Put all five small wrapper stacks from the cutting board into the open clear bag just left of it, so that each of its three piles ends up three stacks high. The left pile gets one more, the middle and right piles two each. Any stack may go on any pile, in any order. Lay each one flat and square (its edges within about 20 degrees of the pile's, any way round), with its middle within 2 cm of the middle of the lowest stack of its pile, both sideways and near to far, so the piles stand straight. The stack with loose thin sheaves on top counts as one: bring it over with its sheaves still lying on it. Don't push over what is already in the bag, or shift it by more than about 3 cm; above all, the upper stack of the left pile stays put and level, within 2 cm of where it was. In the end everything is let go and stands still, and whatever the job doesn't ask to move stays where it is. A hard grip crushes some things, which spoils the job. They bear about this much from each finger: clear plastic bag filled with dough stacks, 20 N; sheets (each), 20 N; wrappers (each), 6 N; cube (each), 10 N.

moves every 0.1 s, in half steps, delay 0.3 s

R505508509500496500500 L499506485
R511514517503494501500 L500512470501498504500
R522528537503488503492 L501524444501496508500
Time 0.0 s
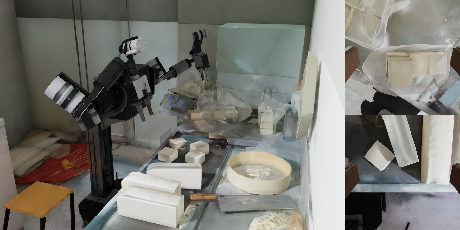C521 R470630586529595489465500406074e413597529 L555642803527596488533479408074e543609885

R530542553503480503492 L500534419499496509500
R535552560506476504490 L499542404502496510492
R539556565507476506492e547510512 L497546394502496512492
R541558564505474507490e551510517 L497548393500496513493e547504397
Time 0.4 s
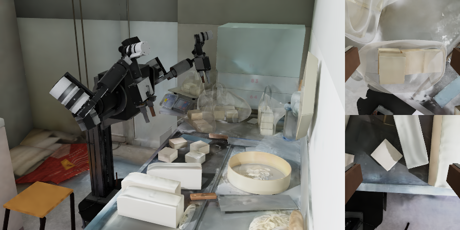C521 R474635592529595493472502404068e418598530 L556646793523597488536480409074e547607878

R540556562505474507492 L498548392500494513495e543510397
R541558564505474507490 L496548391501494515494
R541558564505474507492 L497548393501494515495
R541558564505474507489 L497548393500494513494
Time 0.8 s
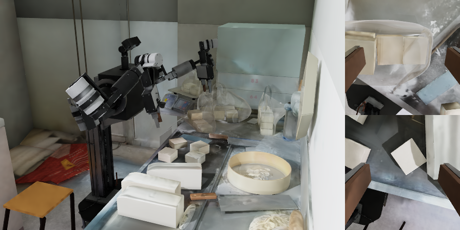C521 R483647607526597503491506401054e430602533 L555656769515598489541484410065e557606857

R543558563505474507491 L497548393500494513495
R542558561505474509490e562530535 L497548393499494513494
R543560559503474509492e559530538 L495548393499494513495
R545560558503472508490 L495550393500492513494
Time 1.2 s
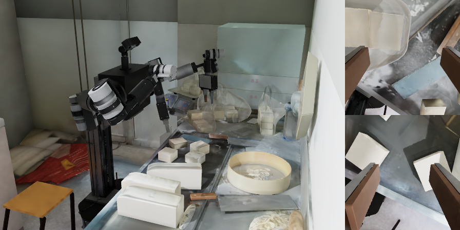C521 R493660621520597512511509401039e445609539 L555666745505599490547488413057e563608835

R544558561503472508491 L494550391500492513495
R546558560503474508489 L494548391499494513494
R547558557503474508492 L495548393499494513495
R549560557502474510491 L492550392499492513494
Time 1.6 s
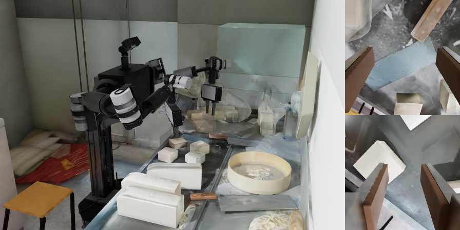C521 R503673634511598518531514406025e458617548 L555677721496599489553493416050e564613813

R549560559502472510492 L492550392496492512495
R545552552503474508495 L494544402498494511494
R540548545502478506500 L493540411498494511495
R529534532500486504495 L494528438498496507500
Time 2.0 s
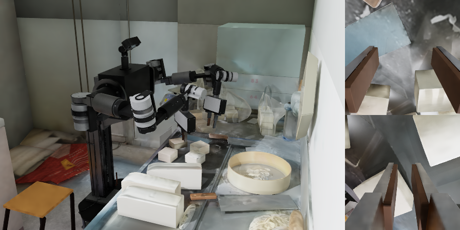C521 R514686647500598520549518414010e471626560 L554688697486598486559497419042e560621791

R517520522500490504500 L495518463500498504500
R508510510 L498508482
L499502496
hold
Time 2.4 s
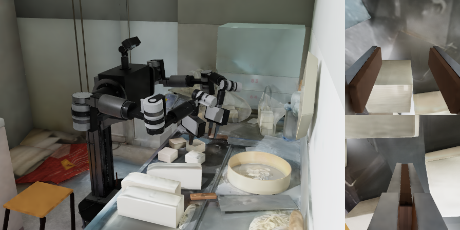C521 R522694655493598521560520422000e479632572 L553695680480597484562500421038e553628776

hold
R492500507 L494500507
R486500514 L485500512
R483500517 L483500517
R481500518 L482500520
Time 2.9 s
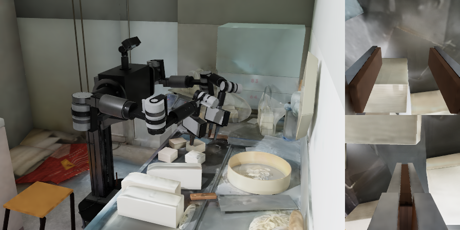C521 R523695656492598521561521423000e480633573 L552696679480597484562500422038e553629774

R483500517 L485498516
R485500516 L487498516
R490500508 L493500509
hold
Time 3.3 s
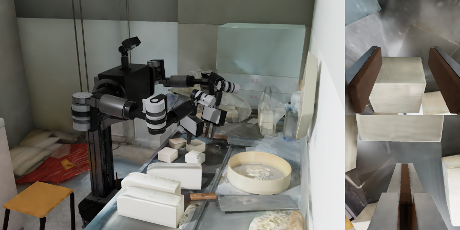C521 R519695660492598521561521423000e480633574 L548696683480597484562500421038e555629779

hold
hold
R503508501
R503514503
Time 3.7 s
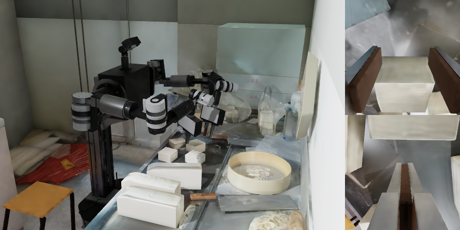C521 R517695661492598521561521424000e480633575 L547696685480597484562500421038e556628780

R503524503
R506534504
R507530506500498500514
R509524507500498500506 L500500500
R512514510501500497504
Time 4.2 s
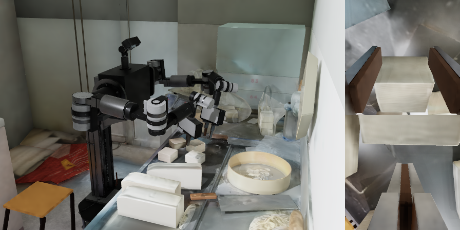C521 R518699662492598521561521423000e480635575 L547696685480597484562500421038e556628780

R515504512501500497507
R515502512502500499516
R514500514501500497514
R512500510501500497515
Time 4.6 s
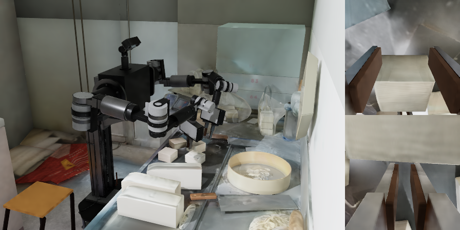C521 R521704664493598521561521424011e481638577 L547696685480597484562500422038e556628781

R512500508502500499512
R508500505502500499507
R506500504
hold
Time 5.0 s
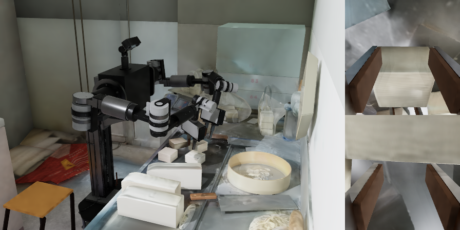C521 R523704666495597522561521424036e482638579 L547696685480597484562500422038e556628781

L500500500
hold
hold
R498500501 L498502501
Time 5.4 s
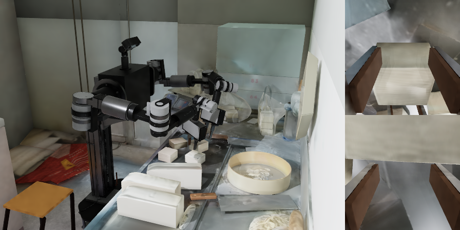C521 R524704667495597523561521424041e482639580 L547696685480597484562500422038e556628780

R497500499 L497504499
R497500497 L496508495500498500500
R496498495503500501500 L493514494
R497496497512500510492 L494518496
R497494499521500518492 L497518497
R499496498530500523484 L497518499
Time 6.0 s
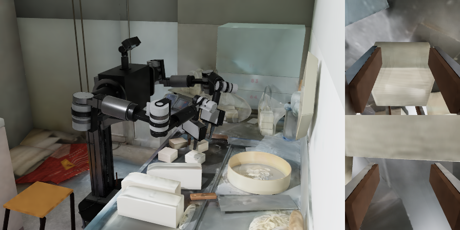C521 R524704666495597523561521424041e482639579 L546697684480597484563500422038e556629780

R502498499534500528486 L500520500
R504504500531500527485 L497518499
R504508500530500523489 L495516498
R503506503518502515495 L492510495
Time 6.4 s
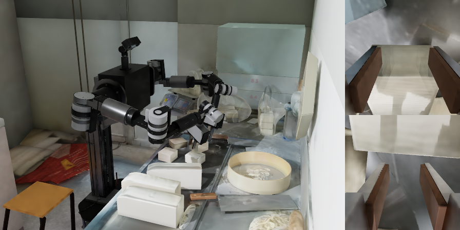C521 R524702666480589541557544431023e480646577 L546701683480597484563500422038e556631780

R505504507507500508500 L491504493
R504498505 L494502496
R506496504 L492498496
R503486503 L494488496
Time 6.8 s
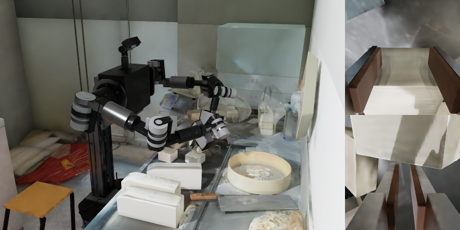C521 R525704666468577555549563440008e480654578 L545704682480597484563500422038e555632779

R503476503 L495478498
R503462503 L495462498
R501450504 L495450498
R503460501 L494460496
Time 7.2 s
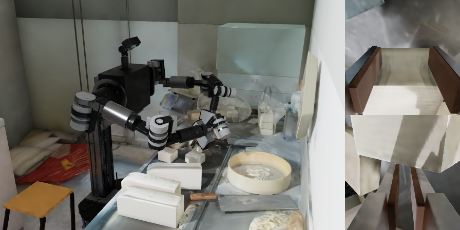C521 R525702667466576555548564440008e480654580 L545702682481597484563500422038e555631778

R503472501 L494474496
R501484502 L495486498
R503494503 L495496498
R503498503 L495498498
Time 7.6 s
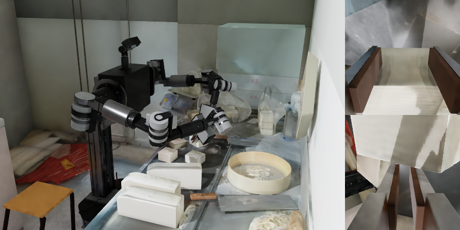C521 R525694667466576555548564441008e481650580 L545694682481597485563500422038e555627778

L495498498
L495498498
L495498498
L495500498
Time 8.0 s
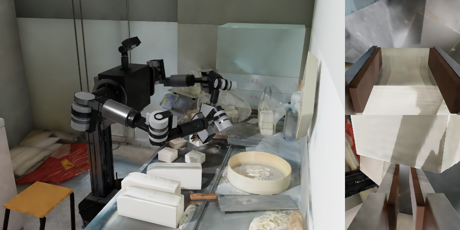C521 R525693667466576555548564440008e481649580 L545693682481597484563500422038e555626779

L495500498
L495498498
L495498498
L495498498
L495498498
L494500496
R502498516503504497500 L495500510
R505498530504508494500 L498498524
R508498557505514492500 L505498547500506500500
R508500580509518490500 L507498570500508500500
R510500596510520488500 L510498584499508503500
R512500607510524486500 L511500594499510503500
R512500608510524486500 L512500596498510501500
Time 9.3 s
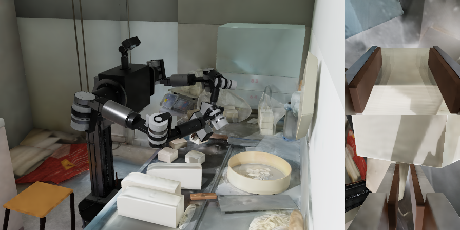C521 R526693676475576560546564439008e481652579 L546693691481597485561500421038e558626786

R510500607510524486500 L511498594498510501500
R512500607510524486500 L509498595501510502500
R512500607510522486500 L512500596501510502500
R512500607508522486500 L511500594498512501500
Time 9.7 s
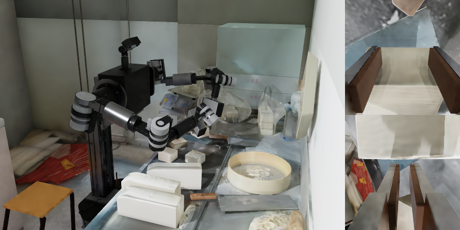C521 R528693699495572569541564435008e481657583 L550693712480597486555500416038e565628806

R510500607507524485500 L509498593498512501500
R510498607507524485500 L509498595499510503500
R512498607507522485500 L509500595501510502500
R512498607507522485500 L511500592501510502500
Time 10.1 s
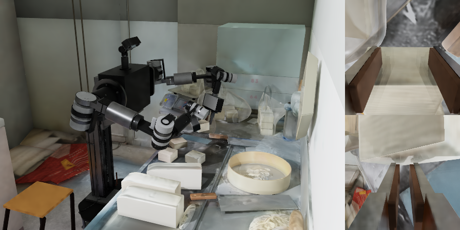C521 R530694723517567572536564432008e484659593 L553693733479597488547500412038e567629826

R511498605506522483500 L511500592499510503500
R509502593507520485500 L507504583498508501500
R505506581507516489500 L502506570498508501500
R501510555504510492500 L498510548
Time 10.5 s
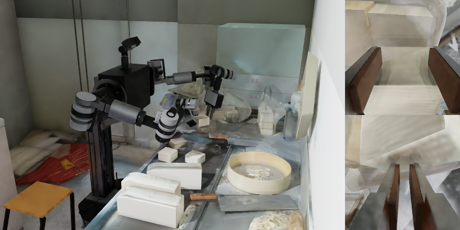C521 R533694746538560571530564429008e487658610 L556693755477597490541501409038e565632844

R500512534500504496500 L496514529
R501510519 L495514517
R501508508 L494510507
R501506504e493518505 L494506502
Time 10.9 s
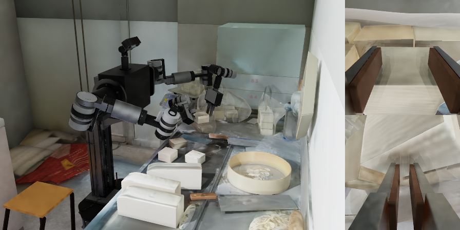C521 R534696761550554568528564429007e486662626 L557695768477597491536500407038e562634857

Re495518504 L494504500
L494502500
L496500500
L496500500
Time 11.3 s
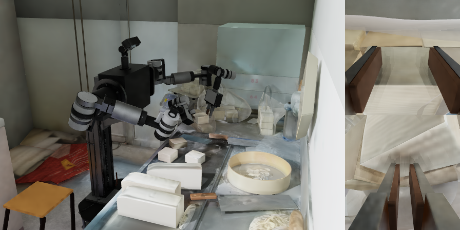C521 R534698763550554568528564428007e485665629 L557697770477597491536500407038e561635859

L496500500
L495500498
L495500498
L496500500
L496500500
L495500498
L495500498
L496500500
L496500500
L495500498
R499498498 L496500500
hold
R495496498 L498496501
R492494496 L500494500
R492486490 L502482495
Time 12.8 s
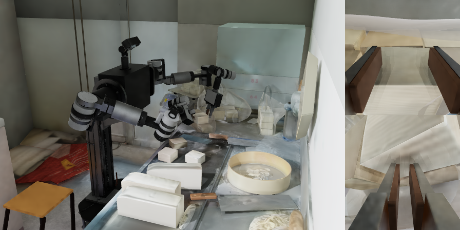C521 R534698763550554568528564428007e485665628 L557697770477597491536500407038e561635859

R488478485 L501470491
R487478458498494501500 L496466465499496503500
R487480430496490501500 L493466441500492504500
R491490401494488500500 L487480418498490505500
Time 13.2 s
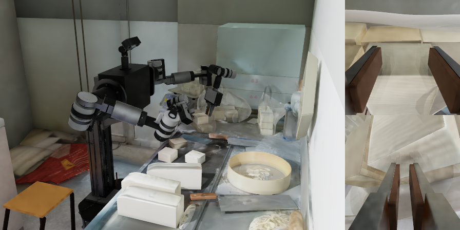C521 R532695761550554568528564428007e486664625 L557694769476597491536500407038e561634858

R491498382491486499500 L482492398496488506500
R492500375489486500505 L480502394498488507500
R490500376491484499505e476480379 L482508394498488507500
R490500376491484499500e467484382 L479510392496488506500
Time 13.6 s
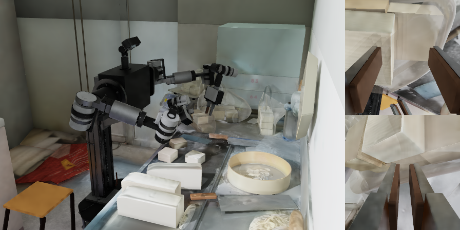C521 R529692744544557570534561429007e486660609 L555688754473595487543500410038e564631846

R490502374491486499500 L479512392496488506500
R491500373491486499500 L479512392496488508500
R490502376491486499500 L478512393496486508500
R490500376491486499506 L478512393496486506500
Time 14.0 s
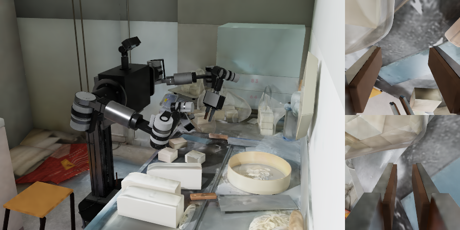C521 R526692717535562571544556430012e481655583 L551689730470594481552500415038e567631827

R490500374491484499506 L479512392496488506500
R490500376491484499500 L477512391496488506500
R491502378491486499500 L477512391496488506500
R491500378492486496500 L477512391496486506500
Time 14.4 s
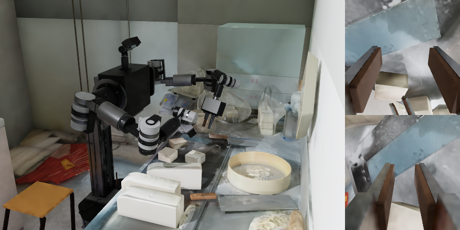C521 R523692690527566570553550432017e469651561 L547692706468591475561500421038e565633808

R490500376492486496500 L476512389496486506500
R490502376491486499505 L477512391496488506500
R488504376491486499505 L474512390494488507500
R491506388492488496500 L476512400495488504500
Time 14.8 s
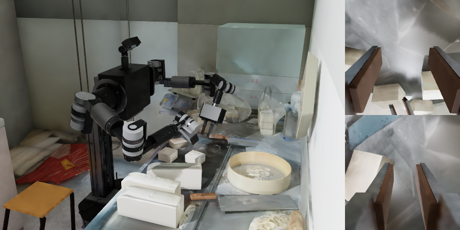C521 R521693662519571568563544436018e456650545 L543694681467589468570500428038e560635789

R492510398495488498500 L479512410497488503500
R495510429496492500500 L483508436497492503500
R497506458497498499500 L488506462
R497502480 L496502482
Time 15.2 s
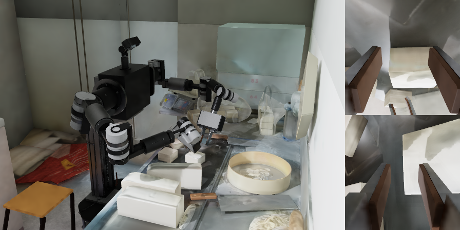C521 R519694636513575565571539441022e444649536 L538696658467586461577500436038e551638772

R498502494 L497500497
R500500500
hold
hold
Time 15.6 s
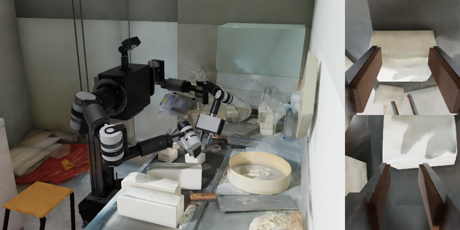C521 R518695628512576564572538442022e440649534 L536697650467585459578500437038e545639764

hold
R500508500 L499506498
R501514502 L499512496
R499528503 L497522497
R501540502 L496530495
R501538504 L494532496
R502534506 L494532496
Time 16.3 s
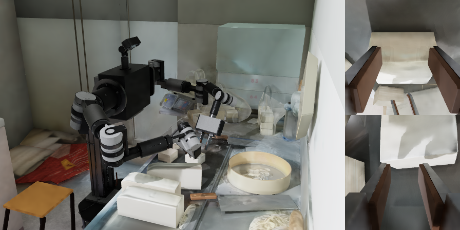C521 R518697628512576564572538442022e440650534 L536699650467585459578500437038e545640764

R505522507 L493520492
R507510508 L492508490
R505502507 L493502494
R502498506 L497498497
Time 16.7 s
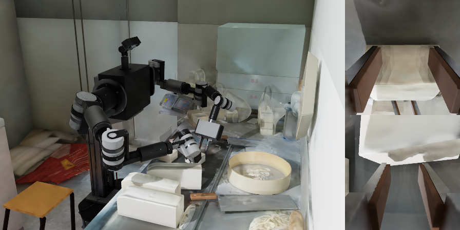C521 R519705629512576564572538442022e440653535 L535705649467585459578500437038e544643763

R503488503 L497486497e503480501
R503476501 L497476497e505474502
R503462501 L499462498
R501452502 L497452499
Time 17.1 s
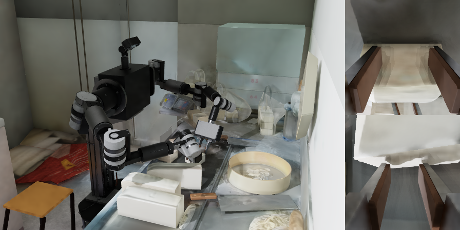C521 R519705630511576564572538442022e441653536 L535705648467585460578500437038e543643761

R501460502 L497462499
R503472501 L497474499
R503486501 L497486499
R501496502 L497496499
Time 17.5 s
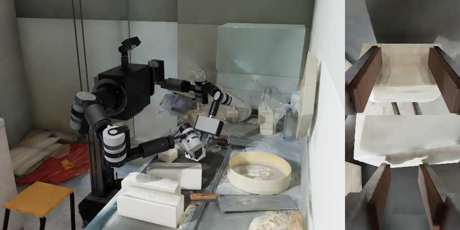C521 R519698630511576564572538442022e442650535 L535697648468586460578500437038e543637761

L497498499
hold
hold
hold
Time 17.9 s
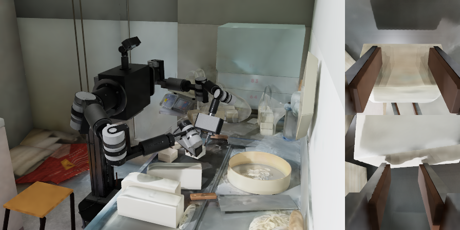C521 R519695630511576564572538442022e443649535 L535695648468586460578500437038e544636762

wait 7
R506498515500502500500 L502498510
R508498527502504499500 L506498521500504500500
R511498553503508497500 L513498546502508499500
R515500575503512497500 L518498566503510497500
R516500590503514497500 L523496581505512496500
R518498602503516497500 L525496591505514496500
R521498603505514496500 L527498590505514496500
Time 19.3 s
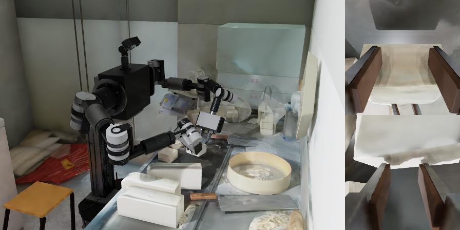C521 R521695639516575564570537439022e446649538 L537695656467586462575500434038e549635768

R521498603505514496500 L527498590504514494500
R519500604503514497500 L525496591504514494500
R519498604504514494500 L525496591505514496500
R521498603504516494500 L526496588502514495500
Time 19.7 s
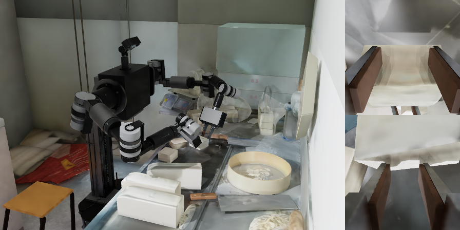C521 R526695661525573564563538432022e457650546 L543695676467589470568500427038e557633782

R520498601502516495500 L524498589502514495500
R521498603502514495500 L525498591504514494500
R522498605504514494500 L525498591504514494500
R520498606504514494500 L524496589502514495500
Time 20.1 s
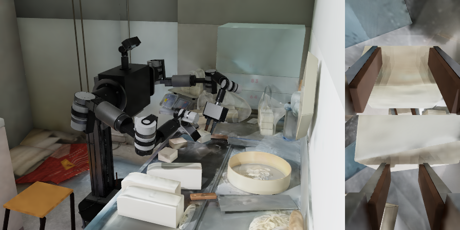C521 R530696684536570562555537425023e469650560 L549695697468592476560500420038e563631798

R519500604503514497500 L524496589502514495500
R521500603503516497500 L524498589504512494500
R521498603502516495500 L524498589504512492500
R519498604502514495500 L522498590502514493500
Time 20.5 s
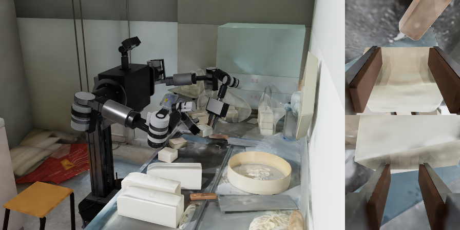C521 R535695706546567559548537420023e481650580 L555695717470594483551500414038e566630814

R519498604504514494500 L522498588502514495500
R518502589502514495500 L520502576502512495500
R513506576501510497500 L515506565500510496500
R507510553501506497500 L506510545501506497500
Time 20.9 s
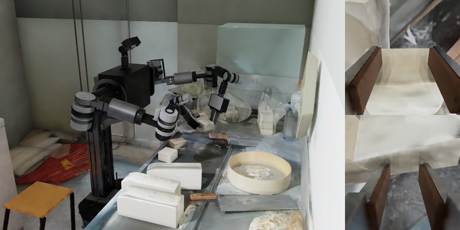C521 R540695729555564554539537416023e487653604 L561694738474596488542500409038e567629829

R502512533 L499514526
R501512519e494522519 L497514514
R499510509e495522508 L496510506
R500506504 L497506503
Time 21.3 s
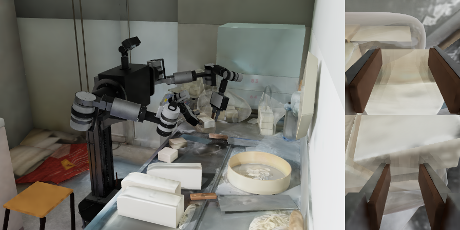C521 R542697743560563550534537414023e488656621 L564696750477597491536500407038e566629839

L496504501
hold
hold
hold
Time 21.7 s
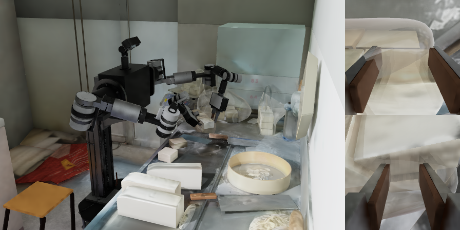C521 R542699744560562550534537413023e488658623 L564698752477597491536500407038e566630841

hold
R500500500 L500500500
R497500499
R495498498 L503496501
R493496498 L508494504
R488488490 L508484499
R485480482 L509472495
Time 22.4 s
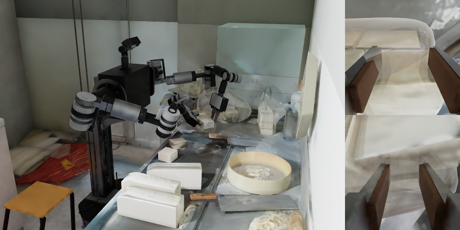C521 R542699744560562550534537414023e488658623 L564698752476597491536500407038e566630841

R476480458496498506500 L501470478498494501500
R466480436493496509500 L490470461499488503500
R461486412489494510500 L480478446499484503500
R454492393485492512500 L473488433498482501500
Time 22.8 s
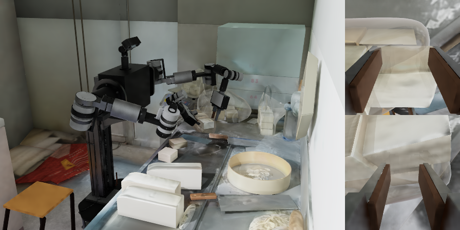C521 R538696741559563550534537413023e488657619 L565694751476597491537500407038e566628839

R455492389485492512500 L470496430499482503500
R453494390486492514500 L469500428499480503500
R454494387486492514500 L469504428499482503500
R454492387487492511500 L470506430499482503500
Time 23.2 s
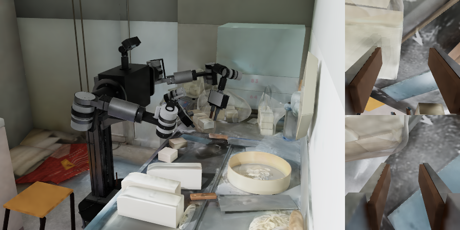C521 R528694721550573546536531412023e488650602 L560690738476596486549500413038e566626831

R453492390487494511500 L468508431499480503500
R453494390486494514500 L467508429499482503500
R454494387484494514500 L467508427498482501500
R454492387485494512500 L467510427498482501500
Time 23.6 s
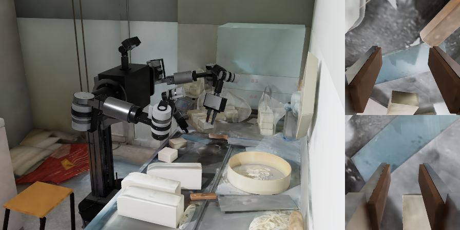C521 R517693696539583541539526411023e483643582 L553691721476595481563500422037e566625820

R453492390485494512500 L467510429499482503500
R452494388483496513500 L467508427499480503500
R452492388485496512500e441458428 L467510427498480501500
R453492390486496514500e438456429 L467510427498482501500
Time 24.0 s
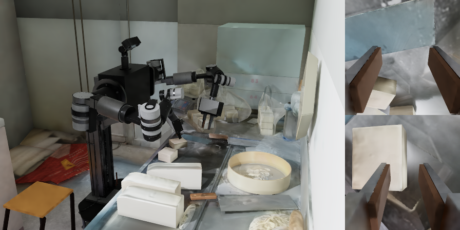C521 R505691671527591532541519411023e474636564 L546693705478595476574500432037e565625807

R452494388484496514500 L465508428499482503500
R452494388485496512500 L464508426498480501500
R452494388485496512500 L465510423498480501500
R452494388483498513500 L463510424496482501500
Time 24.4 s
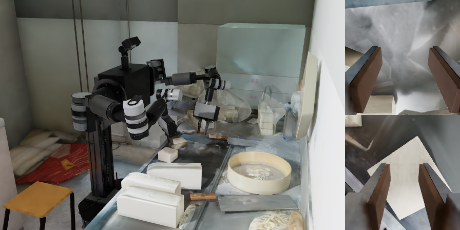C521 R494690646516596522543513411023e461628549 L538695688481594471583500445037e561624794

R451492390483498513500e425466453 L464508426496482501500
R451492390485498512500e422466456 L464508426498480501500
R456494397485498512500 L465508430498482501500
R460494408487498511500 L469508435498486501500
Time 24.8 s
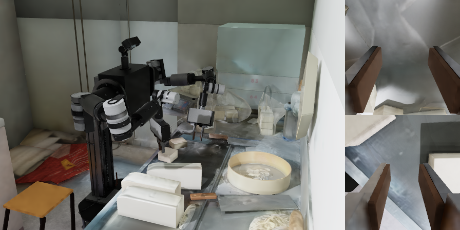C521 R482689621505599510546506411023e446623537 L530696671484593466591500459037e555624780

R473496438492500507500 L479506454500490500500
R484498461495500504500 L486504473499492498500
R491500482e483486495 L493502488
Re494486500
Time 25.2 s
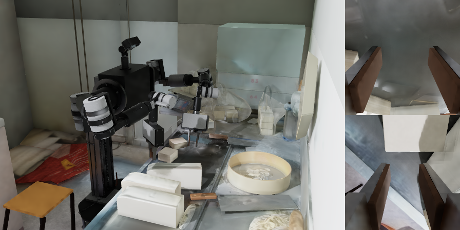C521 R473687600497600499547501412023e432619530 L524698657488592463596501471037e548623768

hold
hold
hold
R502506499500500500495
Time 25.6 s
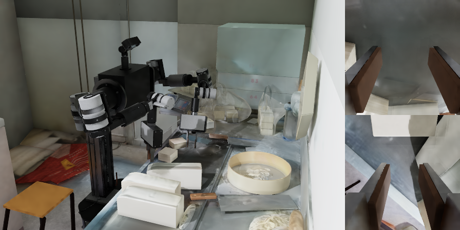C521 R471687596495600498547500412023e429617529 L522698654490592462597500474037e546623765

R503512501500500500495 L501498502
R501526502500500500495 L499498503
R501538502
R501544502500500500495e504504500 L496500501
R501548502500498500495e504504500 L497500503500498500500
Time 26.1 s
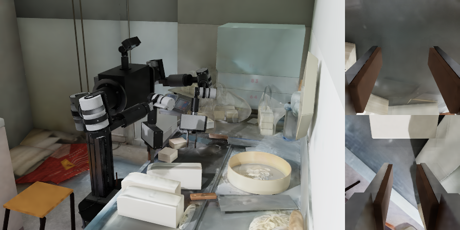C521 R472690596496600498547500412017e429618529 L522698654490592462597500474037e546623765

R502544499 L499500503
R505540502 L498500501
R511526507501500497507
R516516509503500497507
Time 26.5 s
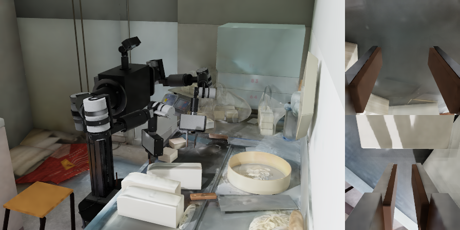C521 R472699597496600498548500412011e430620528 L521698655490592462597500475037e546622765

R521508511504500494515e506490504
R526502514505500490513e503484503
R533500514503496490514
R537502518503492490511
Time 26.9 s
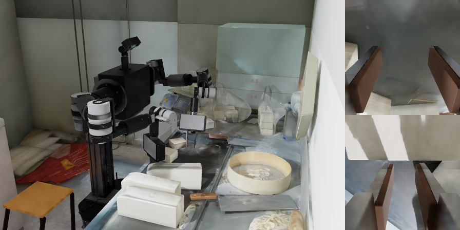C521 R475705599498600499548500412022e431623529 L521698655490592462597500475037e546622766

R546502521496482484506
R555502522490474478500
R560502529491466471500e525482516
R560502531496460467500e509486507
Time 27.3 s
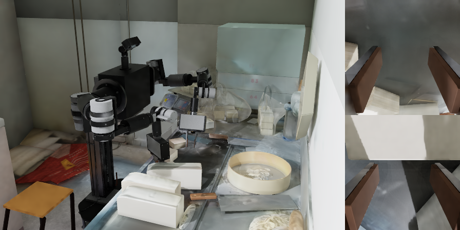C521 R483705602507600501553497415042e434621530 L521698655490592462597500475037e546622766

R559502534512456468500
R557504539528454471500
R551506539531456476500
R548508542534458481500
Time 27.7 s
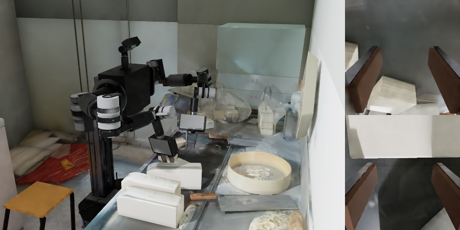C521 R497705609530595505573481434044e437621532 L521698655490592462597500475037e546622766

R541508542526462488500
R534508539517466494500e517532506
R528504536510474498500e530518512
R519504527503482501500
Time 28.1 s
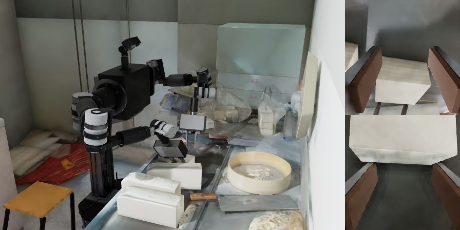C521 R509706620538584539589479459044e427632526 L521698655490592462597500475037e546622766

R511500519500490500500
R506500511500496500500
R502500506
hold
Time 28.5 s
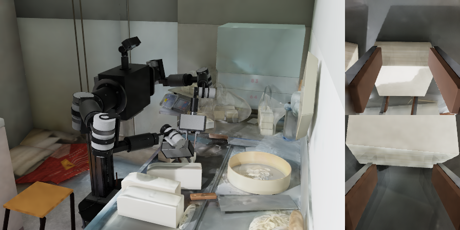C521 R514706627532580551594479474044e432636528 L521698655490592462597500475037e546622766

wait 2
R499500498 L500504500
L500506500
R499500496 L497512499
R500500494500500496500 L497516497
R500496496502498482488 L499518496
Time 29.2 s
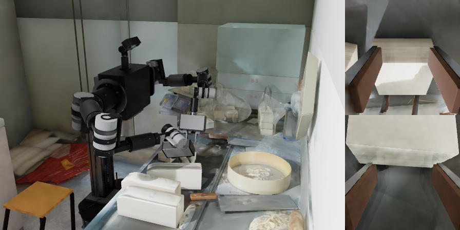C521 R515706627531580551595479475044e433637529 L521699655490592462597500475037e546622765

R500494496502496471488 L499518498
R500498496501496463483 L500516500
R499500498502494454486 L500516500
R498506501502492459486 L499514498
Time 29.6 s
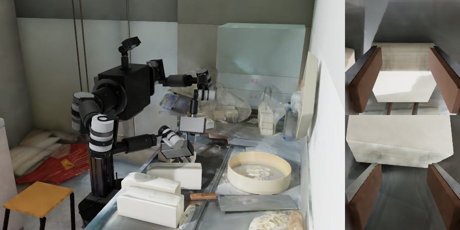C521 R515706627538576552592470476035e428638527 L521702654490592462597500475037e546624765

R498512501502492465489 L499512496
R499508503501496478495 L497506492
R500506504499500492500e502494499 L496502489
R502500506e509486501 L497500491
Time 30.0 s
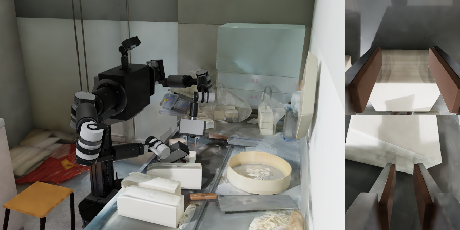C521 R516705627558559556579442480013e418643524 L521705654490592462597500475037e546626764

R501498504 L498498494
R500486504 L498488494
R499476503 L499476496
R501462502 L499460496
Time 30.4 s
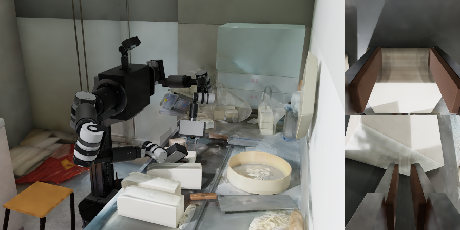C521 R516706628562555557574436481009e416643523 L521706653491592463597500475037e544626763

R501450502 L499450496
R501458502e499466498 L499460496
R501472502e502468499 L499472496
R501484502 L499484496
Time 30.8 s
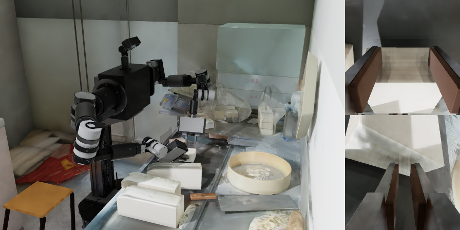C521 R516700628561555557575436481009e416640523 L521700653491593463597500475037e544623763

R501494502 L499494496
hold
hold
hold
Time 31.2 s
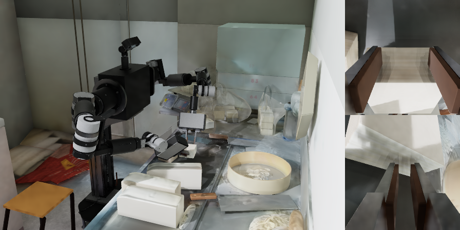C521 R516695628562555556575436481009e416636523 L521695652491593463597500475037e544620763

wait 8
R502496516502498499500 L498496511498498501500
R503494531502496499500 L501494525
R509492559504492499500 L505490554502498499500
R513488582506490498500 L508488578503494501500
R516486601506490498500 L509486593500494500500
R515486610506488498500e597506543 L510484603502494499500
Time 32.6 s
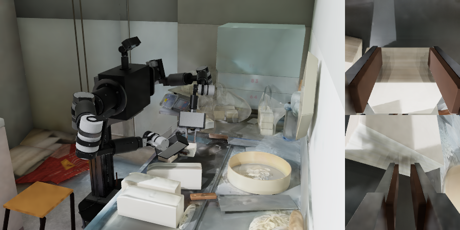C521 R517695633560554558575436482009e421636525 L521695658491593463597500477037e547619768

R516484612506488500500e595504550 L511484605502494499500
R517484611506488500500 L510484603502494499500
R516484612506488500500 L510482603502494499500
R516486612506488498500 L510484603502494499500
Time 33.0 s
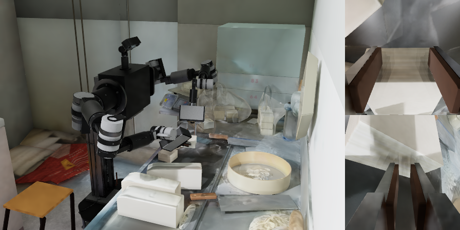C521 R520693654556551565575436486009e438639532 L523692679493593465598500482037e555612785

R516484612506488498500 L510484603502494499500
R514484612506488500500e576506574 L513482604500494500500
R516486612506488500500 L510484603500494500500
R516486612506488500500 L510484603502494499500
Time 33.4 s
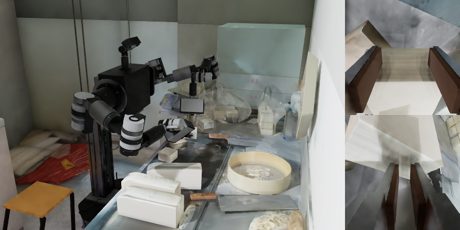C521 R524690678550548572576436490009e457643546 L525689703496594467599500488038e561607805

R515484610506488500500 L510484603502494499500
R515484610506488500500 L511484600502494499500
R516484612506488500500 L512484602502494499500e495524606
R515486610504488500500 L510484603500494500500e489534609
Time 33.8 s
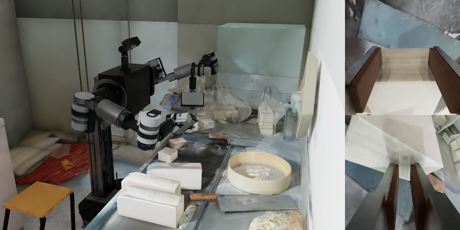C521 R528687702544545578577436494009e472645563 L528686727498595469600500494038e563605828

R513490610504488500500 L510488601500494500500
R514490612506488500500 L510490601502494499500
R513492610506488500500 L510494601502494499500
R513496610506488500500 L510498601500494500500
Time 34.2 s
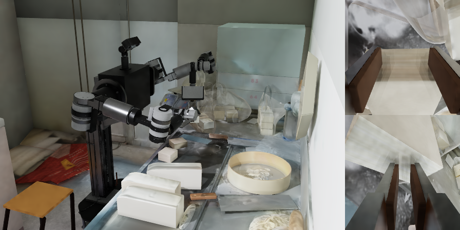C521 R532684726536542583577436499009e482647582 L530683751500596471600500499038e560612851

R513498610507488502500 L506502598500494504500
R513498610507488502500 L504502599501494504500
R512498608505490502500 L507504595502494499500e457618546
R511498600505490502500 L505506590500496500500e449588553
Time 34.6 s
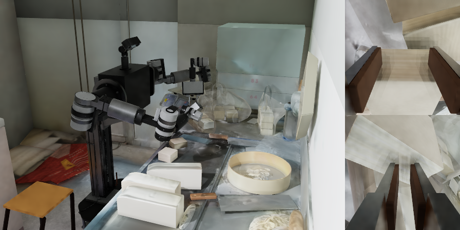C521 R535683750528538588576435504009e487655604 L533682775502596473600499505038e556635870

R509504576504492500500 L503510565499498503500e452554550
R503508554505496502500 L503514544501498502500e463532537
R502510529 L501514521
R500512511 L499514503
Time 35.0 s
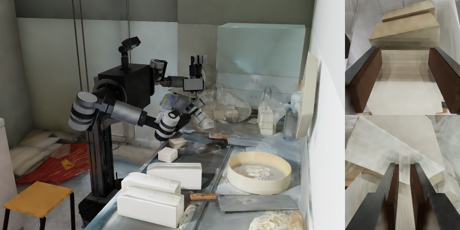C521 R539684771521536591576435508009e485665627 L534683795503597475600500510038e547658881

R499508503 L497510499
L499504496
L499502496
hold
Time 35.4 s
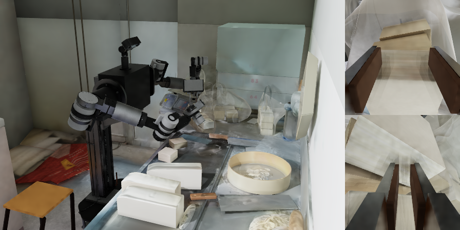C521 R539687776520534592576436508009e483668634 L535686800503597476599500511038e543664883

hold
L499498496
L499498496
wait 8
L499500498
R499500498 L500500500
R500498494 L499498503
R501496491 L498496507
R500492483499500503500 L497484503
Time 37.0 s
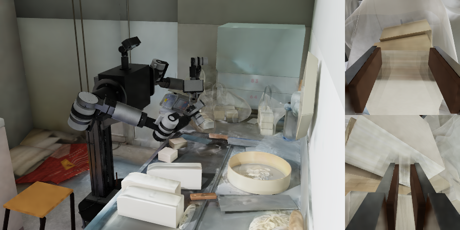C521 R539687777520534592576436508009e483668634 L535686800503597475599500511038e543667882

R497486475498502505500 L495474498
R490490450492508512500 L489470470
R483498430486512520500 L484468446500504500500e559480416
R474506405480518527500 L481478420499510498500e564480391
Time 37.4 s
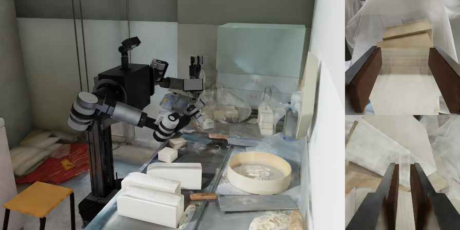C521 R538685774519535592577437508009e485666630 L534684801502597475599500510038e545665880

R464514390474522533500 L475488398497512499500
R462516386474524533500 L476500396500516500500
R462514386476528534500 L478510395500520500500
R458514387475532537500 L480520394500526500500
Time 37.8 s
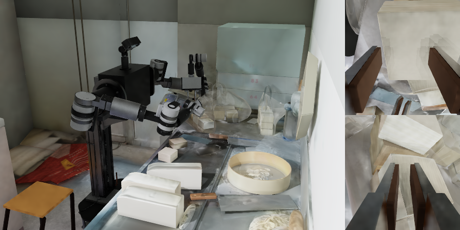C521 R532686757521550584589454505009e489650614 L530678786502597474600500506038e556661863

R455512389477534536500e488434445 L484528393500530500500
R452512392480536539500e484452444 L486532392500534500500
R449512397483540540500 L488534392502538499500
R447512398487542541500 L491534388503542501500
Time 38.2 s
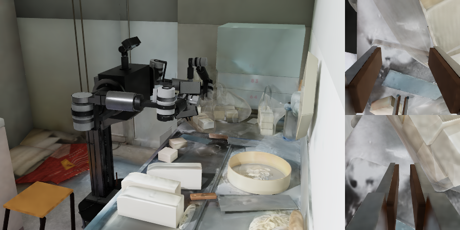C521 R522690732521571567598482489009e488629599 L526681763497597474599500489038e563660838

R447512402492542541500 L491534388501546502500
R447512409496544542500 L493532388500548500500
R447512415500546540500 L494532387500550500500
R449514421504546539500 L494530387500554500500
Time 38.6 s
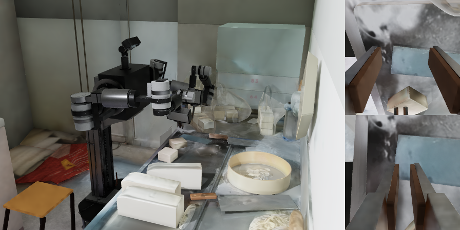C521 R510693709514584553590511459009e484619587 L524689738489597477591500459038e562662817

R451514426508546538500e459522419 L494528387500554500500
R460512438510542533500e458528422 L492526396500550500500
R466512449512540527500 L491522407502546499500
R476510464511528517500 L495514436502532499500e480468439
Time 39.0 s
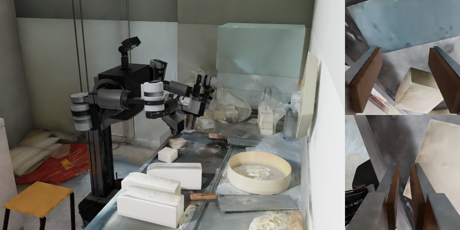C521 R498696691505586551562537431009e477618572 L523696712481597483567500425038e558661797

R485506478506516511500 L496508459500518500500e489474464
R494504489502508506500 L499504481500508500500
hold
hold
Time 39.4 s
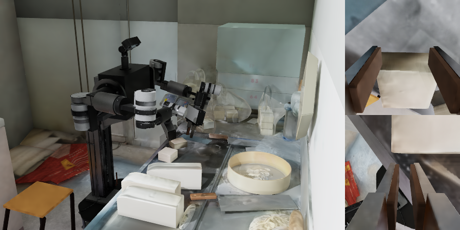C521 R491698682503582557536552422009e469622559 L521700695477597489542500409038e553656781

hold
R502508499 L496506501
R504516499500498500500 L494510500500498500500
R504528499500494500500 L493520498
R506538500 L493528498500496500500
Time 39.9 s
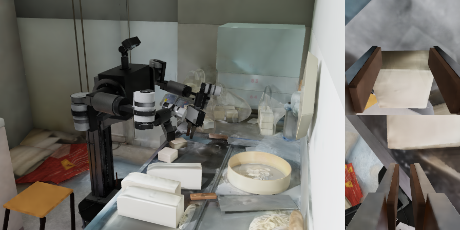C521 R491699681503582557534553422009e468623557 L521700693477597490540500408038e553656779

R509530501 L491524499
R510518503 L488520496
R508508505 L488512496e502492499
R508500504 L490502495e504486499
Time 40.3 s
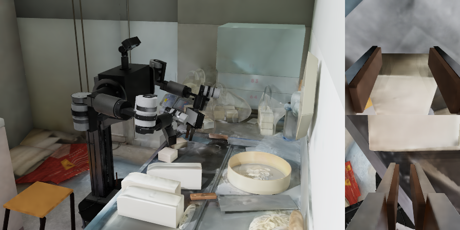C521 R492705681502582557535553423009e469627558 L520704693477597489542500409038e552657779

R505488502 L497488499
R503480501 L497482499
R503464501 L497464499
R503450501 L497450499
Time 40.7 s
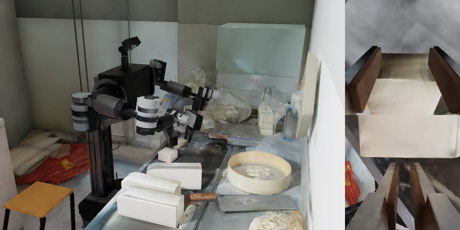C521 R493706681501582557535553423009e470628559 L518706692477597489542500409038e552657779

R504458500 L497460499
R504470500 L497470499e506468500
R503484501 L497484499e505476502
R503496501 L500496500
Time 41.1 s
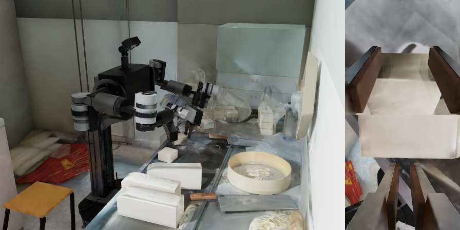C521 R493698681501582557535553423009e470624559 L518698692477597489542500409038e553652778

hold
hold
hold
hold
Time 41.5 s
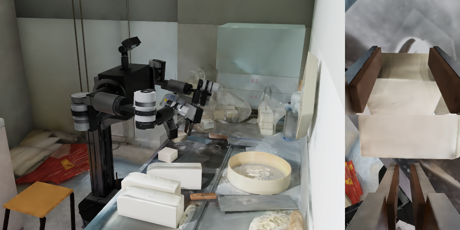C521 R493696681501582557535553423009e470622559 L518695692477597489542500409038e554649779

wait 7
R509496512501500497500 L504496511
R515494522502502495500 L510494522
R525488544504506492500 L520490542
R534484564505506490500 L529484562
R540482579506506487500 L537482576
R545480588506510487500 L543480587
R546480590506510487500 L543480587
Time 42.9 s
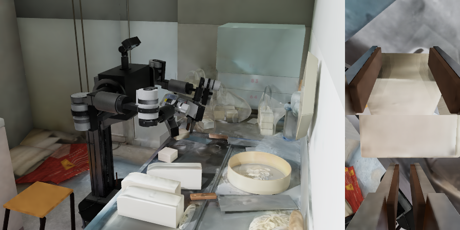C521 R497694689506581558536553423009e473621565 L522693700478597489542500409038e557649785

R546480590505508485500 L543480587
R544480590505508485500 L543478587e520488589
R545480592508508486500e527498579 L543478587e516486590
R547480592508508486500e525506580 L543480588
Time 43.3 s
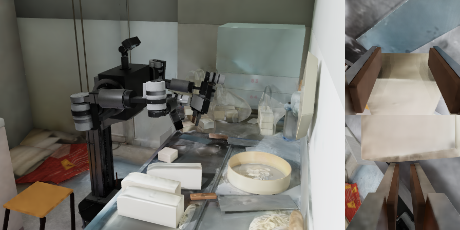C521 R507690708518577561535553423009e481617580 L532689719478597490542500409038e563649803

R546482590506510487500 L543480587
R545486592505510485500 L543484587
R545488592505508485500 L543488588
R544492590506508487500e514536584 L543494588
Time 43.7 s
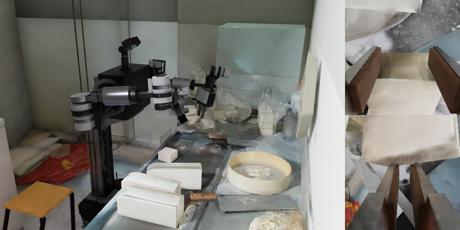C521 R517686728531571563535553423009e487616598 L542685739478597490542500409038e566648822

R544498590508510486500e510550584 L543498587
R536502580507508489500 L534502575
R529506566504506492500 L525508563
R517510545502504495500 L513512542
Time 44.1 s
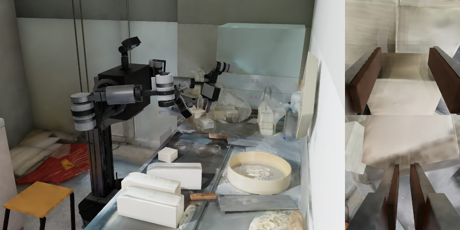C521 R527684748543564564536553423009e490619617 L552683758477597489542500409038e565649840

R508514527502502495500e501550521 L505512524
R503512514e503556508 L500512513
R496508508 L496510506
R500504504 L495506504e499496509
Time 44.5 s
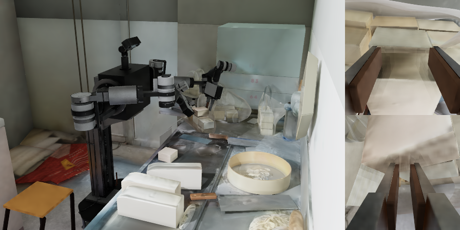C521 R533686761549560563535553423009e490625630 L557684770477597489542500409038e562650851

R501502502e500526500 L496502501e498494507
Re500518500
hold
hold
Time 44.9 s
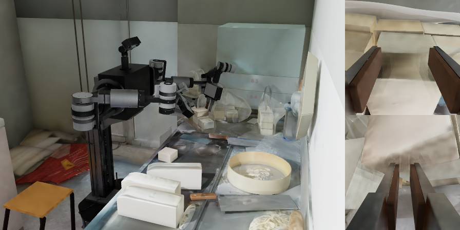C521 R532688762550559564535553423009e490632631 L557686772477597489542500409038e561651854

hold
L500500500
R500500500 L503500501
R495496498 L505496502
R492494495 L508494504
R487490483499498503500e501514480 L503484503502502499500
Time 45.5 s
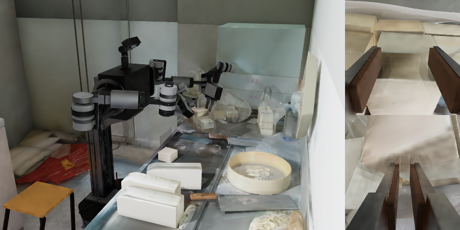C521 R532688762550559564536553423009e490635630 L557686772477597489542500409038e561651854

R483484472497496503500e503512467 L497474503504504499500
R474486446496490506505 L477470502510508498500
R466490421494484507505 L458468501516510496500
R467500399490480508500 L438476499521514492500
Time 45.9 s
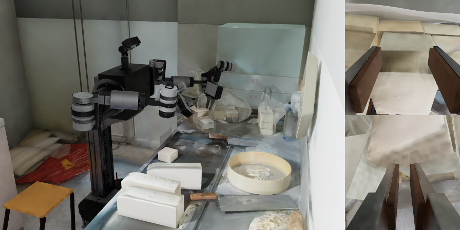C521 R530686760548560564536553423009e490635626 L557684773477597491541501409038e562649853

R465508387489478510500 L424482502524518491500
R464508385489478510500e483506389 L422488503523520492500
R464508385489478510500e476510396 L421494506523520492500
R462508386489480510500 L421496512523520492500
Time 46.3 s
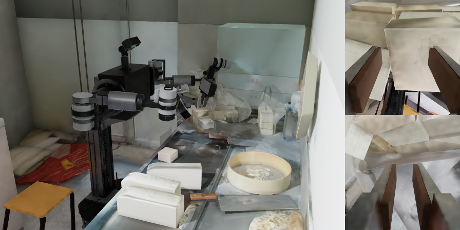C521 R521685741535567566544550426013e490633608 L546678774481598507533513406038e565642843

R464508385488478509500 L422498514522520490500
R464506385488478509505 L423502516522520490500
R462508386487480511505 L423502518522520490500
R463508388486478509500 L440512516515516490500
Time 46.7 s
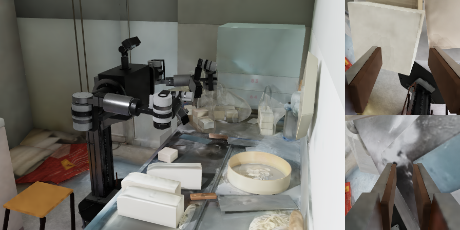C521 R512687716517575564553547430013e485633585 L528676776489596526520528406038e567637827

R463508388488478507500 L454522515512514493500
R462508386488480509500 L472530510509508497500
R462506386486480509500 L491538503504504499500
R463506388486478507505 L501536502
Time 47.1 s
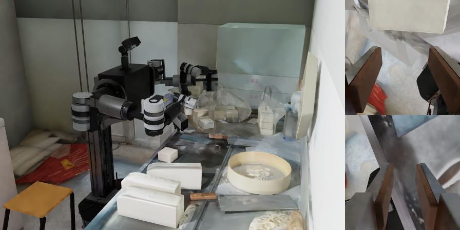C521 R503689690501582557562544435018e476633568 L513678780501591540510540409037e566634811

R463508388485478506505 L505530502
R463512388485478506500 L503520501
R463514388485480506500e459502458 L503510501
R467516399485482506500e463504463 L503504501e497522499
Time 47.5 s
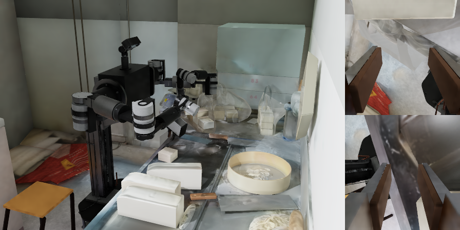C521 R494691665486588546570542442022e467632556 L512686781503590543508543410037e565638807

R471518410487482505500 Le498522494
R479514437492488503500
R488508462496494501500
R495504481
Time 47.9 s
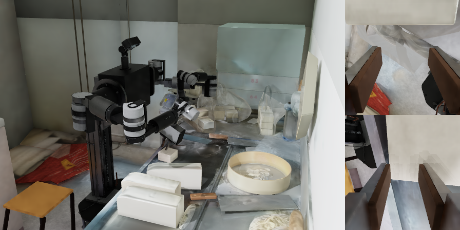C521 R486695641476591532577538450022e459631547 L512688781503590543508543410037e565642808

hold
hold
hold
R500500500 L503502501
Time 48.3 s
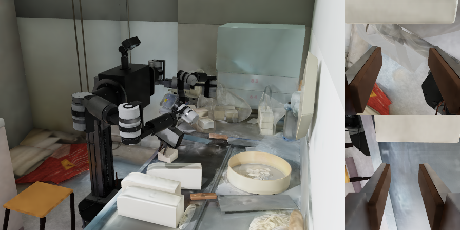C521 R483696634473592528579538452022e456631544 L512688781503590543508543410037e565643807

L505504502
L508506504
L512506504
L517506505500496500500
L517504505e500522517
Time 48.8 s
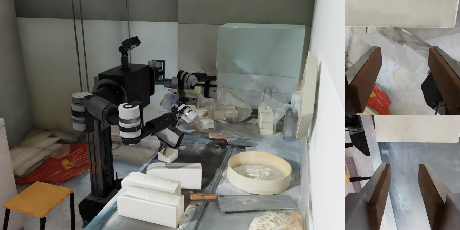C521 R483696634473592528579538452022e456631544 L513689781503590543508543410037e565643808

L518502504500494500500e500522517
L520502503498490501500
L522500502500490500500
L520500503500490500500
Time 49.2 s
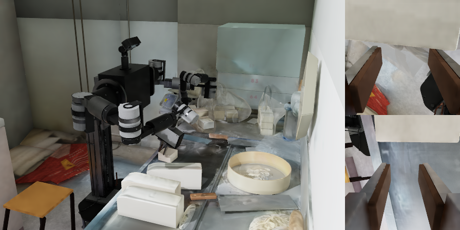C521 R483696634473592528579538452022e456631544 L517690782502590543511543410037e565646812

L520500503500490500500
L520500503500490500500
L518500504500492500500
L516500503500494500500e498514511
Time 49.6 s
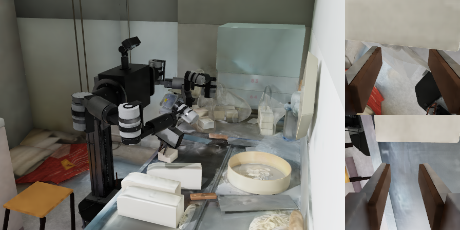C521 R483696634473592528579538452022e456631544 L521690783499590543518542411037e566647817

L509500501e498516505
L504500500
hold
hold
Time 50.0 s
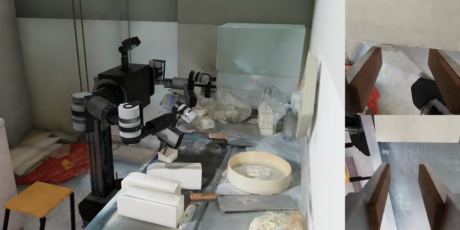C521 R483696634473592528579538452022e456631544 L525690783497590543523542412037e566648821

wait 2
Le503472509
Le506444517
Le506434517
Le504428518
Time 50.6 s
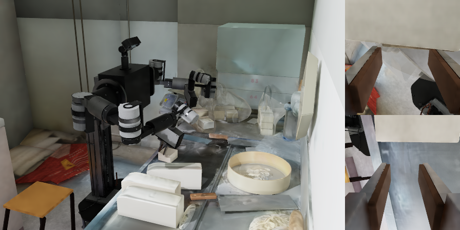C521 R483696634473592528579538452022e456631544 L525690783496590542523542412037e566647821

Le502420518
Le499426515
hold
hold
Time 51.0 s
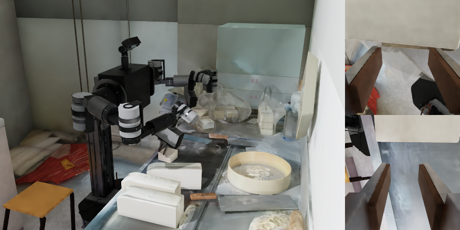C521 R483696634473592528579538452022e456631544 L525690783497590543523542412037e567637824

hold
hold
hold
hold
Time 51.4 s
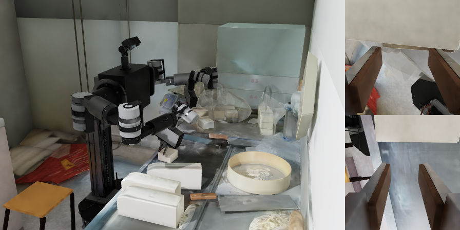C521 R483696634473592528579538452022e456631544 L526689783497590543523542412037e567631825

hold
hold
L497500499
L496500500
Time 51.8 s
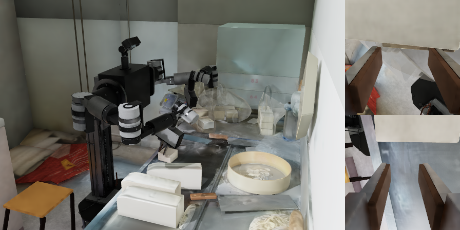C521 R483696634473592528579538452022e456631544 L525690783496590543523542412037e567629825

L493498498
L492496496
L492482496500498500500
L490470495e500496489
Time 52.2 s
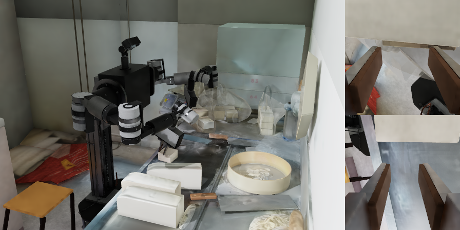C521 R483696634473592528579538452022e456631544 L525689783496590543523542412037e567628825

L489468476498496501500e499496479
L489468457495492504500
L491482429491486505500
L490500404489480506500
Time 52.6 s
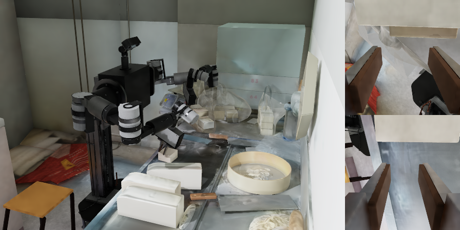C521 R483696634473592528579538452022e456631544 L523685782496590542524542413037e567627822

L488510392488478507500
L487514385485478506500
L485514384485476506500
L484516382486476507500
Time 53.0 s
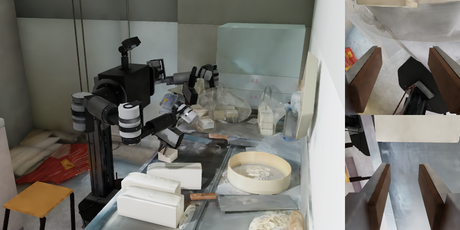C521 R483696634473592528579538452022e456631544 L521682764487593534533537413037e566626813

L485516384485478506500
L483516385484476504500
L479516384484476504500
L479518384482476504500
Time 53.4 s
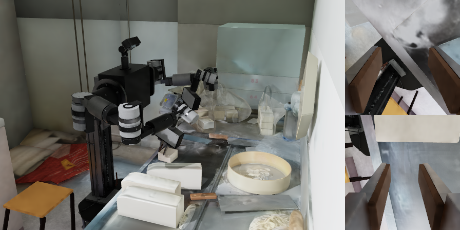C521 R483696634473592528579538452022e456631544 L518686737477595519547528417037e563628800

L477518385482476504500
L476518388482478504500
L471518387482478502500
L469518388483476500500
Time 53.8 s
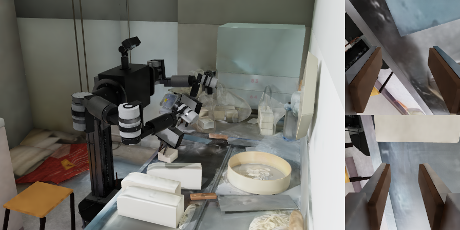C521 R483696634473592528579538452022e456631544 L513689711472596501562519424037e560631789

L467518388483476500500
L465518387481478501500
L465516400483480500500
L467516412485482499500
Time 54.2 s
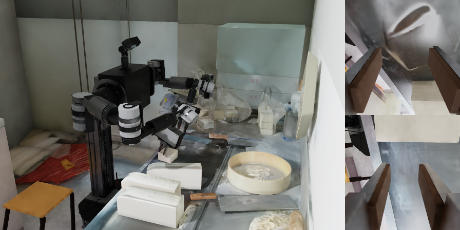C521 R483696634473592528579538452022e456631544 L507693685473594482575509435037e555634778

L478512440489488498500
L483508466496494500500e486488480
L491502482e491486488
hold
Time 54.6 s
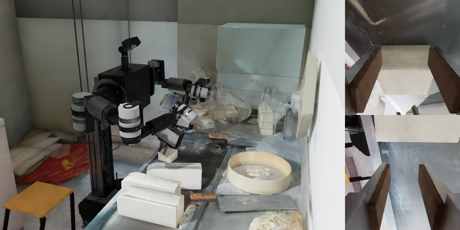C521 R483696634473592528579538452022e456631544 L501696664477591466584501446037e548636768

hold
hold
R499508503 L497508499
R500514504 L497514497
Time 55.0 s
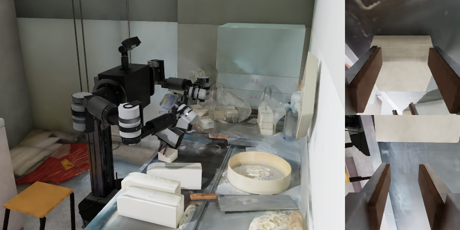C521 R483696634473592528579538452022e456631544 L499697660478591464585500448037e547635765

R500528504 L495526498
R500540504 L494536496
R500540504 L494534496
R501538504 L497532497
R503524508 L495520493e496498495
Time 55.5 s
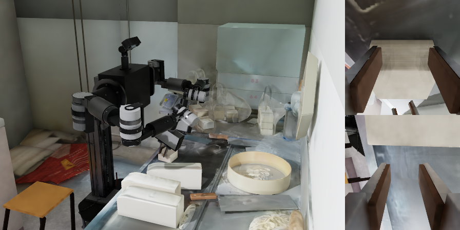C521 R483701635473592528579538452022e456633544 L499701660478591464585500448037e546637765

R503512509 L492510490e495490491
R505504509 L495502493
R505498507 L496496495
R504488505 L496486495
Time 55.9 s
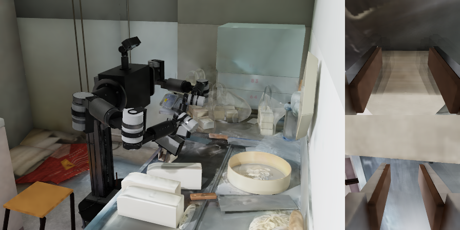C521 R484707636473592528579538452022e457637545 L498707658478591464585501448037e545639764

R501478504 L499478496
R501462504 L499462496
R503450503 L497450497
R503460503 L497460497
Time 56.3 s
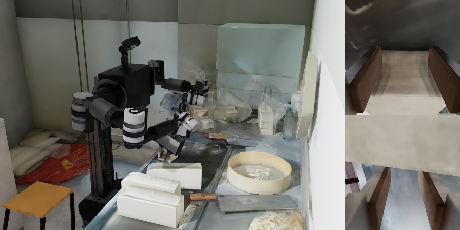C521 R484706636473592528579538452022e458636546 L497706658478591465585500448037e545637763

R503472503 L499472498
R501486504 L497486499e501480502
R501496504 L497496497e500486500
hold
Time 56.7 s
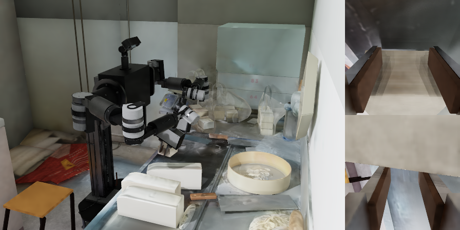C521 R484698636473592527579538452022e459632546 L497697658478591465585500448037e545633763

hold
hold
hold
hold
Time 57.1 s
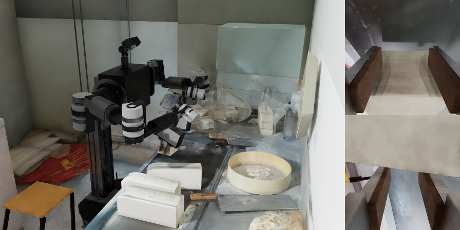C521 R484697637473592527579538452022e459632546 L497696658478591465585500448037e545631763

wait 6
R507498512501504497500 L505496507
R512496521503506497500 L512496515498504501500
R523494540507510495500 L525492533500508500500
R532492558511514494500 L535492549500510500500
R536492570512516493500 L542490557500512500500
R541492577512520491500 L548488566500512500500
R541492577512520491500 L550488565500512500500
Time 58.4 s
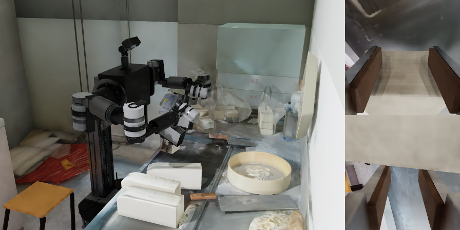C521 R488696643477592532577537448022e461632548 L502696664477591466583500444037e549631768

R541490577512518491500 L550490565500514500500
R544490578511518490500 L548490566500514500500
R544492578511520490500 L547490564500512500500
R541492577511520490500 L547488564498512501500
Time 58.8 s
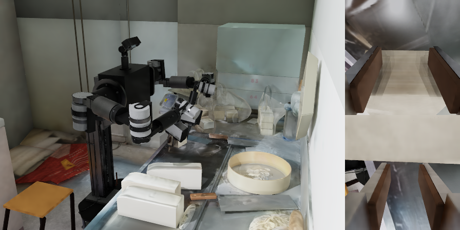C521 R497695659488590543571538441022e466634554 L513693678474592469577500436037e557632782

R541490577511518490500 L545488564500514500500
R541490577509518490500 L547490564501514502500
R541492577509518490500 L546490562501514502500
R541492577508518488500e529510549 L544490562500512500500
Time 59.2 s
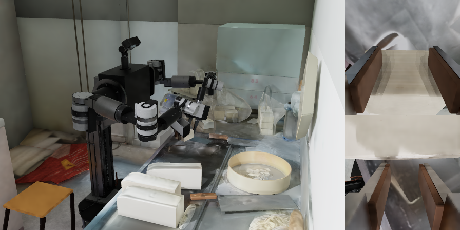C521 R506693676503586551565537433022e472635561 L524691693472592472570500428037e562634796

R541490577508520488500 L544490562500512500500
R541490577511518490500 L546490562500514500500
R543492576508518488500 L546490562500512500500
R543492576507520489500 L544490562500512500500
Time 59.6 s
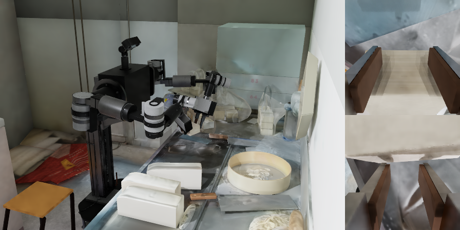C521 R515691693518582555557537427023e478636572 L535689708470592476562500421037e565635808

R541490577508518488500 L544488562498514501500
R543490576508518486500 L544490561498514501500
R542492574506518487500 L544492561500512500500
R541494577507518489500 L544494561500512500500
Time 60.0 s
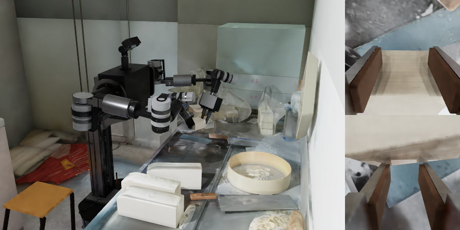C521 R525690710533576556549538421023e484636585 L546687722468593480553500415037e567635820

R541496577507518489500 L544494561500514500500
R540498573506516487500 L540498558500512500500
R539500571506516487500 L538500556500512500500
R527506556504512492500 L526504546500508500500
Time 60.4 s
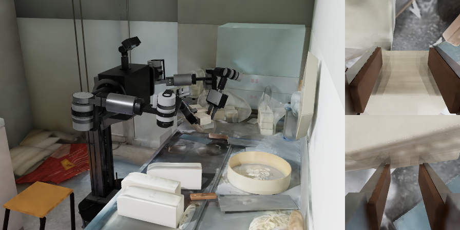C521 R534688727548569554540538417023e489636602 L556686736466593484544500410037e567635829

R516510543502508495500 L515508535500506500500
R507510530502506495500 L505512524
R499512520e497528520 L497512514
R498508511e498526511 L495510510
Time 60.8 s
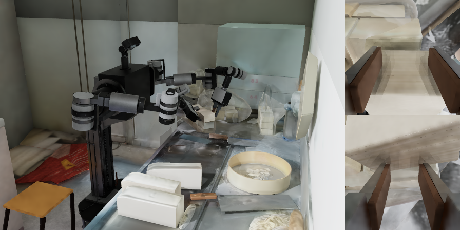C521 R541689740558563551534537414023e491639617 L564687748466593487537500407037e566636836

R499506509 L495506508
R500504506 L495504504
L496502501
hold
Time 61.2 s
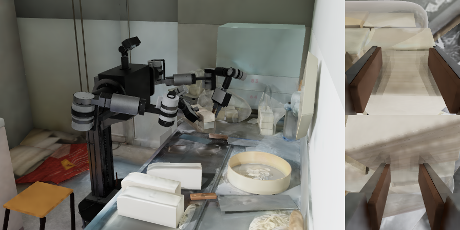C521 R541692744560562550533537414023e490644622 L564689751466593487536500407037e566637839

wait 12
R500498500
R499498498 L500500500
R495496498 L505496502
R492494496 L508494504
R490480497 L510478503
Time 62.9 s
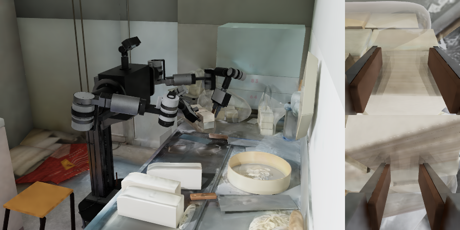C521 R541692744560562550534537414023e490644622 L564689752466593487536500407037e566637840

R490466495e500494496 L510464503
R477454485e501488485 L519454506498500501500
R466444476 L529446510497500503500
R460444468 L536452512498500505500
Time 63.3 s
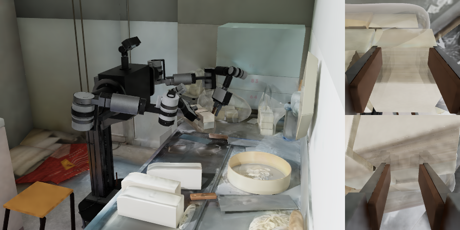C521 R539689744561562550533537413023e490642621 L565686753465593487536501407037e566635840

R454450462 L539460513498500505500
R466464472 L529472509
R480478482 L519484506499500503500
R490490491 L510492503
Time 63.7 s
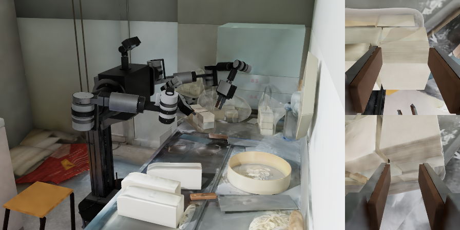C521 R531677738561562550533537413023e491637616 L572676755462591486536500407037e566631839

hold
hold
hold
hold
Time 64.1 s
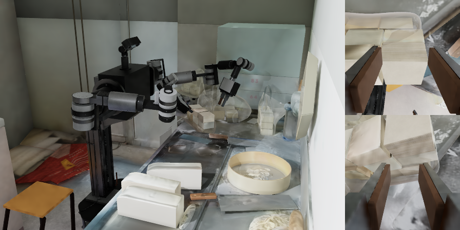C521 R527673734561562550534537413023e491634613 L575672757461591485536500407037e566629838

hold
hold
hold
hold
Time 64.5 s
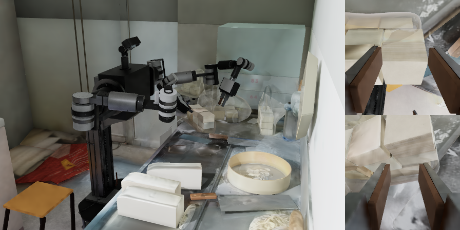C521 R527673734561562550533537414023e491634613 L575672757461591485536500407037e566629838

hold
hold
hold
hold
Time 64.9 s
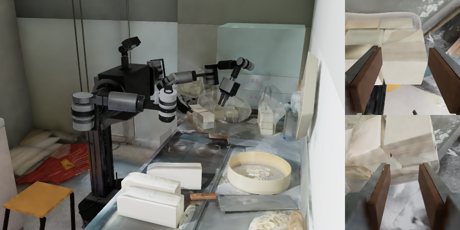C521 R527673734561562550533537414023e491634613 L575672756461591485536500407037e566629838

hold
hold
hold
hold
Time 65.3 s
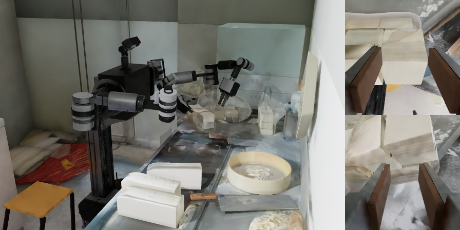C521 R527673734561562550533537414023e491634613 L575672756461591485536500407037e566629838

done
